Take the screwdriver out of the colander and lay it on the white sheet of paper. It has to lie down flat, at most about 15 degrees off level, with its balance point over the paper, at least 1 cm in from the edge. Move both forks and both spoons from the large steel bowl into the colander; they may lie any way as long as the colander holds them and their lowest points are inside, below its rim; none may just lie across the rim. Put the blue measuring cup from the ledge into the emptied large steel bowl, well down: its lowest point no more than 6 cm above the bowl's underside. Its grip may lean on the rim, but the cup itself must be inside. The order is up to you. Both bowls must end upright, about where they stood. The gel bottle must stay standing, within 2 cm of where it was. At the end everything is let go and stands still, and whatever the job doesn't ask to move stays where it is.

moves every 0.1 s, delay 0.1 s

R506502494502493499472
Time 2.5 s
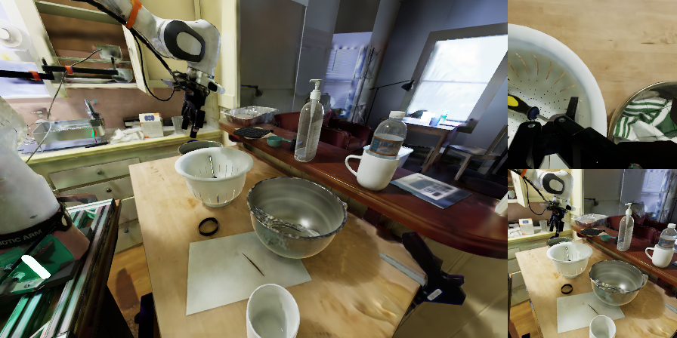C527 R438552411470595490441490581088e378447337

R513503487504485497472
R519505481506478496476
R523507476507475495486
R523507473507474494495
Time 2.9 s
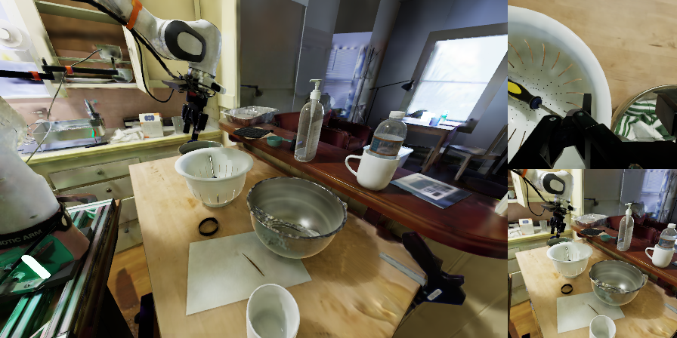C527 R441553409473596489431489571063e378447336

R523506472508473494500
R522504471508472493500
R521503471508472493500
R521502471508472493500
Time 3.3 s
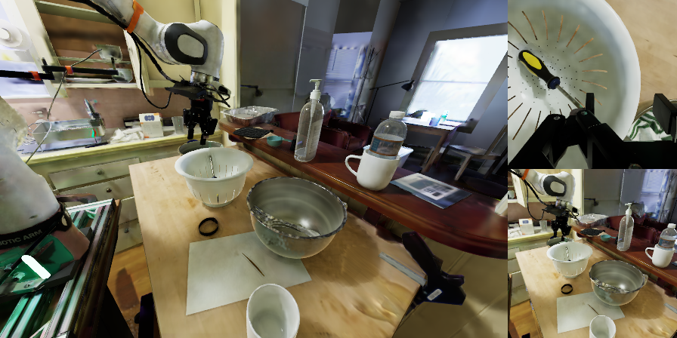C527 R449555402480597490414487550060e377447335

R520502471508472493500
R520503471508472493500
R520503471508472493500
R520503471508472493500
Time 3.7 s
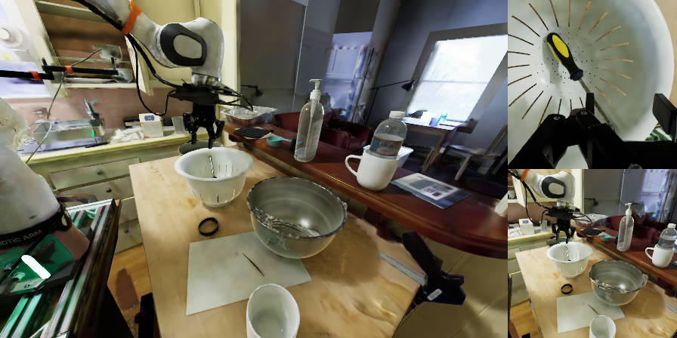C527 R455557396487599493404489524060e375447332

R520503472508473493500
R514501478506480495500
R512501480505482495500
R511500482505483495500
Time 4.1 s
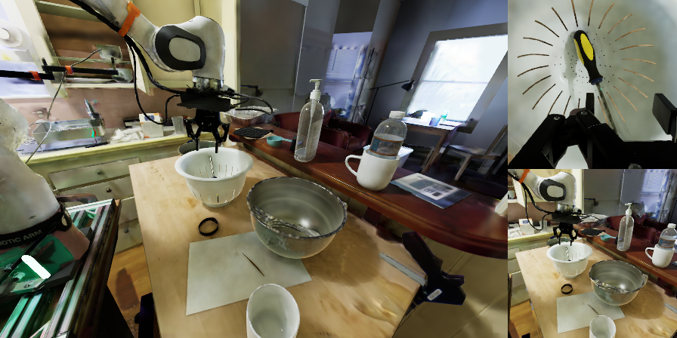C527 R461558389492600497400492500060e374446329

R511500483505483495500
R508500485504486495500
R507499487504488496500
R506499488503490496500
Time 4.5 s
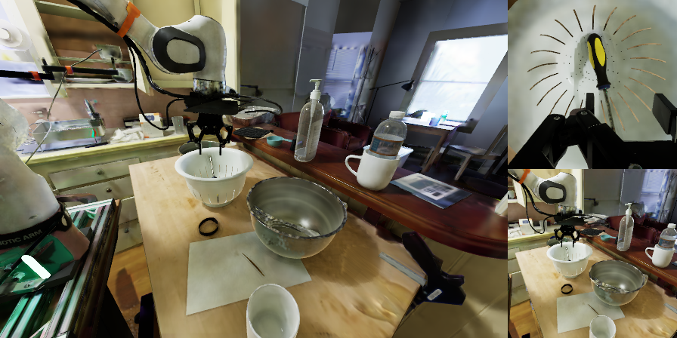C527 R464559386495600500401495485060e374446328

R506499489503490496500
R506499489504490496500
R506499488504490496500
R504498489503492497500
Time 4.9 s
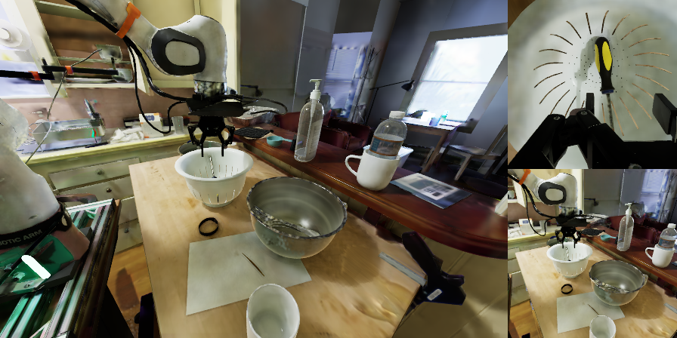C527 R467560384496600502403497476060e374446327

R502497492503494497500
R500497495502496497500
R499497497502498498500
R498497497502498498500
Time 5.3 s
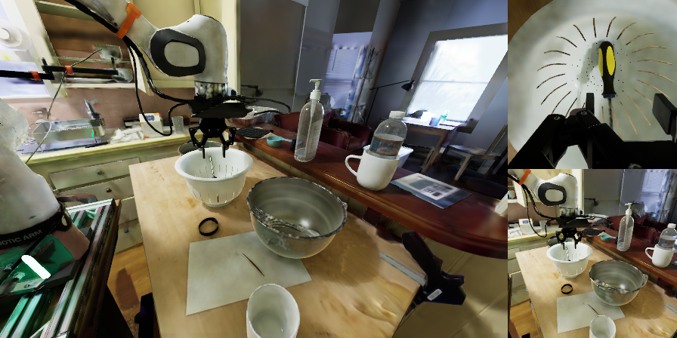C527 R468560382497600503404498472060e374446327

R498497497502498498500
R498497497
R498497497
R499498498
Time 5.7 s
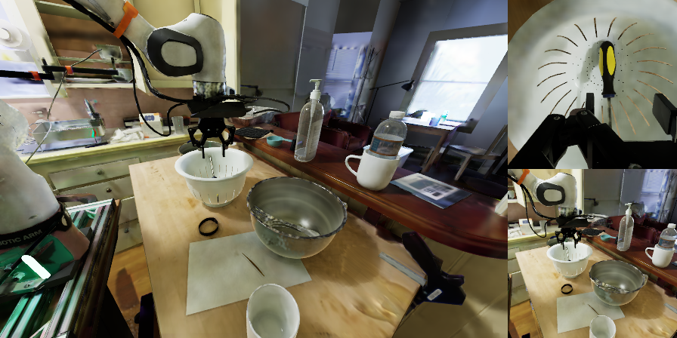C527 R467560382499600504405500470060e373446326

hold
hold
R501501501
R501501501
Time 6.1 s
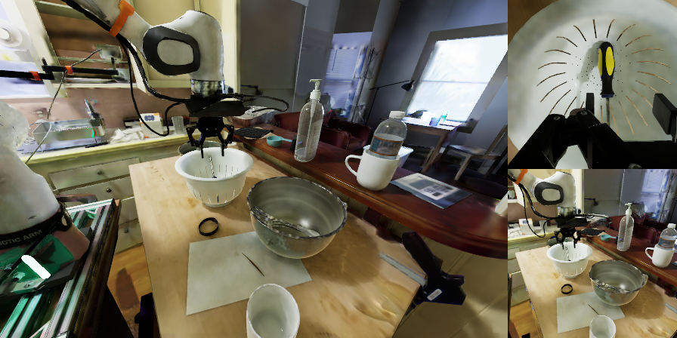C527 R467559381499600505405501470060e372446325

R501501501
R501501501
R501501501
R501501501
R501501501
R502515502
R502529502
R502542502500499500500
R501550502499498501500
R501552502
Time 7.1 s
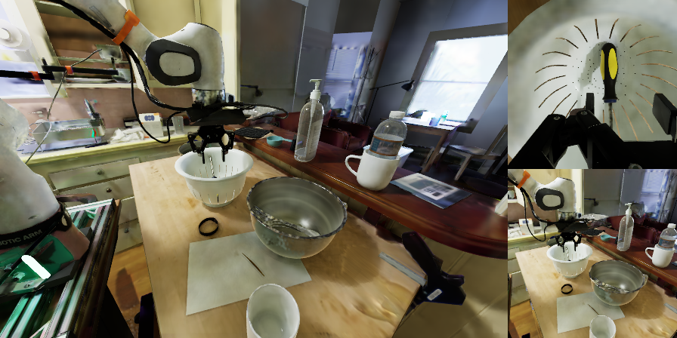C527 R467566381500600505405501470060e375446327

R501552503499498501500
R501549504
R500547505
R500540505
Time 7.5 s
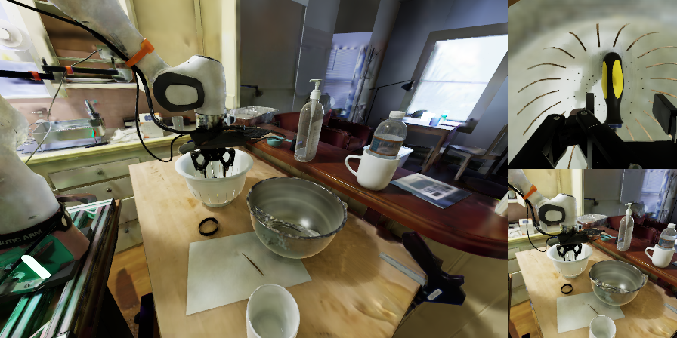C527 R468581381499600504405500469060e383448333

R499534506
R499526507
R498521508
R498516508
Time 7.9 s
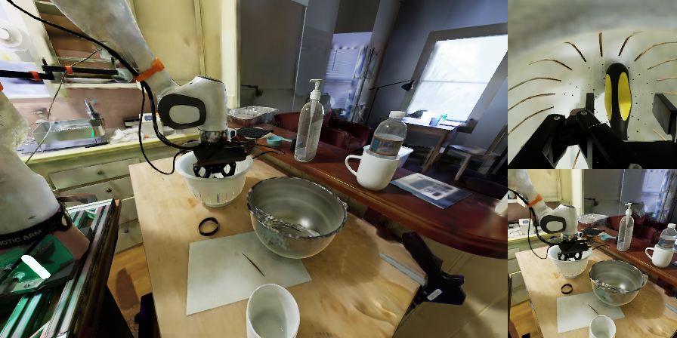C527 R468591381499600504405500469060e390449338

R497512508
R497510507
R497508507
R497506507
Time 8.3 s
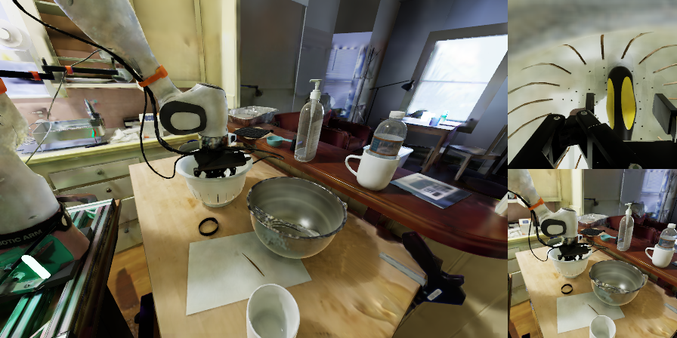C527 R468595381499600504405500469060e393450340

R497505507
R497504507501499500460
R497503507501499500460
R497502506500499500460
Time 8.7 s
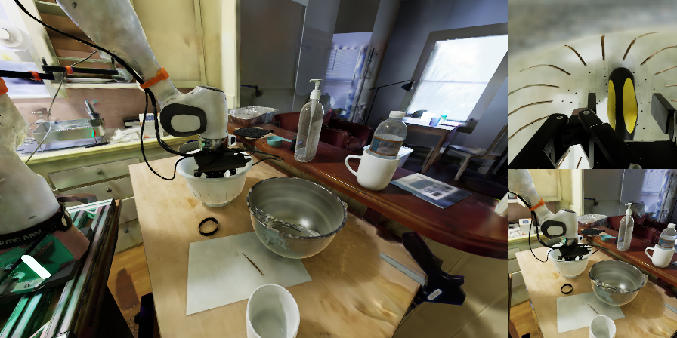C527 R468596381499600504405500469052e394451340

R497502506500499500460
R497501506500499500462
R497501505500499500471
R498501504500499500471
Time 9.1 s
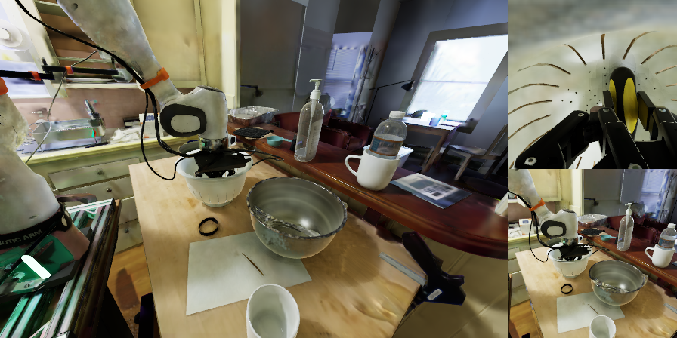C527 R468596382499600504405500468029e394451341

R498501503500500500471
hold
hold
hold
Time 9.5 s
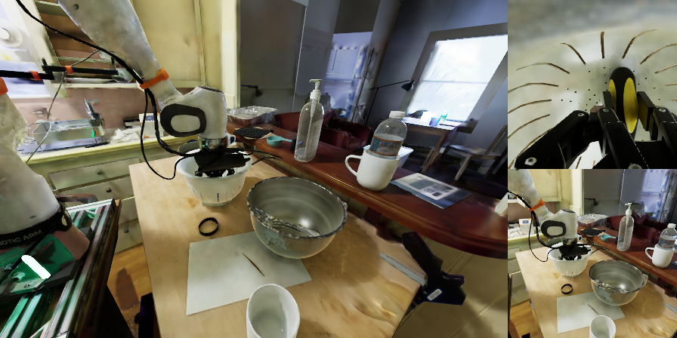C527 R468596383499600504405500467029e393451341

hold
R500488500
R500475500
R500463499
R499452499
R499458497
R499468495
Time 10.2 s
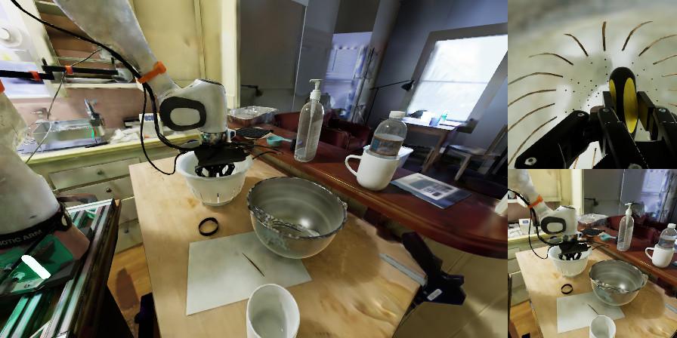C527 R468590384499600506405501468029e390450339

R499480493
R499488492
R500492493
R500495495
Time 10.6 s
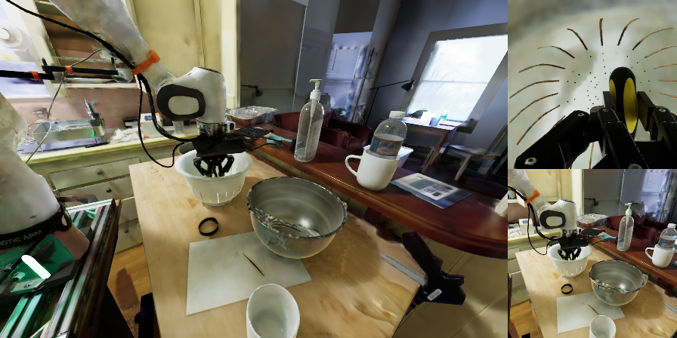C527 R467585384499600505405501468029e386448335

R501497497
R501499499
hold
hold
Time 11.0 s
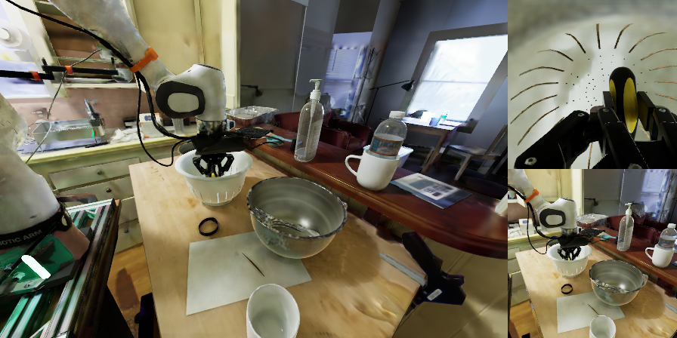C527 R467584383499600504405500468029e385448334

hold
R501487500
R501473500
R501459500
R501450501
R500447498
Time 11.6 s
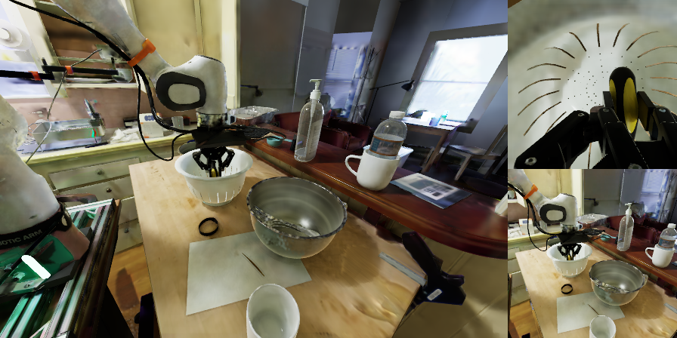C527 R468577383498600504405499468029e382447332

R500448496
R502454486499498498490
R504460477497496497490
R507473467494493496490
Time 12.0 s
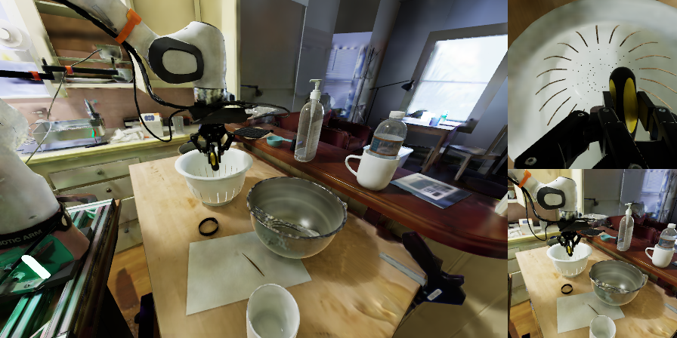C527 R468562380499600503405500467029e374446326

R508483460493491495490
R509493457493489495490
R509499455493488495490
R507503454493487495490
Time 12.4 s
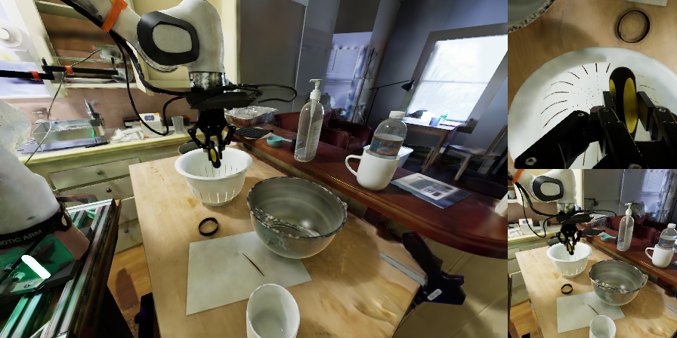C527 R472555368505600495408502462029e368446323

R507503454493487495490
R507503456494487494490
R508503457494487494490
R509503458495487493490
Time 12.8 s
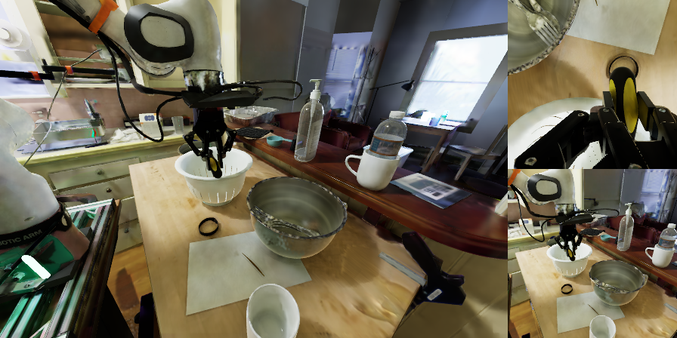C527 R474555353509598485412501453029e365447320

R510503458495486493490
R510504458495486493490
R510504459495486493490
R510504459495486493490
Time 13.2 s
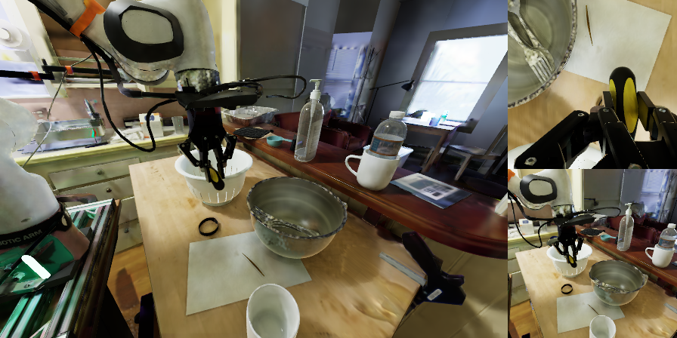C527 R478555338516596478417502445029e362447319

R510504460495486493490
R509503460494486493490
R509503461494486494490
R509506461494486494490
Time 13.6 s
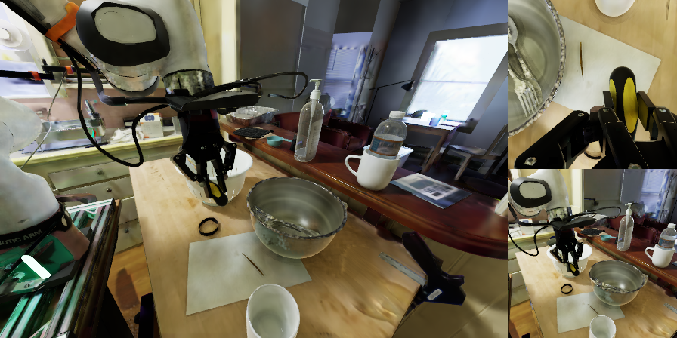C527 R481555323524593472422501437029e359448318

R510508462494485493490
R509519466495486494490
R508528472496487495490
R505541484498490497490
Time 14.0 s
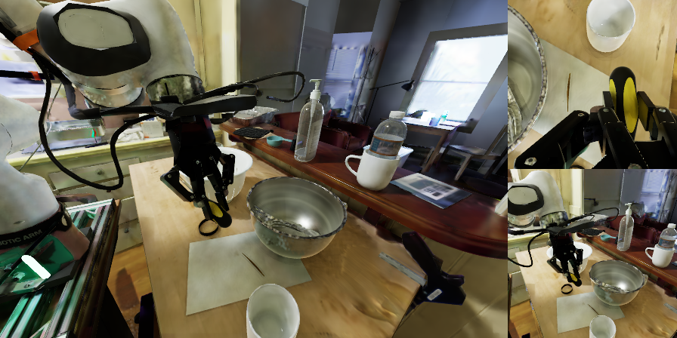C527 R483556309533588466429500429029e358448318

R505550493500493499490
R505557502502496500490
R505560506503497501490
R505561508503498501490
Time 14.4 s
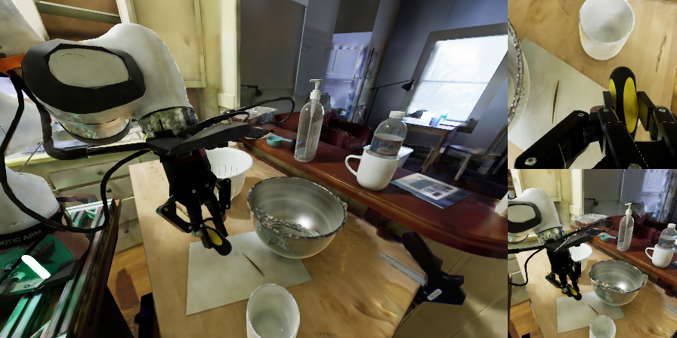C527 R483567304537586465433499426029e365447320

R505560509504499501490
R507559509504499501490
R508556509504499501490
R509545509504499501490
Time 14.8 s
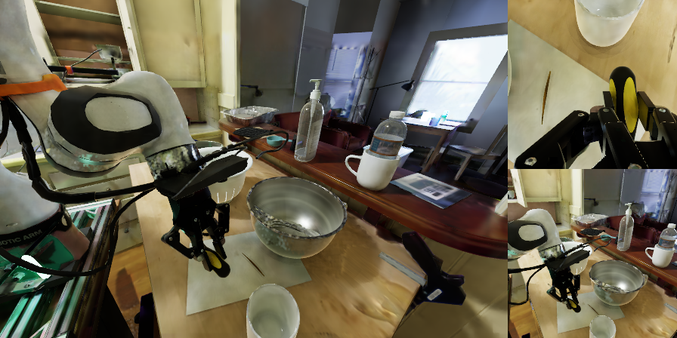C527 R483582303537586465433499425029e380447322

R508541510504499501490
R508536511504498501490
R506532511504498501490
R505530511504498501490
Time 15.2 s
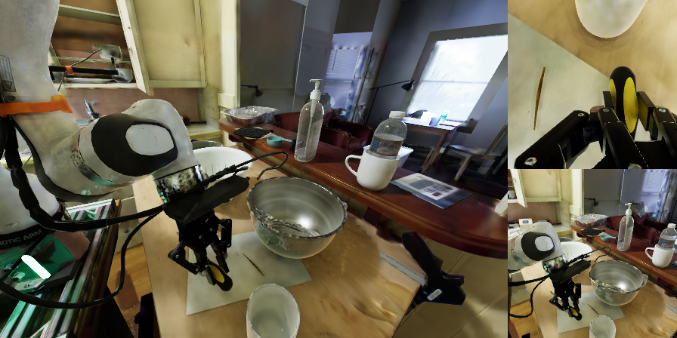C527 R484592303537586465433498425029e392449323

R503528511504499501490
R503525511504499501490
R502521511505499501490
R501519512505498502490
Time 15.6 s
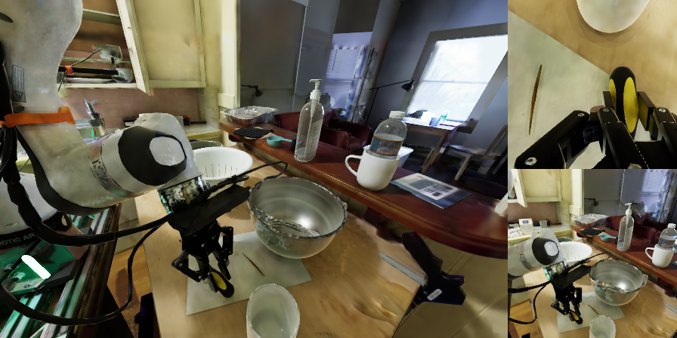C527 R484597303538585464433498426029e398451323

R500519511505498502490
R500518511505498502490
R499518511504498502490
R499518511504499502490
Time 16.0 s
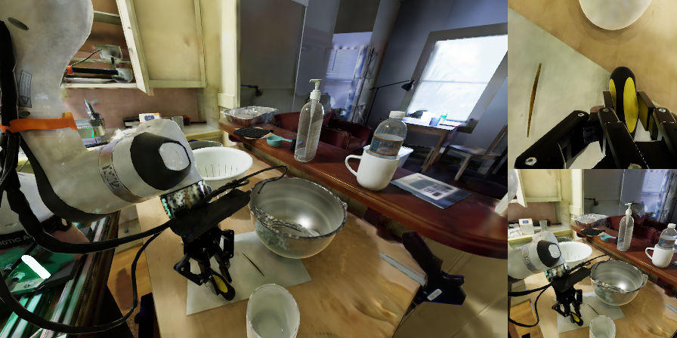C527 R485599303538585465434499425029e401453324

R499516512504499502521
R498514511504499502521
R498512511504499502521
R498511510504498502513
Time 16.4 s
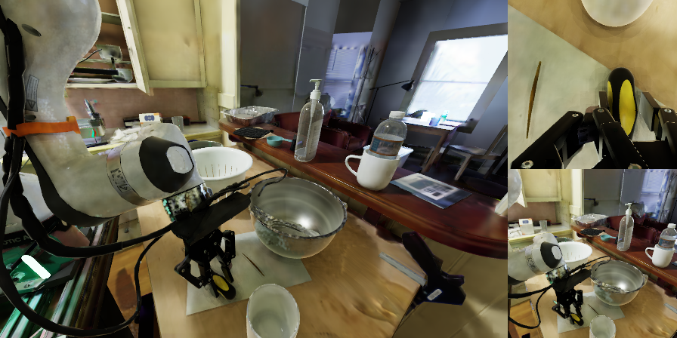C527 R485601303538585465433499425041e403453324

R497510510504498502500
R497510510504499503500
R497509509504499503500
R498507506503499502500
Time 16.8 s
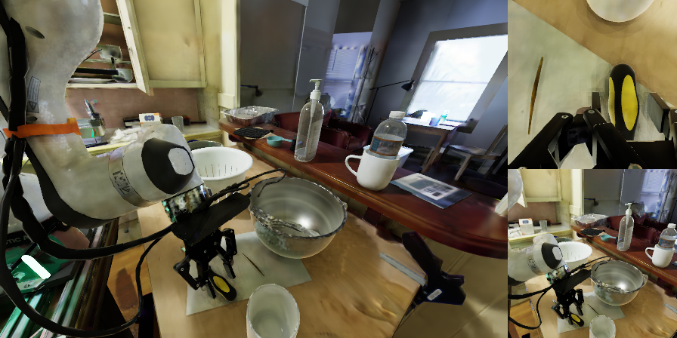C527 R485602305538586467434500425050e404454324

R500504503
hold
hold
hold
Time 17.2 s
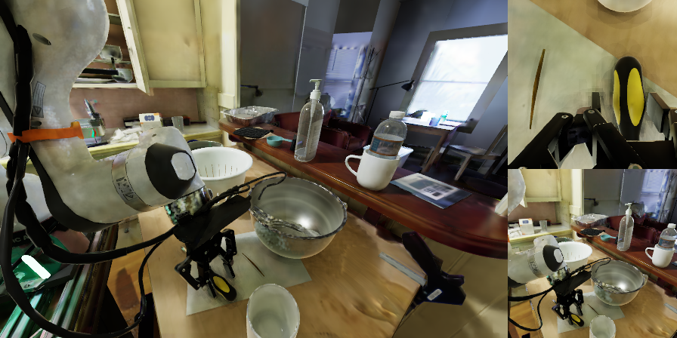C527 R485604306537588469435501424050e406455324

hold
hold
hold
hold
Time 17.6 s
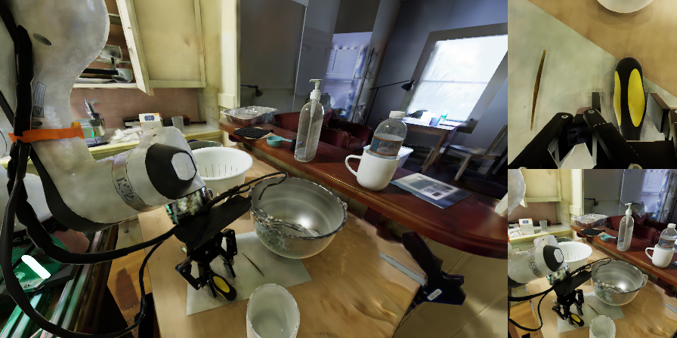C527 R485604306537588469434501425050e406455324

hold
hold
hold
hold
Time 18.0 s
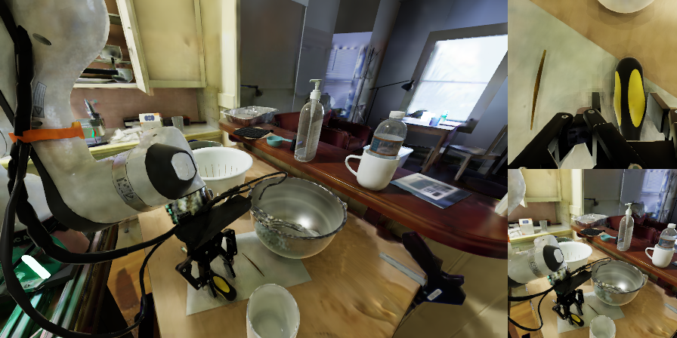C527 R485604306537588469435501424050e406455324

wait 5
R499485500
R499471500
R498458500
R495449499
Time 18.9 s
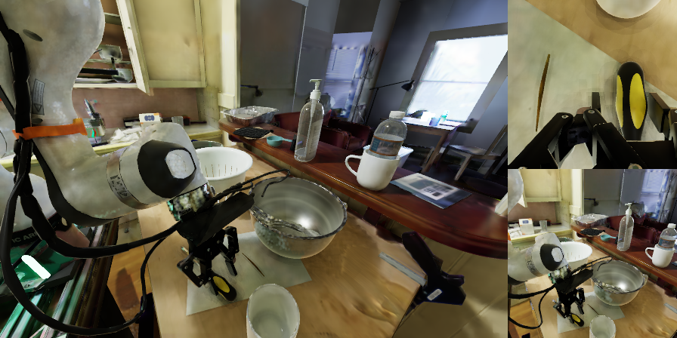C527 R486601306536588469434501424050e403453324

R492446499
R489446498
R488447499
R489448501
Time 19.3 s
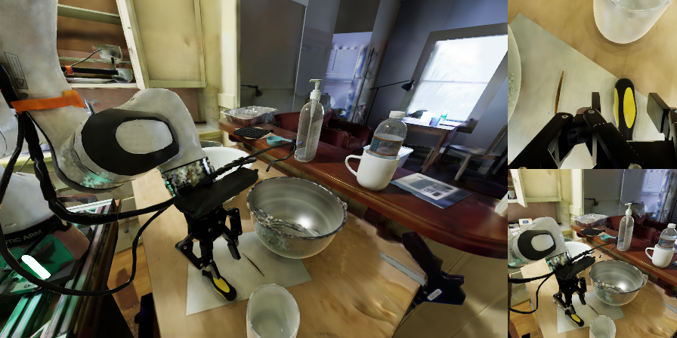C527 R488586305538588470435502424050e388449323

R494452507498502501500
R499456513
R502469515501510500486
R503480514503517499486
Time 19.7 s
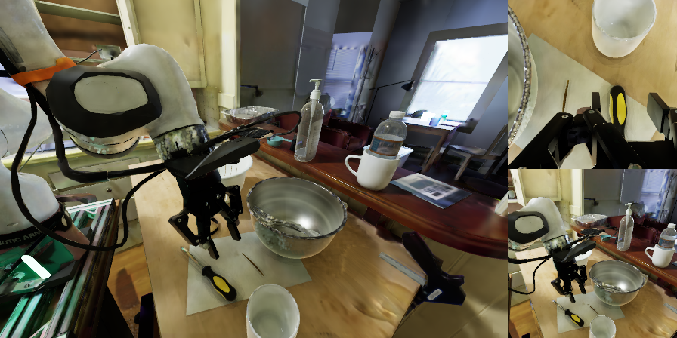C527 R488571306538587469433503426049e374447322

R505488512504523499489
R509492511505527498500
R513494512505529498500
R516495513505529497500
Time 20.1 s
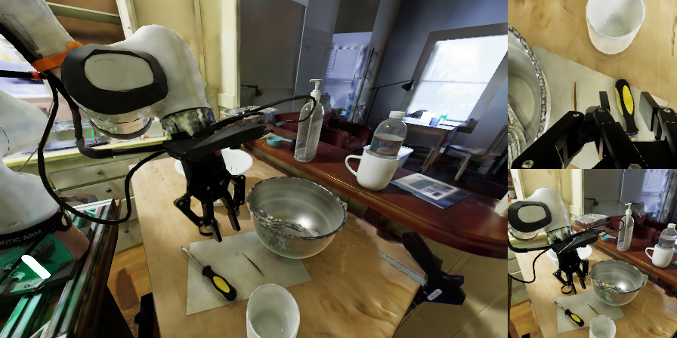C527 R488566309533589467420508441036e370446323

R518498514504529498500
R520501515504530498500
R522503516504530498500
R523504517505530498500
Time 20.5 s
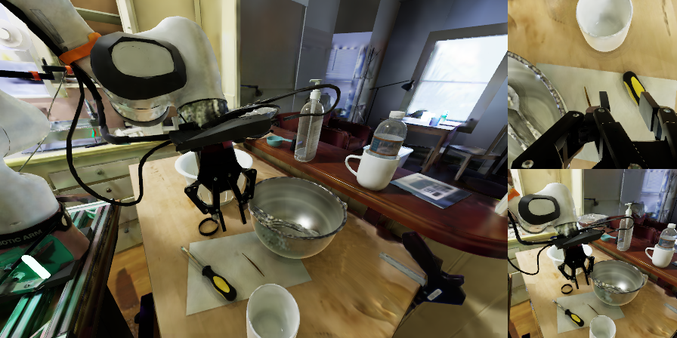C527 R491564312526590465407514465036e373446324

R523505517505530498500
R523504517504530498500
R523504517504530498500
R523504518504530498500
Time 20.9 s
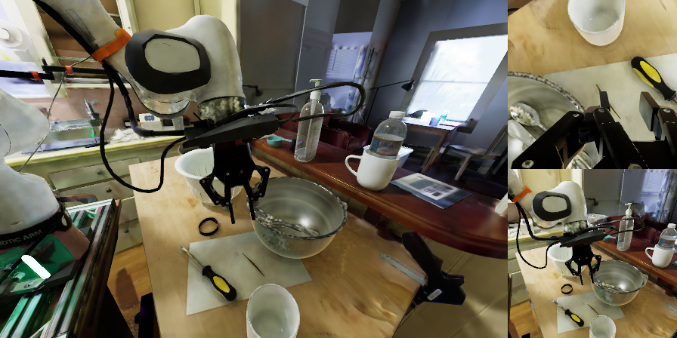C527 R496564316519592465402518492036e380447326

R523504518504531498500
R523504518504531498500
R523504518504531498500
R523504518504530499500
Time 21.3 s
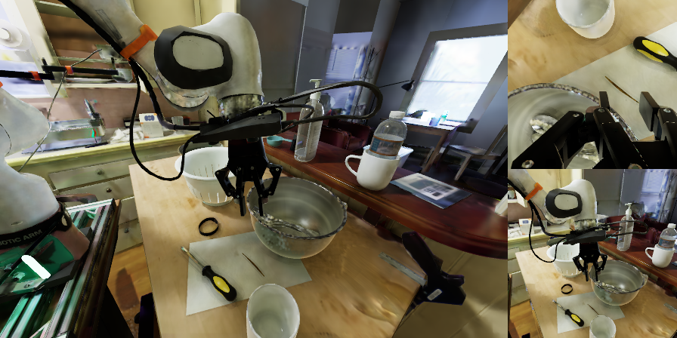C527 R500563320513594467404521521036e387448328

R522504518503530499500
R522504519503530499500
R522505519503530499500
R522505519504530499500
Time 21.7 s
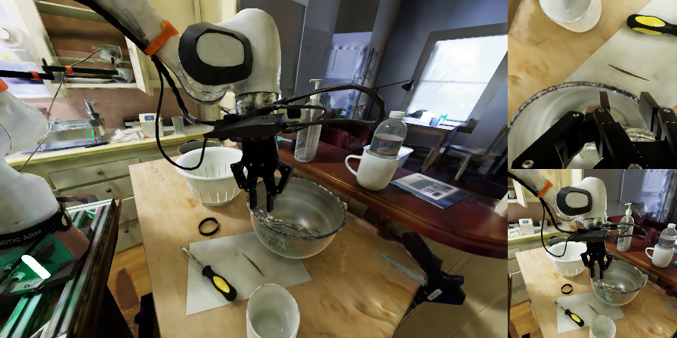C527 R505563324507596471415521548036e393449330

R522505519504530499500
R522505519503531499500
R521505519503531499500
R521505520503530499500
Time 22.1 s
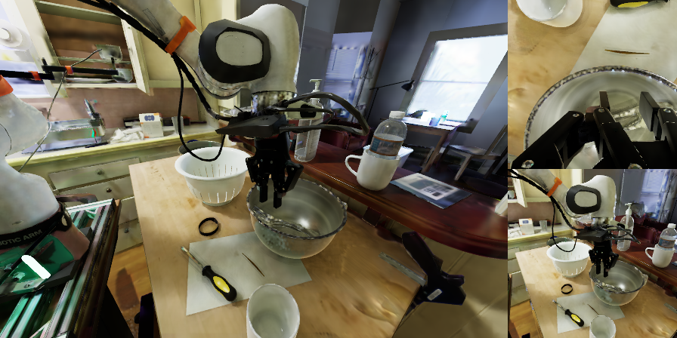C527 R510562328502597477432518571036e398451331

R520505519503530499500
R520505519504530499500
R520505519504530500500
R520505518504530500500
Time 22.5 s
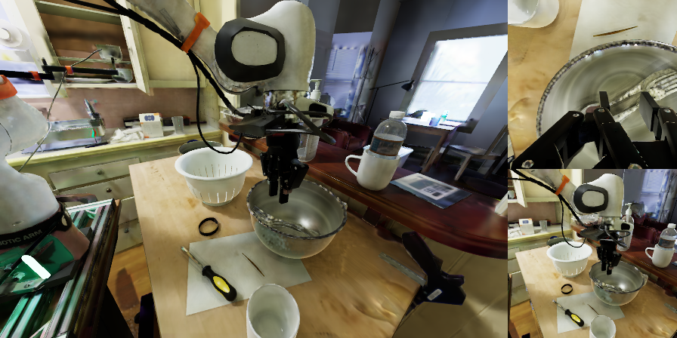C527 R515562332500599484454515588036e403453332

R520506517503530500500
R520506517503531500500
R519507517503531500500
R518506517503530501500
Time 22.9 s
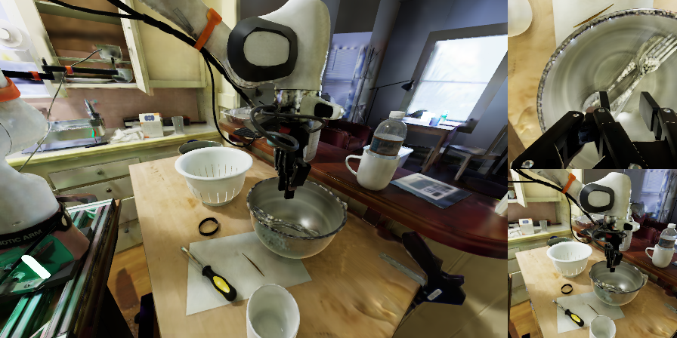C527 R520561336499600491481509598036e407455333

R514507514501522501500
R512507513501520502500
R511507513501519502500
R510507512501519502500
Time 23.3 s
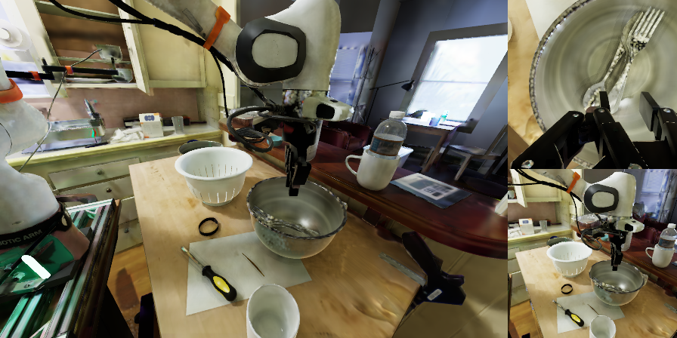C527 R524561339500600496502504600036e410457333

R509507511500515502500
R508507510500514502500
R508508511500515502500
R509508512500516502500
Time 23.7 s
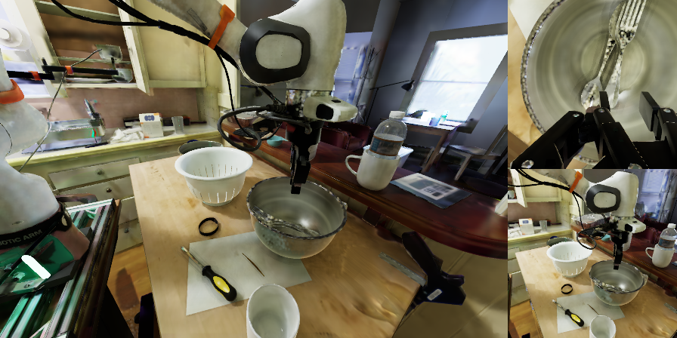C527 R526561341501600500515500599036e411457334

R508508511500514502500
R507508509499510502500
R505509507498507502500
R504509506498505502500
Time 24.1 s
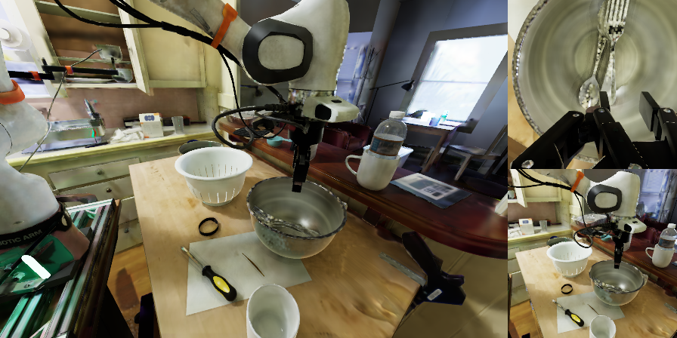C527 R527560343501600502525498597036e412458334

R503509506498504502500
R503509506498503502500
R503508505498503502500
R502506503498502502500
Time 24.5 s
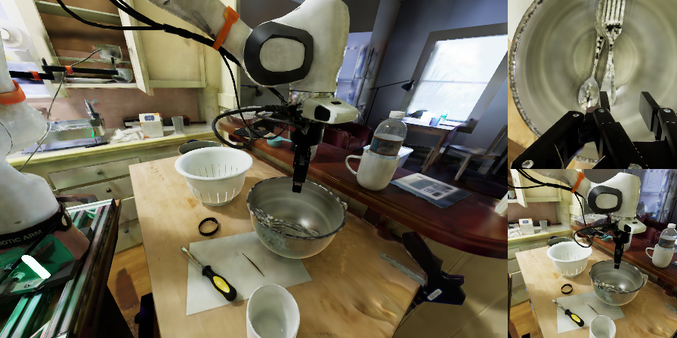C527 R528562344501600501527499596036e413458335

R500503500
R499500498
R499498497
R498497497
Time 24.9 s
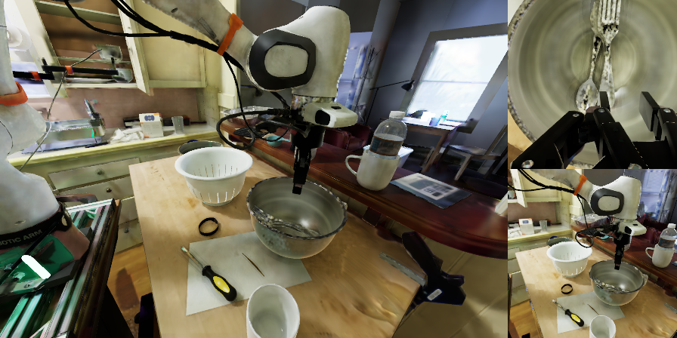C527 R528563345499600500529500596036e414460336

R498498498
R498499498
R498499499
R498499499
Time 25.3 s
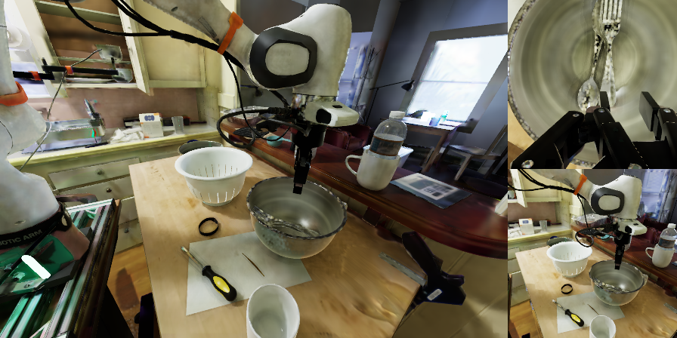C527 R529563344499600500529500596036e414460336

R498499500
R498499500
R498499500
R496512500500500500522
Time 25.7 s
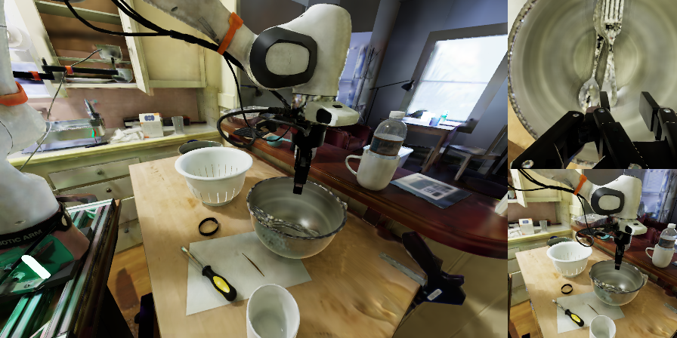C527 R529563344499600500529501596036e415460336

R494525499500500500522
R493538498500500500519
R495547497500500499510
R497553498
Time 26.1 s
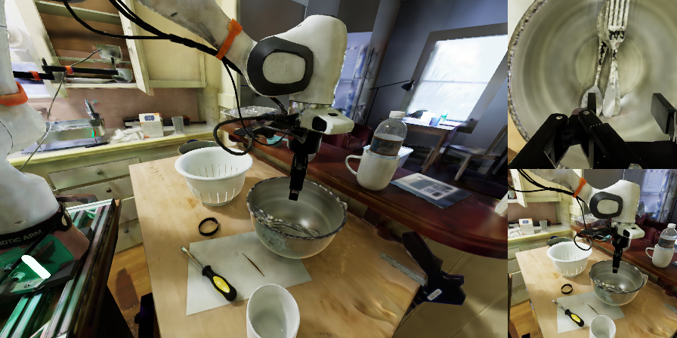C527 R526568343497600499529502596058e415460336

R498554498
R500553499
R502552500502500498500
R503548501502500497500
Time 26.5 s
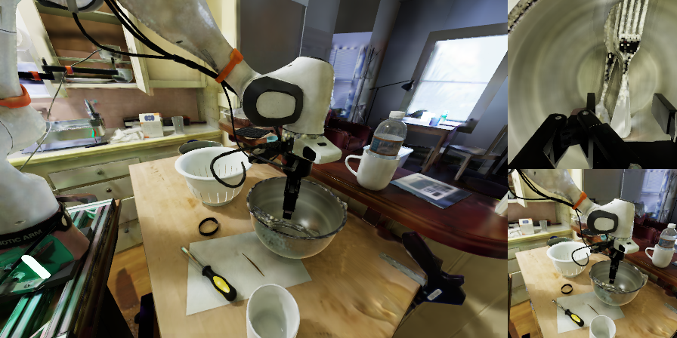C527 R524582342497600498529503596059e419463337

R505546501503500497500
R505539502503500498500
R505534501503500498500
R506527501503500498500
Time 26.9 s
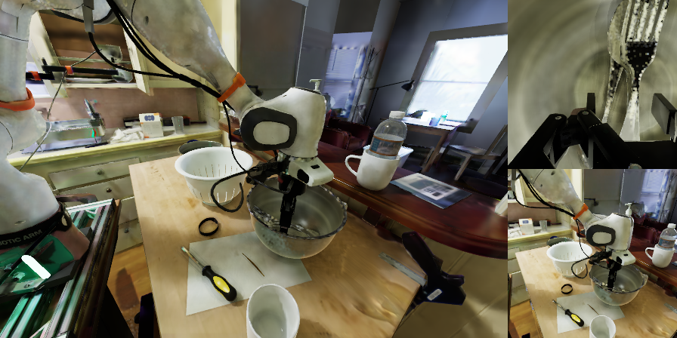C527 R523594342497600497529504596059e423467338

R506522501503500497500
R506518502503500497500
R506516502504500498500
R505514502504500498500
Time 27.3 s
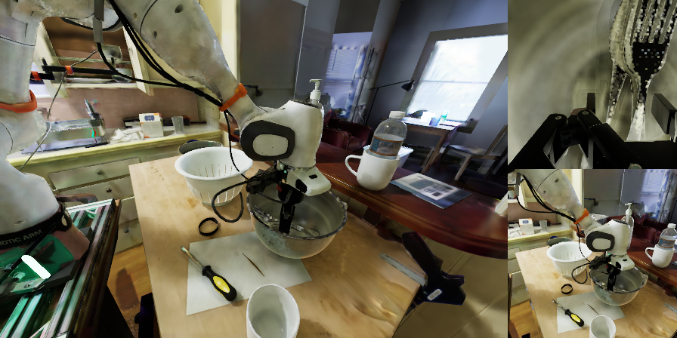C527 R524600342497600497530504595059e426469339

R505512501503500498500
R506511501503499497500
R506510501503499497500
R506509501503499498460
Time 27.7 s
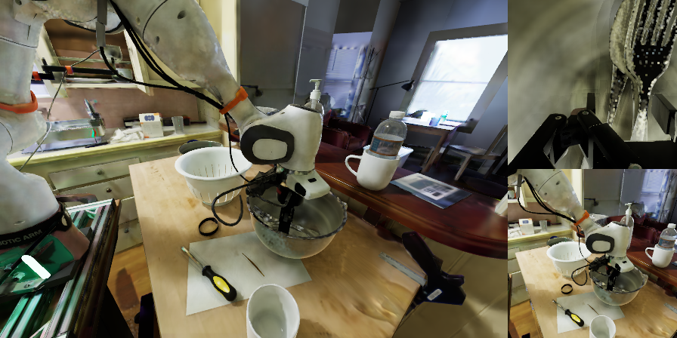C527 R524602342497600497530504595059e427470339

R505508501503499498460
R505507501503499498460
R505506501503499498460
R506506501503499498465
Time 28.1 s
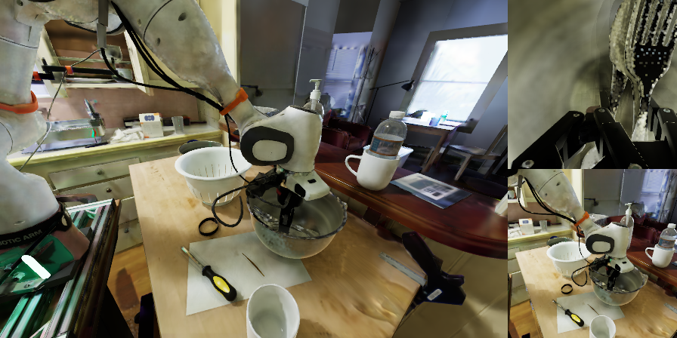C527 R524602342497600497530503595031e427470339

R504506500503499498474
R503505499502500499484
R501504498501500499490
R501503498500500499491
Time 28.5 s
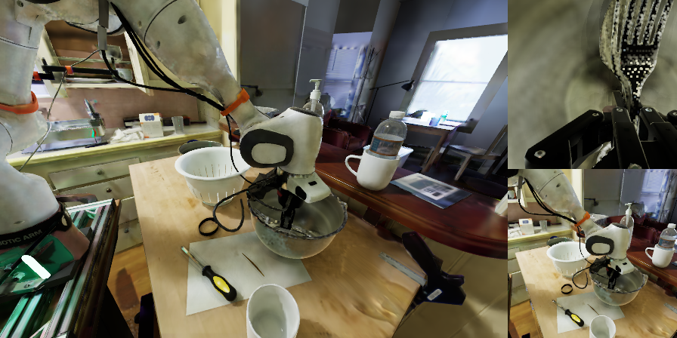C527 R525603343499600500529500596010e427471339

R501503498500500499491
R501503498
R501503498
R501503498
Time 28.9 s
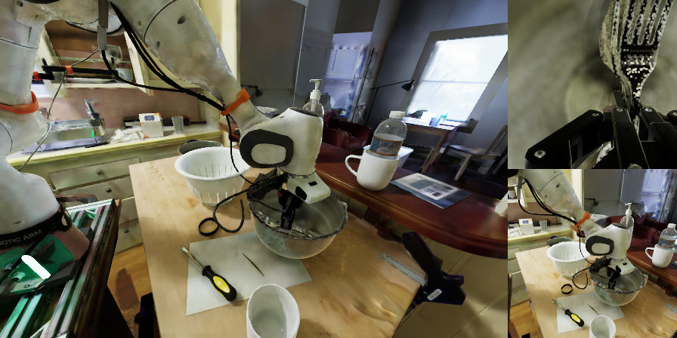C527 R525603343499600500529500596010e427471339

R500503498
R500493498
R500483498
R500471498
R500460498
R499451499
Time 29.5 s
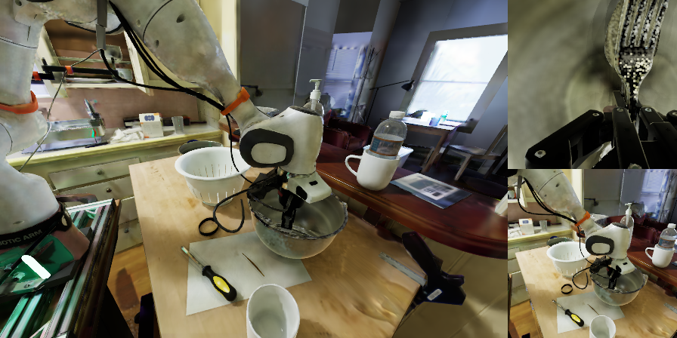C527 R526601343500600501530499596009e427470338

R496446500
R493446500
R492449499498499503491
R492461498497499503491
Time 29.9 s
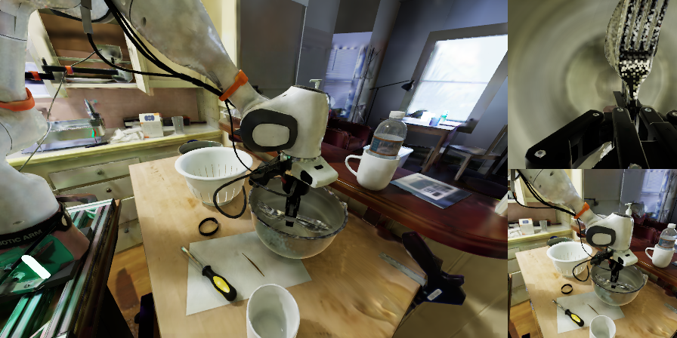C527 R527591343502600502530497595009e423466337

R492473498497499503491
R492482498497500503491
R492486498497500503491
R493487498497500503491
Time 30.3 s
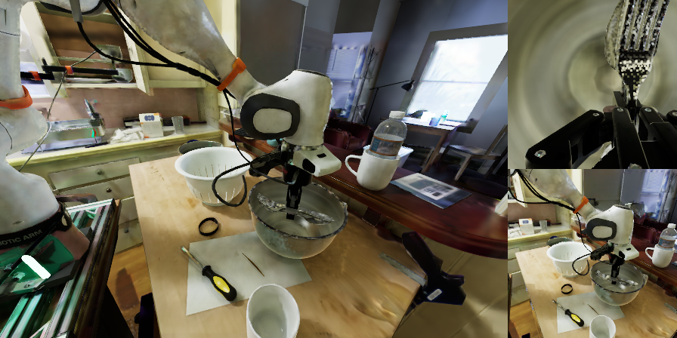C527 R527586343501600502529497596009e420464336

R493487498497500502491
R495487499
R496489501
R497493502
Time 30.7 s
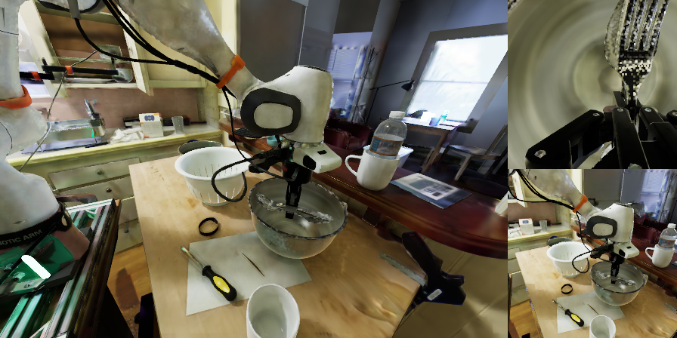C527 R526584342500600500528500596009e419463337

R498498501
hold
R499504499
R500504499
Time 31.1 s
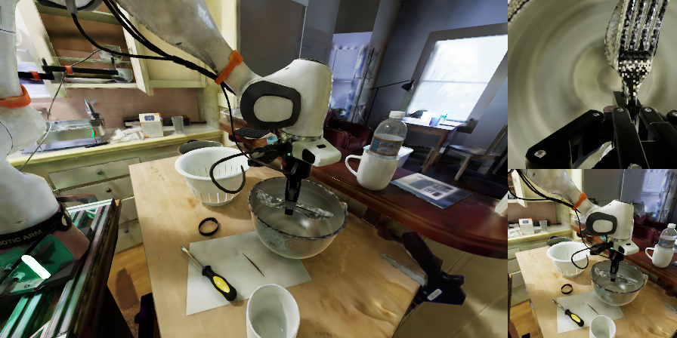C527 R525582343499600500529500596009e418462337

R500504499
R500503500
R501503500
R501502500
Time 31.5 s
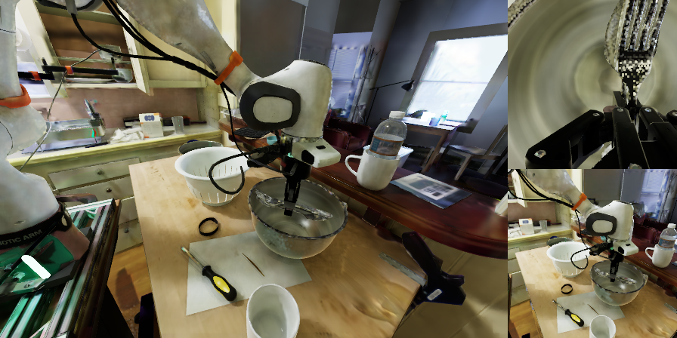C527 R525582343499600500529501596009e418462337

R502501500
R502501500
R502501500
R502488500
R502474500
R502460500
R500449500
R495443503
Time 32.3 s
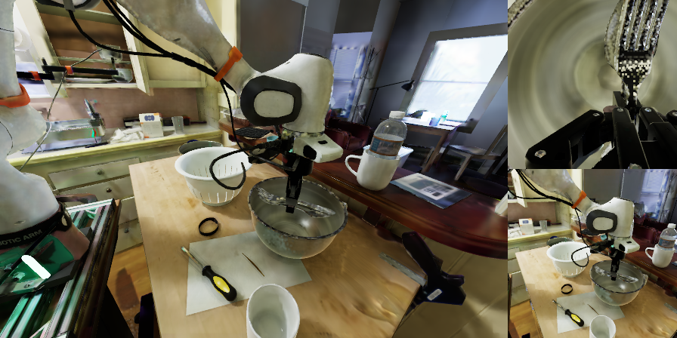C527 R526578342500600500529500596009e417461336

R490443505
R480451512500500503491
R472459518501500504491
R464472524501500505491
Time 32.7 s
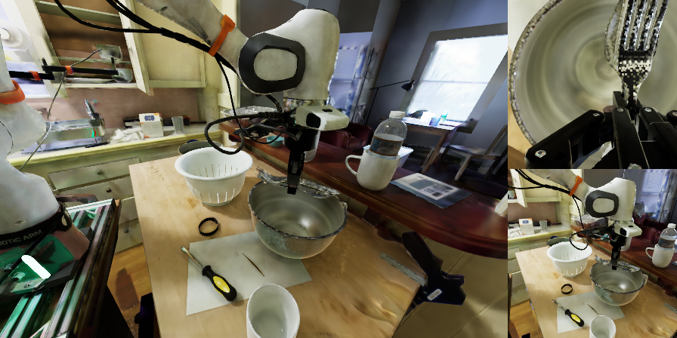C527 R524563344500600500529500596009e411457335

R459482527501500505491
R454490529501500505491
R452494529501500504491
R451495529501500504491
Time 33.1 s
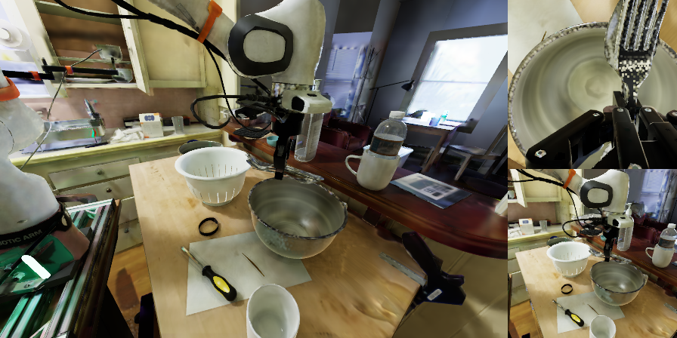C527 R515559352496600501529500596009e405454335

R451494528501500504491
R451493527501500504491
R451493527501500504491
R451493527501500504491
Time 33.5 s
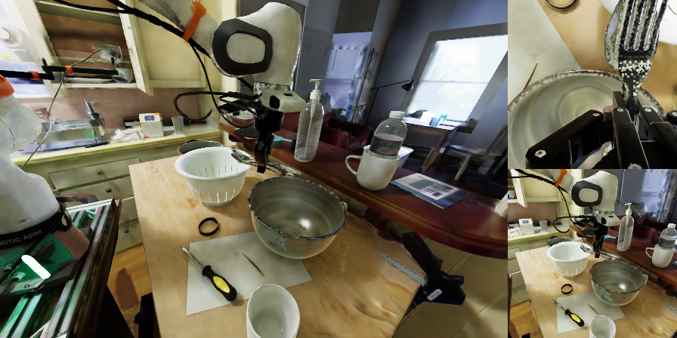C527 R504559361492600502529501596009e398452335

R451493527501500504491
R451493527502500504491
R452492528502500504491
R452492528502501504491
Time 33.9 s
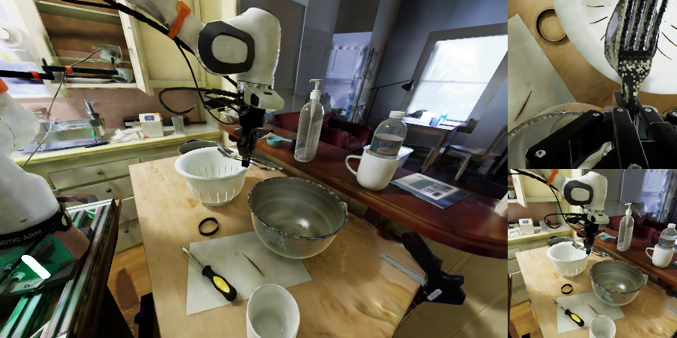C527 R492559370489599502529502596009e392450335

R452492529503501505491
R452492530503501505491
R452493531504501505491
R452493531504501505491
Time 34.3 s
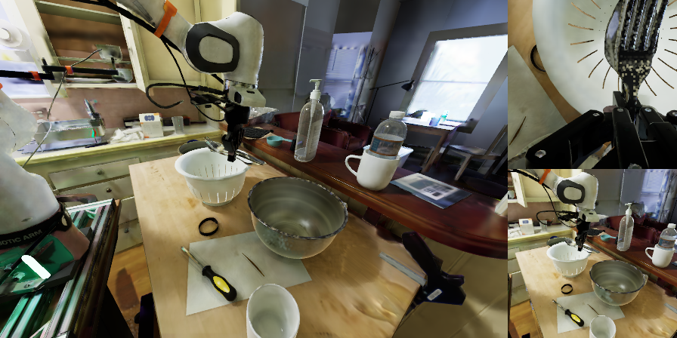C527 R481559378486599502528502596009e387448334

R452494531503501505491
R453500529503501505491
R455507528503501505491
R463519522503501504491
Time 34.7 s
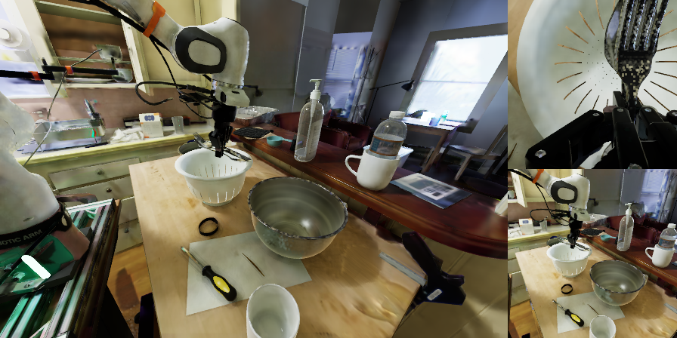C527 R470560387482598503528502596009e383448334

R471528517503501503491
R483537512503502501491
R490542508503502501491
R496546507503502501491
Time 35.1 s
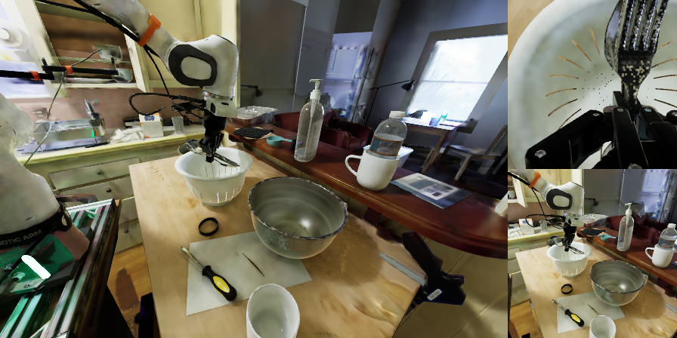C527 R461568390480598503528503596009e383448335

R498545507503501501491
R500533508
R500528508
R500522509503499500491
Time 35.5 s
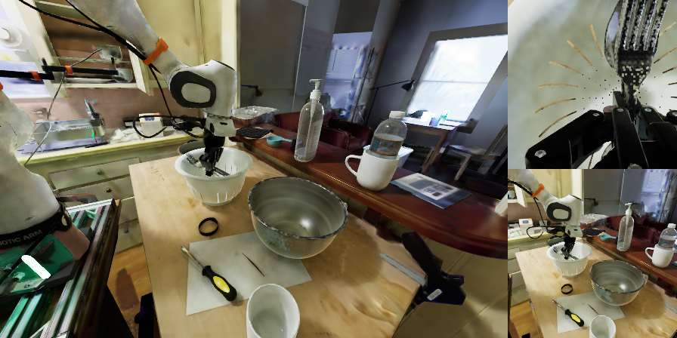C527 R461581390479598503530503595009e388449338

R500518509503499500491
R499517508503499500491
R499515508503499501491
R499513507503499501491
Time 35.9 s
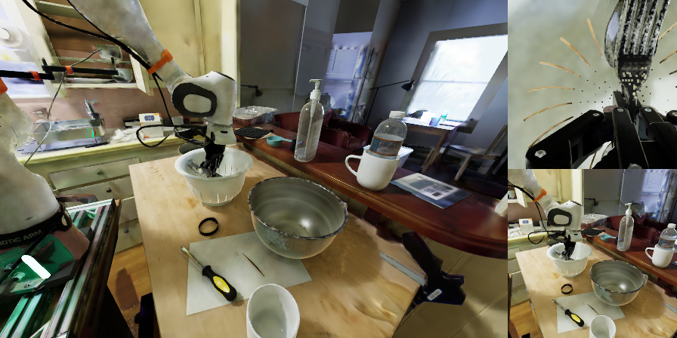C527 R461587390480598503530503595009e392450340

R500508507504499501491
R500507507504499500491
R500507507504499500491
R500507507503499500491
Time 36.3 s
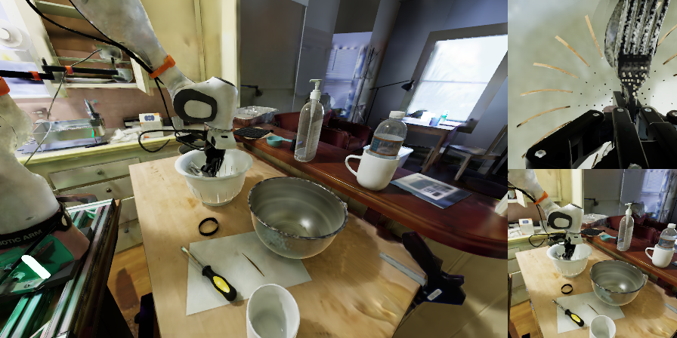C527 R461590390479598503530503595009e394451341

R499507507503499500491
R499507507503499500491
R499505507503499501519
R499503506503499501519
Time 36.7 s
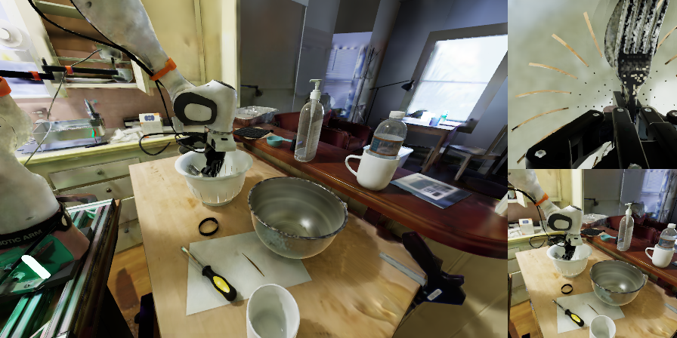C527 R461592390480598503530503595009e395451342

R499501506503499501519
R500501506503499500509
R500501506503499500500
R499501506503499501500
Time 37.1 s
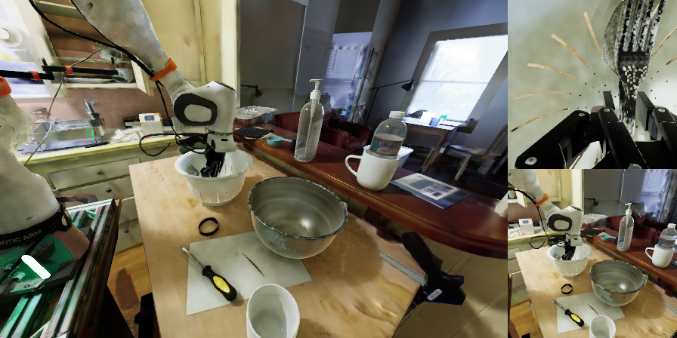C527 R461593391480598503530503595028e395452342

R499501505
R499501504
R500501502
hold
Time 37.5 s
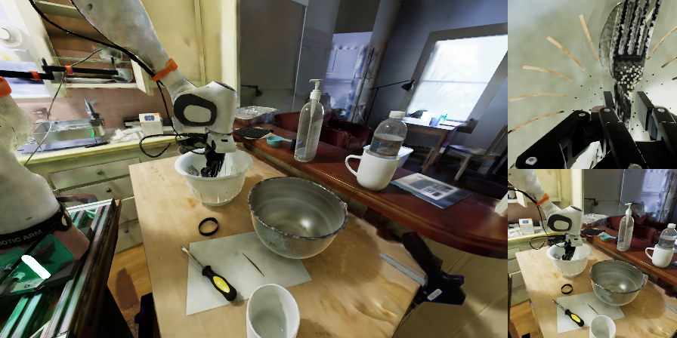C527 R460593392479598505529501596028e395452342

hold
hold
hold
hold
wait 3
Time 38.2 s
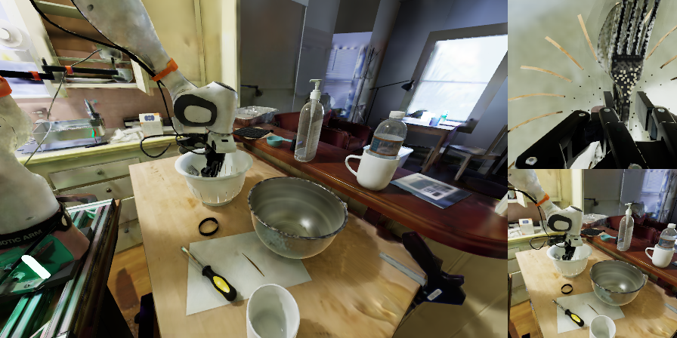C527 R461593392479598506529501596028e395452342

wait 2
R500487500
R500474500
R499460499
R497450498
R500445498
R504444498
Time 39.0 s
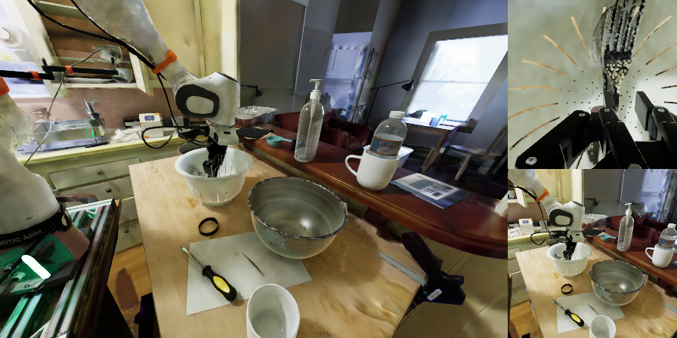C527 R462585394479597507528499596028e393451341

R511449500497502497516
R518455502496503495516
R525464505494503493513
R528471508494503493500
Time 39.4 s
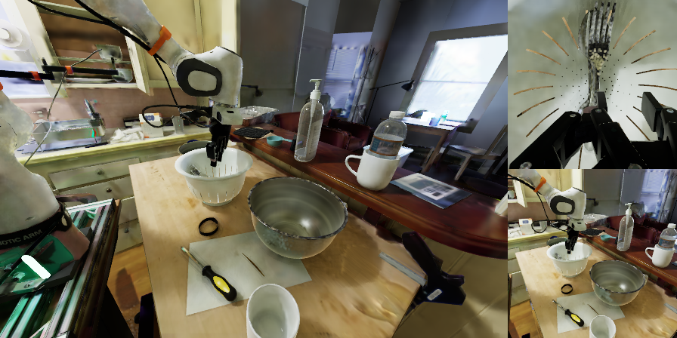C527 R467571397482598508528497596042e388449338

R531477512493503493500
R534480514493503493500
R536483516493503493500
R538485517493503493500
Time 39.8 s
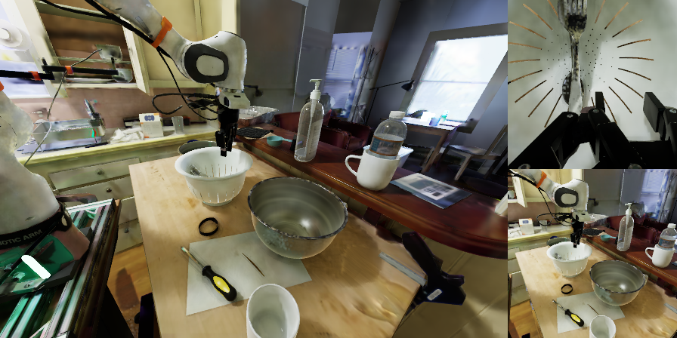C527 R476563402491599506530497595044e389449339

R538485517493503493500
R539485518493503493500
R539484518493503493500
R539484519493504493500
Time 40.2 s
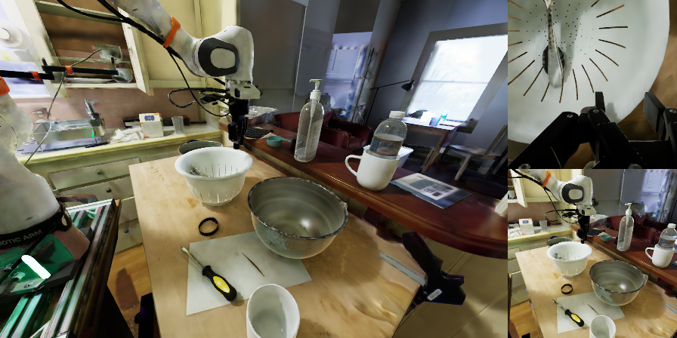C527 R488558408499600503530497595044e394451342

R539484519493504493500
R539483519493504493500
R540483519493504493500
R541483518493504492500
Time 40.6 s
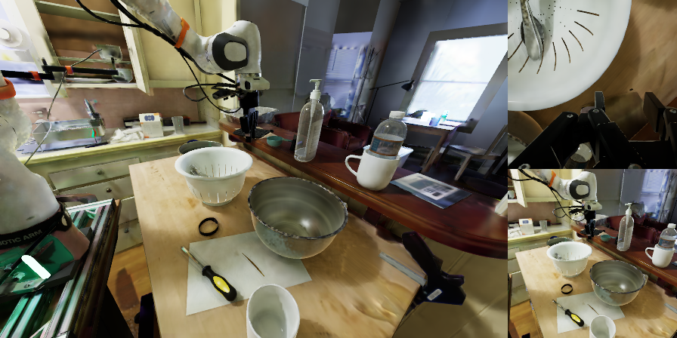C527 R499554414507600500532498595044e400454347

R541483518494504492500
R542483518494504492500
R542483518493504492500
R542483517493504492500
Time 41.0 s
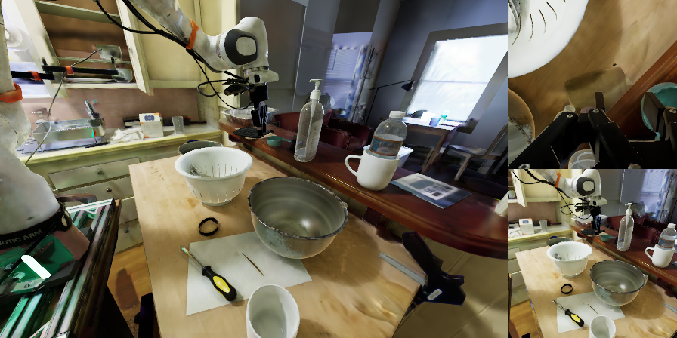C527 R510549421515599498532497595044e406458351

R531487512494504494500
R529488510494504494500
R526489508494504494500
R525488507494504494500
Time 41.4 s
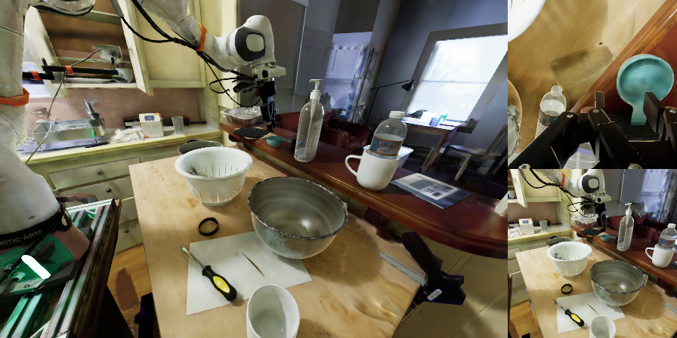C527 R519545426520598495533498594044e411463356

R520490505495504495500
R518491504495504496500
R516491502495504496500
R514492501495503496500
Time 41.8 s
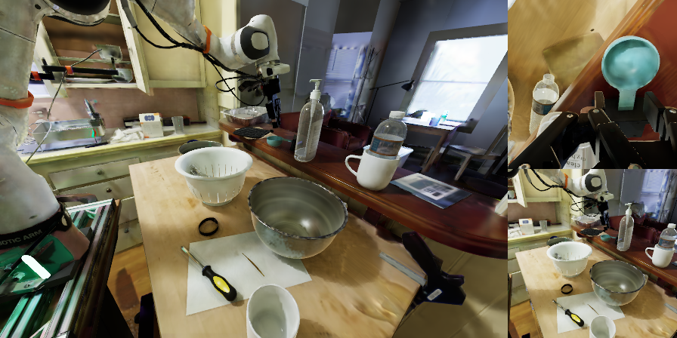C527 R524543429523597494534498594044e414466359

R512492501495503496500
R511493500496503496500
R511492500496504496500
R511492499496504496500
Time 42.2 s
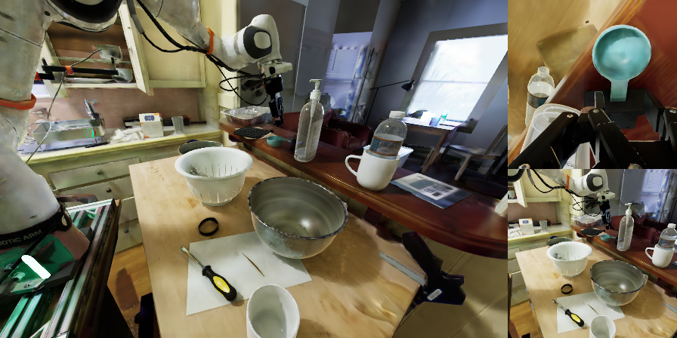C527 R527542430525596493534498594044e416469361

R508493498495504497500
R505495497495503498500
R503496496496503498500
R502496495496503498500
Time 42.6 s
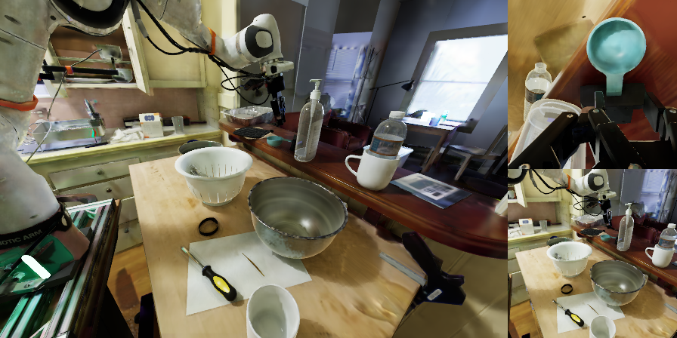C527 R529541431526596493534498594044e417470362

R502496494496503498500
R502496494496503498500
R501496496497503498500
R500498498498502499500
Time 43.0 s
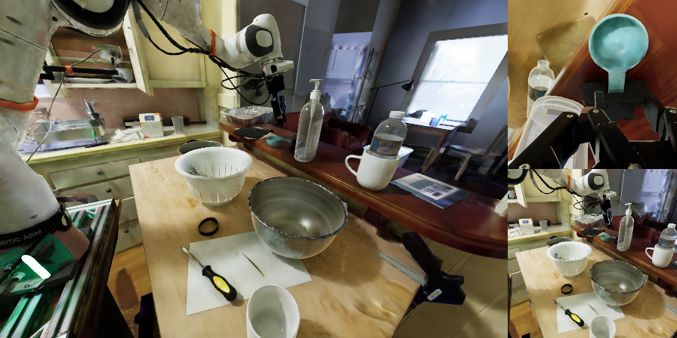C527 R530541430527596490536499593044e417470362

hold
hold
hold
hold
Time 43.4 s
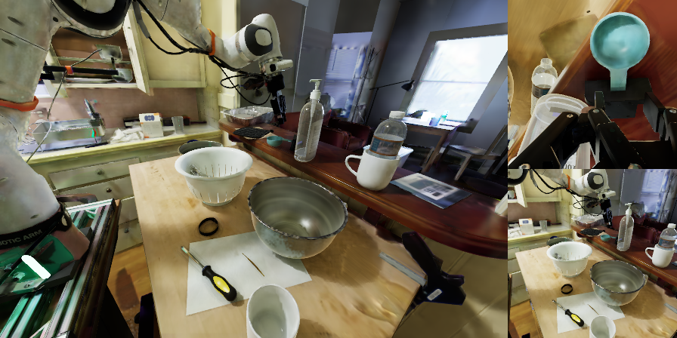C527 R530540430528595489537500593044e416471363

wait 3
R505512500500498500500
R510525500500496500500
R514535500500494500500
R518541501501492499500
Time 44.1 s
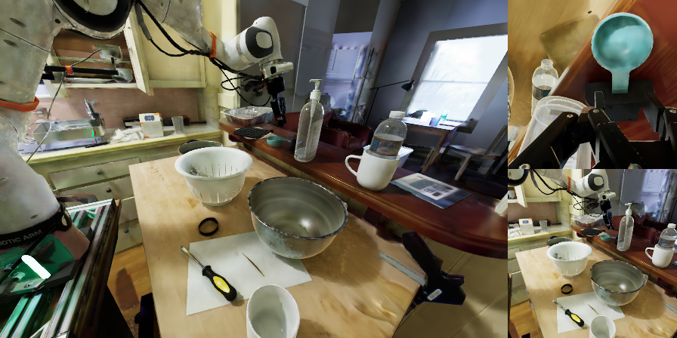C527 R530543430527595488537501593044e417472363

R517538500501492499500
R515532499501493499500
R511523498501494499500
R508517498502495499500
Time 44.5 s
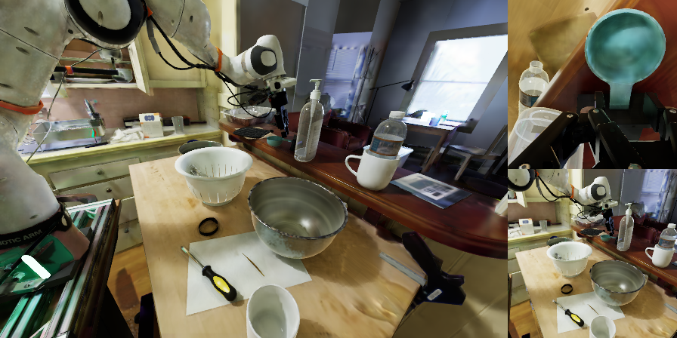C527 R535555430528595488533502594044e421476365

R506512498502496499500
R505510498502496500500
R504509498501496500500
R503508499501496500500
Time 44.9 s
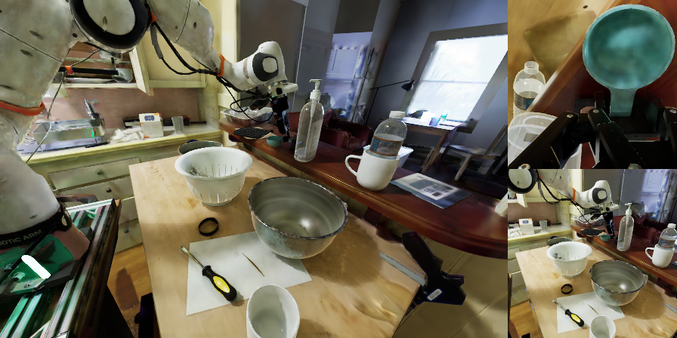C527 R536558430528595489532502595044e422478365

R503507499502496499500
R504505500502496499500
R503504499502497499460
R502503499502497500460
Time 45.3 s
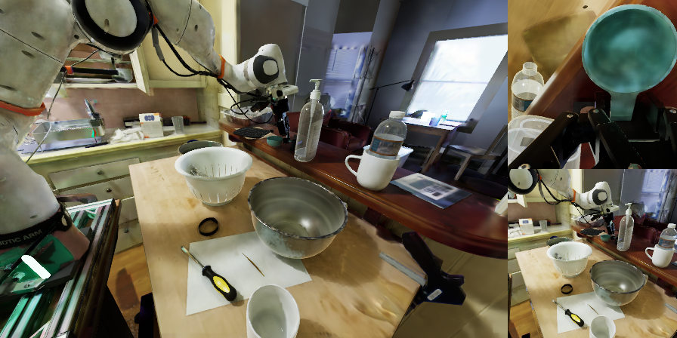C527 R536560430528595489532502595042e423478365

R502502499502497500460
R502502499502497499469
R502502499502497499478
R501502499501497500478
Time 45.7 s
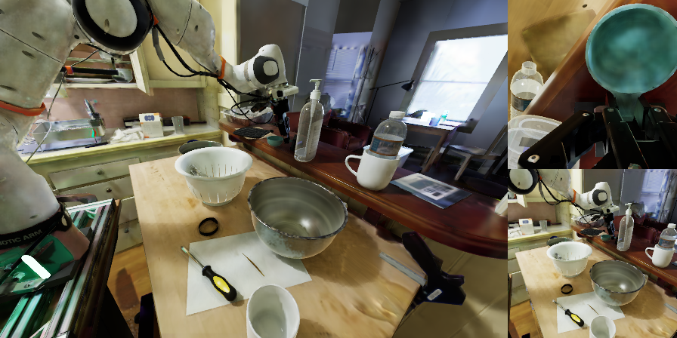C527 R537560430529595489531501595023e423478365

R498502498501498500478
R497502498
R496502499
R495502499
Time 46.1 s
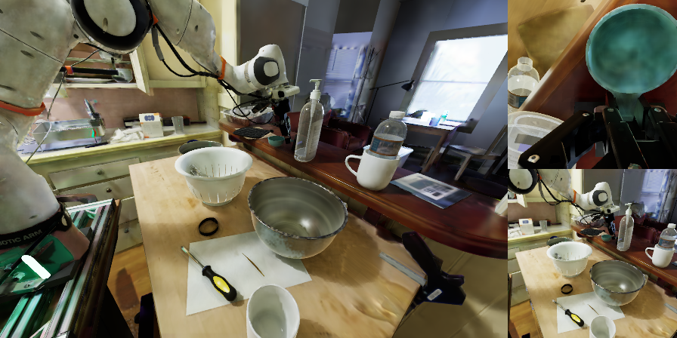C527 R538560430530595491529500596023e423478365

R495502499
R491497500
R488492501
R484483503
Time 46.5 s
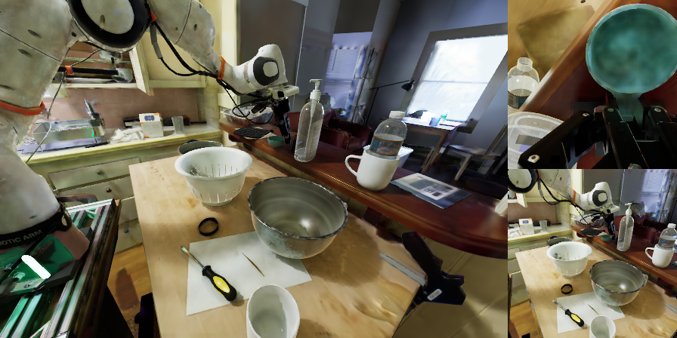C527 R537560429530595491529500596023e422477364

R481475505
R480466505
R479459505
R484465503
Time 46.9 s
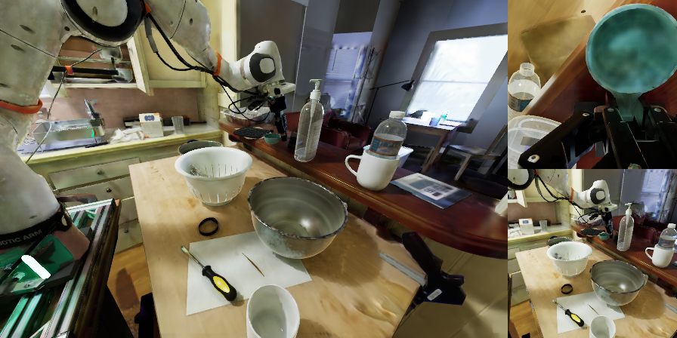C527 R533557431529595492527499596023e420474363

R489474501
R494484500
R497490499499503500490
R498491500499503500490
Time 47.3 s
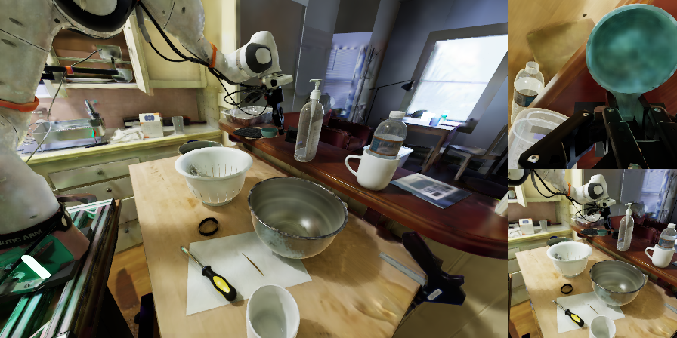C527 R530552431529595492527500596023e417471362

R499490500
R500489501
R501490502
R502493502
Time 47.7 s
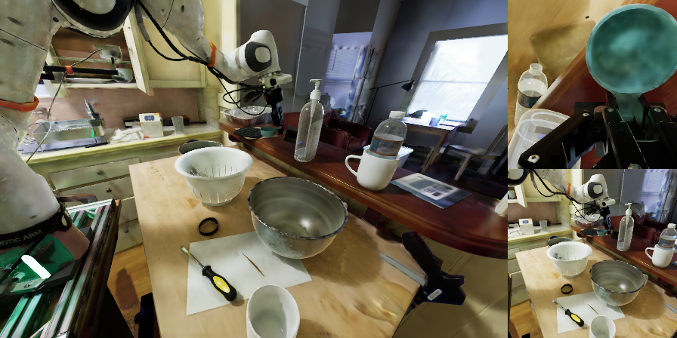C527 R529550431529595491528500596023e417471362

R502497502
R502501501
R502503501
R502503501
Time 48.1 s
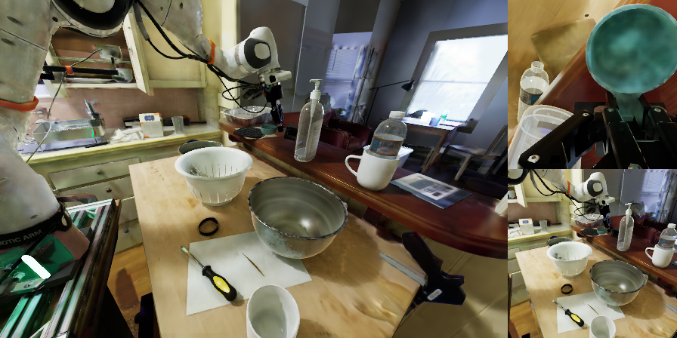C527 R529549431529595491529500596023e417471363

R502503501
R502503502
R502503502
R502502502
R502501502
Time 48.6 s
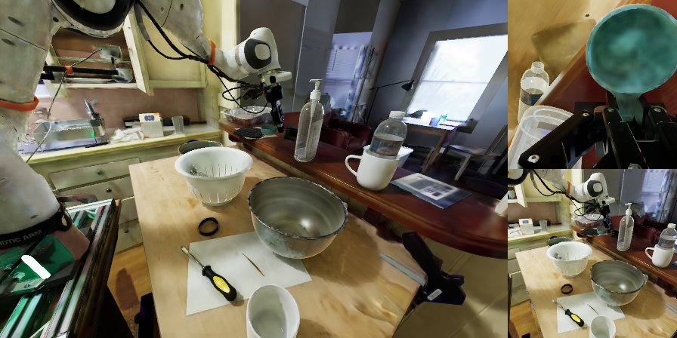C527 R529549431529595491530501596023e417471363

hold
hold
hold
hold
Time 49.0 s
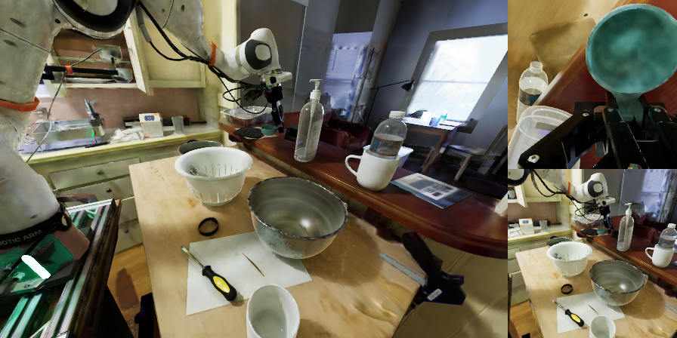C527 R530549432529595491530500596023e417471363

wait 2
R486500497
R473500496500500501490
R459500491501500502490
R449499486
R446496476502500502490
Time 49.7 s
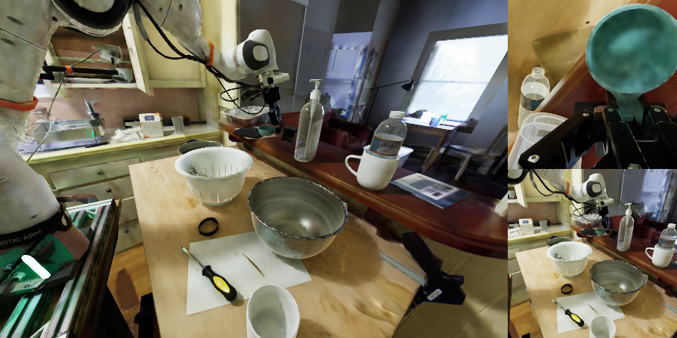C527 R526550432527596490529501596023e415469362

R446495468
R452496459
R457497453502500501490
R464499448
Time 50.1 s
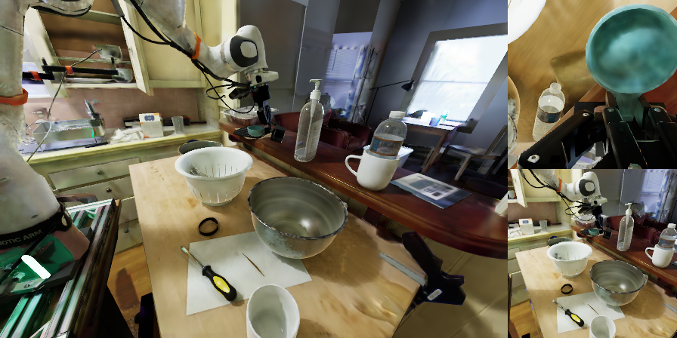C527 R514550426525596490529502596023e407461356

R469499445
R474499444502499501490
R477499444503498501490
R482499445503497501490
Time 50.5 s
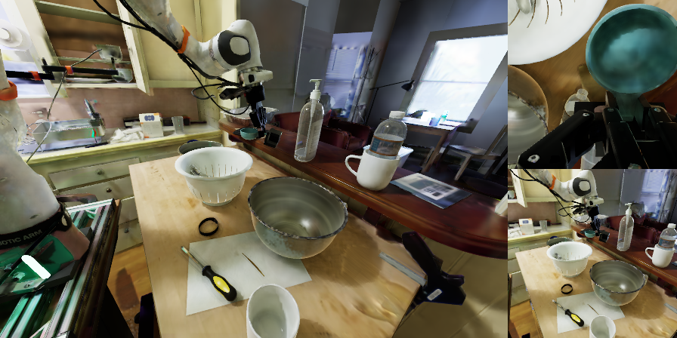C527 R508550412523597490532502595023e400455349

R486499445503497500490
R490499446502497500490
R493499448502497500490
R498499450502497500490
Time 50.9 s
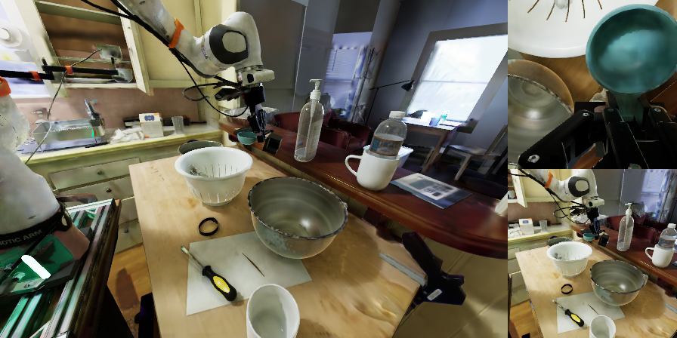C527 R507550397521597491532502595023e395452342

R502499452502497500490
R506499453502497500490
R508499454502497500490
R510499455503497500490
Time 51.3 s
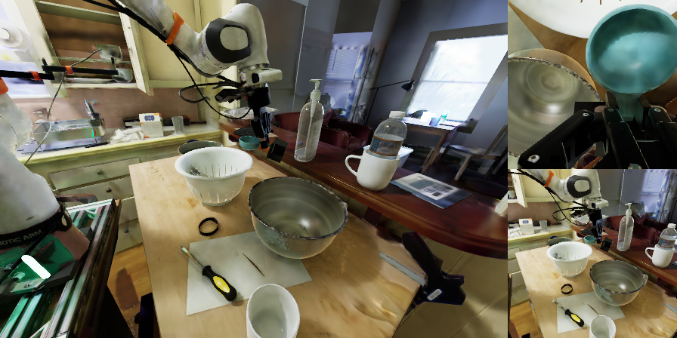C527 R510549383519598491532502595023e394451338

R511499455503497500490
R512499456502497500490
R513499456502497500490
R515499458502497500490
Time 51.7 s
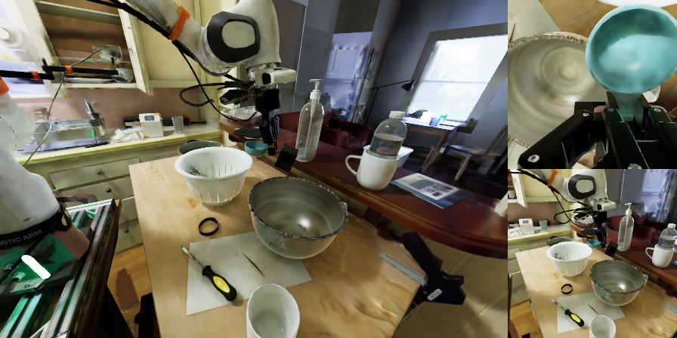C527 R515550369517598492532502595023e395450336

R517498458502497500490
R519500459
R521502459
R521512462500498500490
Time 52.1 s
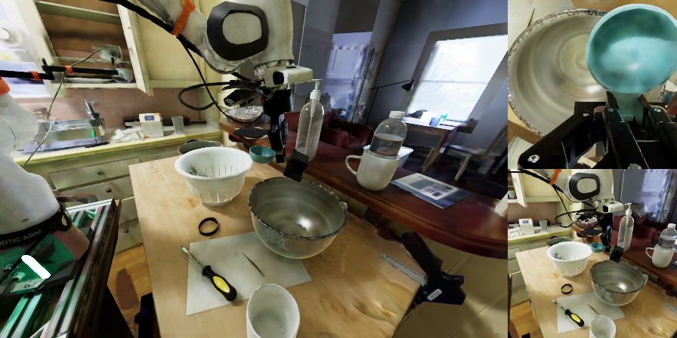C527 R519549356516599494531501595023e396451334

R521521465500498501490
R518533474
R515542482
R511547490
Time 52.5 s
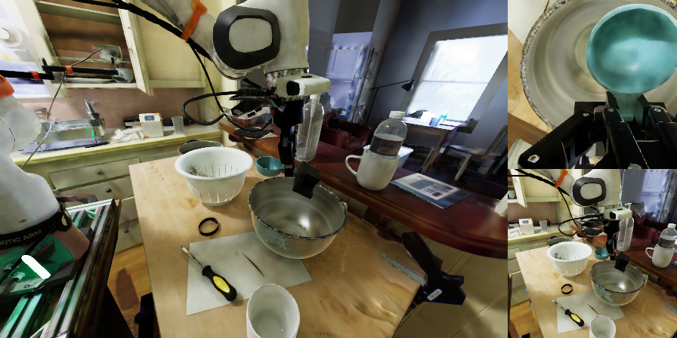C527 R523554345514599494531501595023e400452334

R507550496500497498490
R503550498501497498490
R500550498501498498490
R499549498
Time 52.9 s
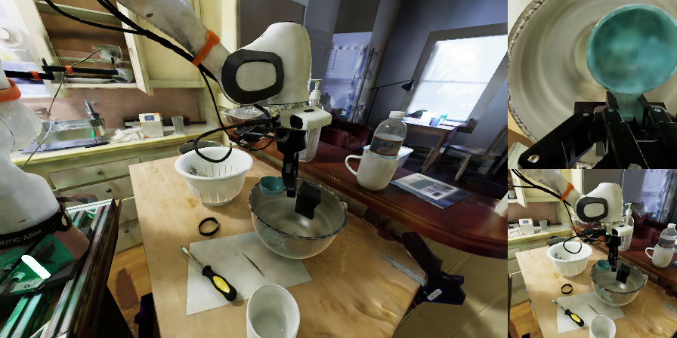C527 R525569344514599494531501595023e408456336

R499545498
R499533498501498498490
R498528498501498498490
R498524499501497498490
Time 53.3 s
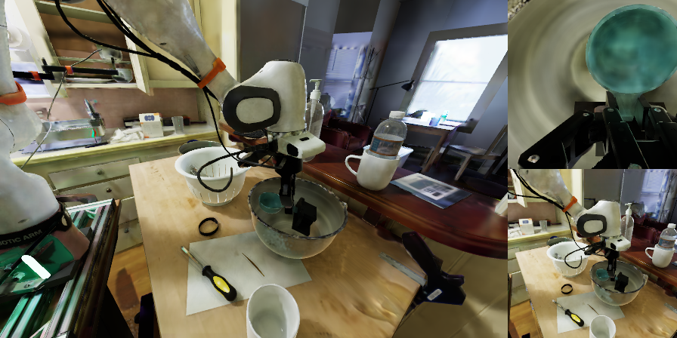C527 R526582344514599494531502595023e413459338

R498520499501497498490
R497519500501498498490
R497516500
R497514500
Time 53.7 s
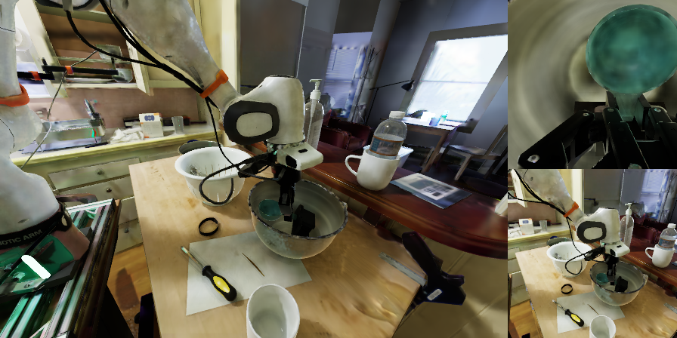C527 R526588344514599493531502595023e416462339

R497510500
R497509500501498498490
R497509500502498498490
R497508500502498498490
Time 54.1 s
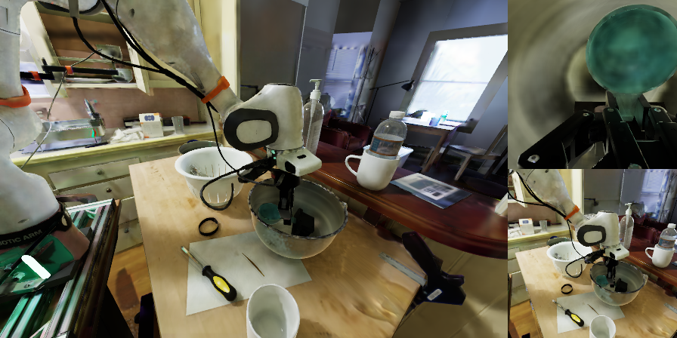C527 R526591344514599493531502595023e418463340

R496509499
R496509499
R496507499501498499518
R496504500501498499518
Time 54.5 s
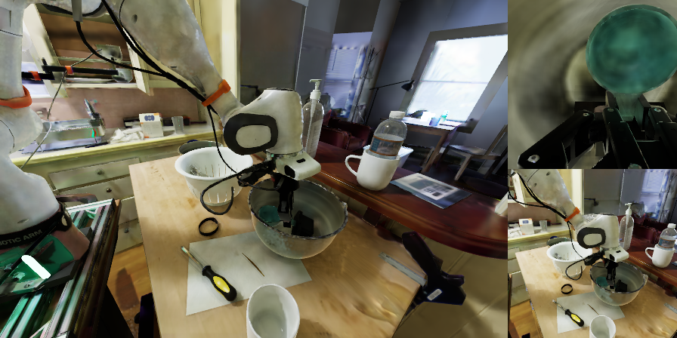C527 R526593344514599494531501595023e419464340

R497502500501498499518
R497501500501498498510
R497501500501498498500
R497501500501498499500
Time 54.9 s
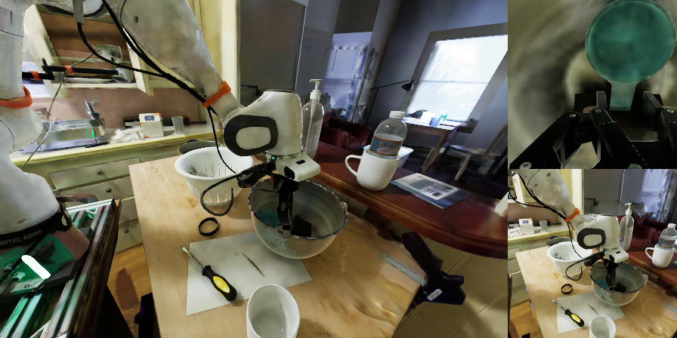C527 R526593344515599494531501595040e419464340

R496502500
R495501499
R496500499
R497499500
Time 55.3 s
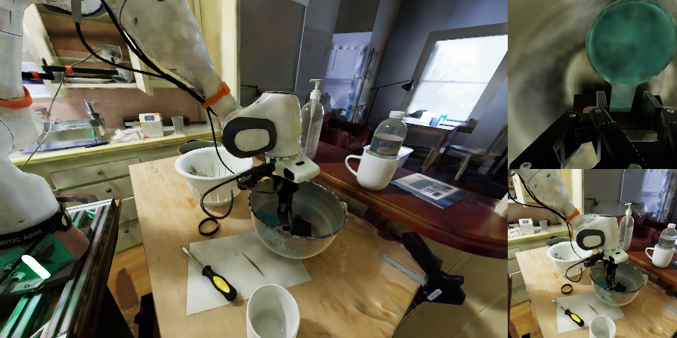C527 R526594344515599495530501595040e419464340

R498498501
R498497501
R499497501
R499497500
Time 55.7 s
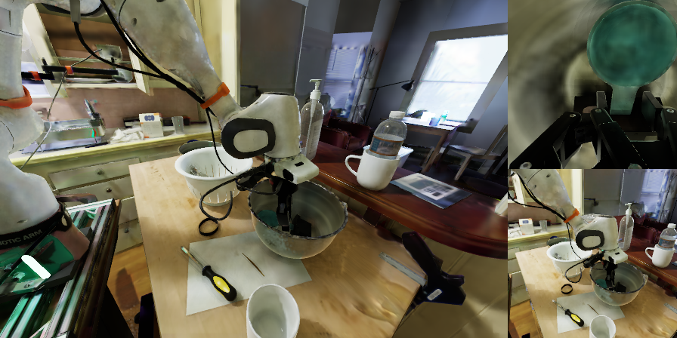C527 R525594344515599495529501596040e419464339

R499498500
hold
hold
hold
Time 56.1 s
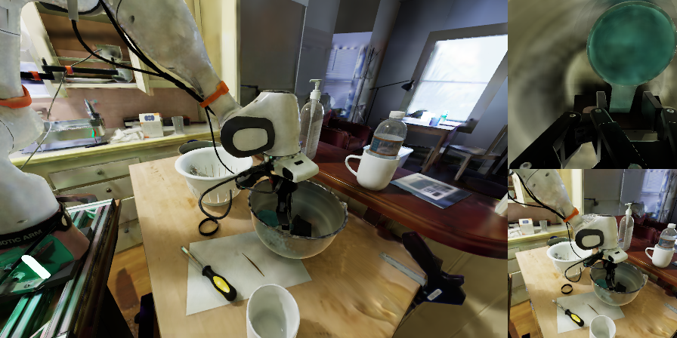C527 R525593344516599495529500596040e418463339

R498489500
R496477501
R495465501
R493457501
R492453500
R492453499
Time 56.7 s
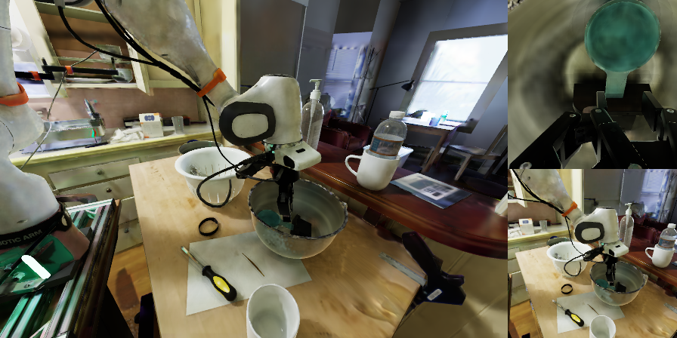C527 R525585345516599496530499595040e414460338

R491455497
R491457496
R490458494497499501540
R490458494497500501540
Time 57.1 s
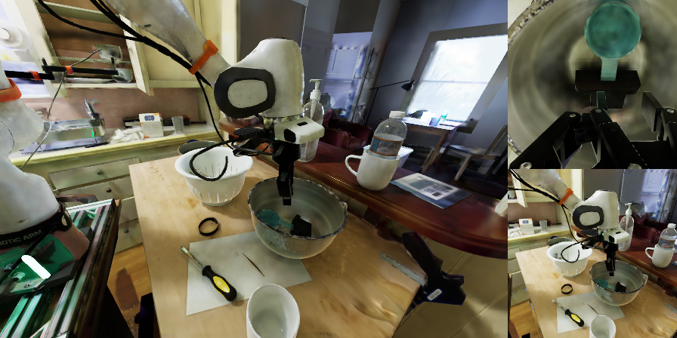C527 R524571345516599498529498596042e406455335

R490459493497500501540
R490461493497500500534
R493473494497500500525
R496485494497501501516
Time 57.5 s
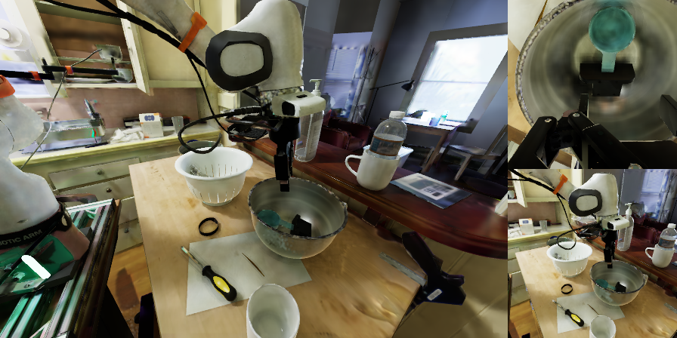C527 R521559344516599498529497596075e400452333

R497496495497501501507
R499501495496501501500
R500503496496501501500
R501502496496501501500
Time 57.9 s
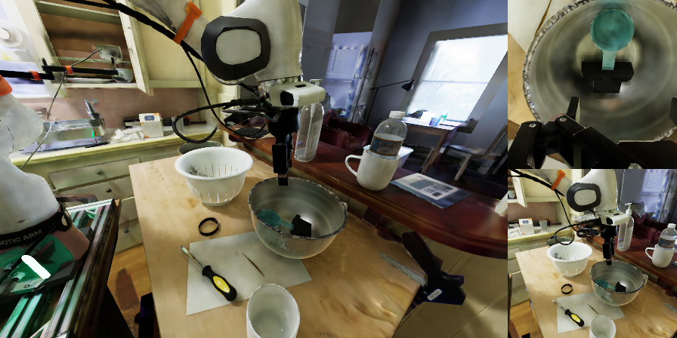C527 R520556344516599498528498596087e397451332

R501501497497502501500
R502501498
R503500499
R503500500
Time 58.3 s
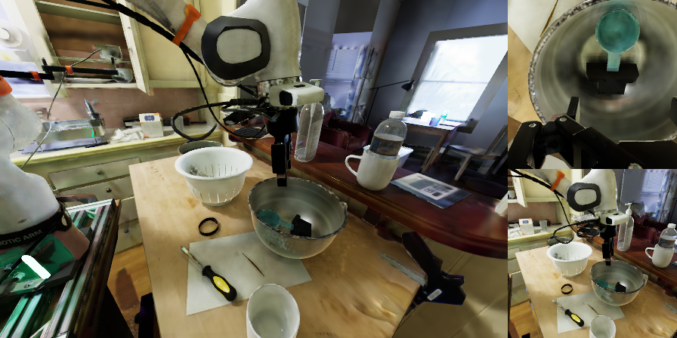C527 R519556343516599495529500596087e397451332

R504500500
R504500500
R504500500
R503500500
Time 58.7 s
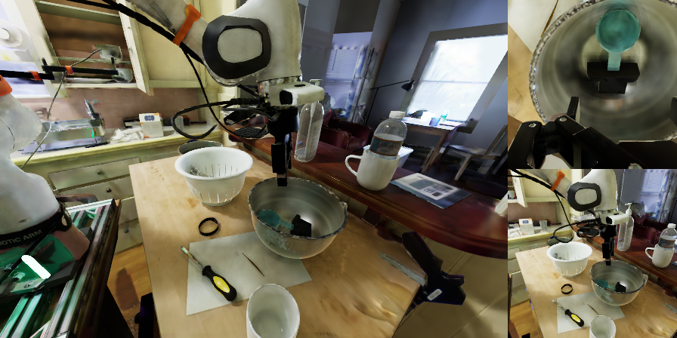C527 R520556343515599495530501595087e398451332

hold
hold
hold
hold
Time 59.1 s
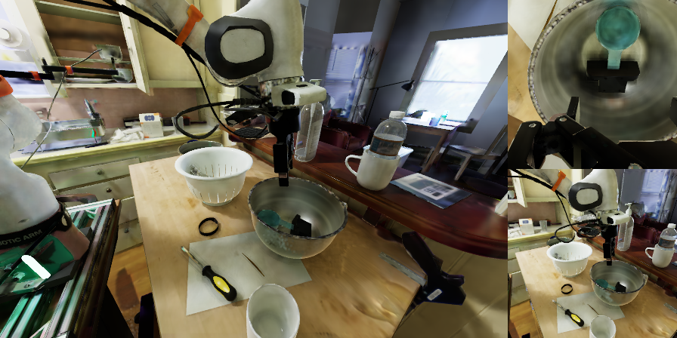C527 R520556343515599494530501595087e398451333

hold
hold
hold
hold
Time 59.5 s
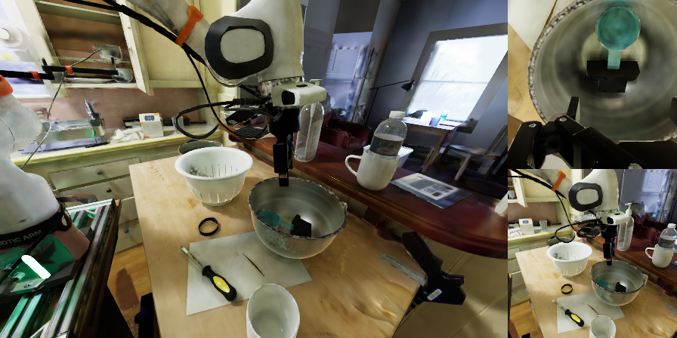C527 R520556343515599494530501595087e398451333

hold
hold
hold
hold
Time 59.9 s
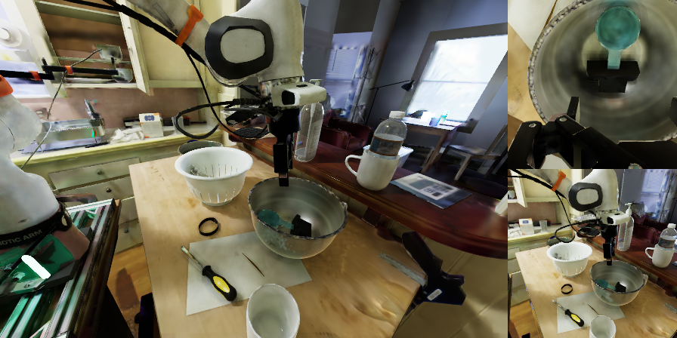C527 R520556343515599494530501595087e398451333

hold
hold
hold
hold
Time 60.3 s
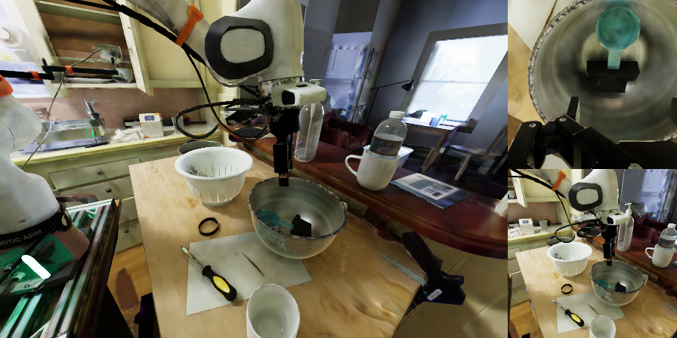C527 R520556343515599494530501595087e398451333

done
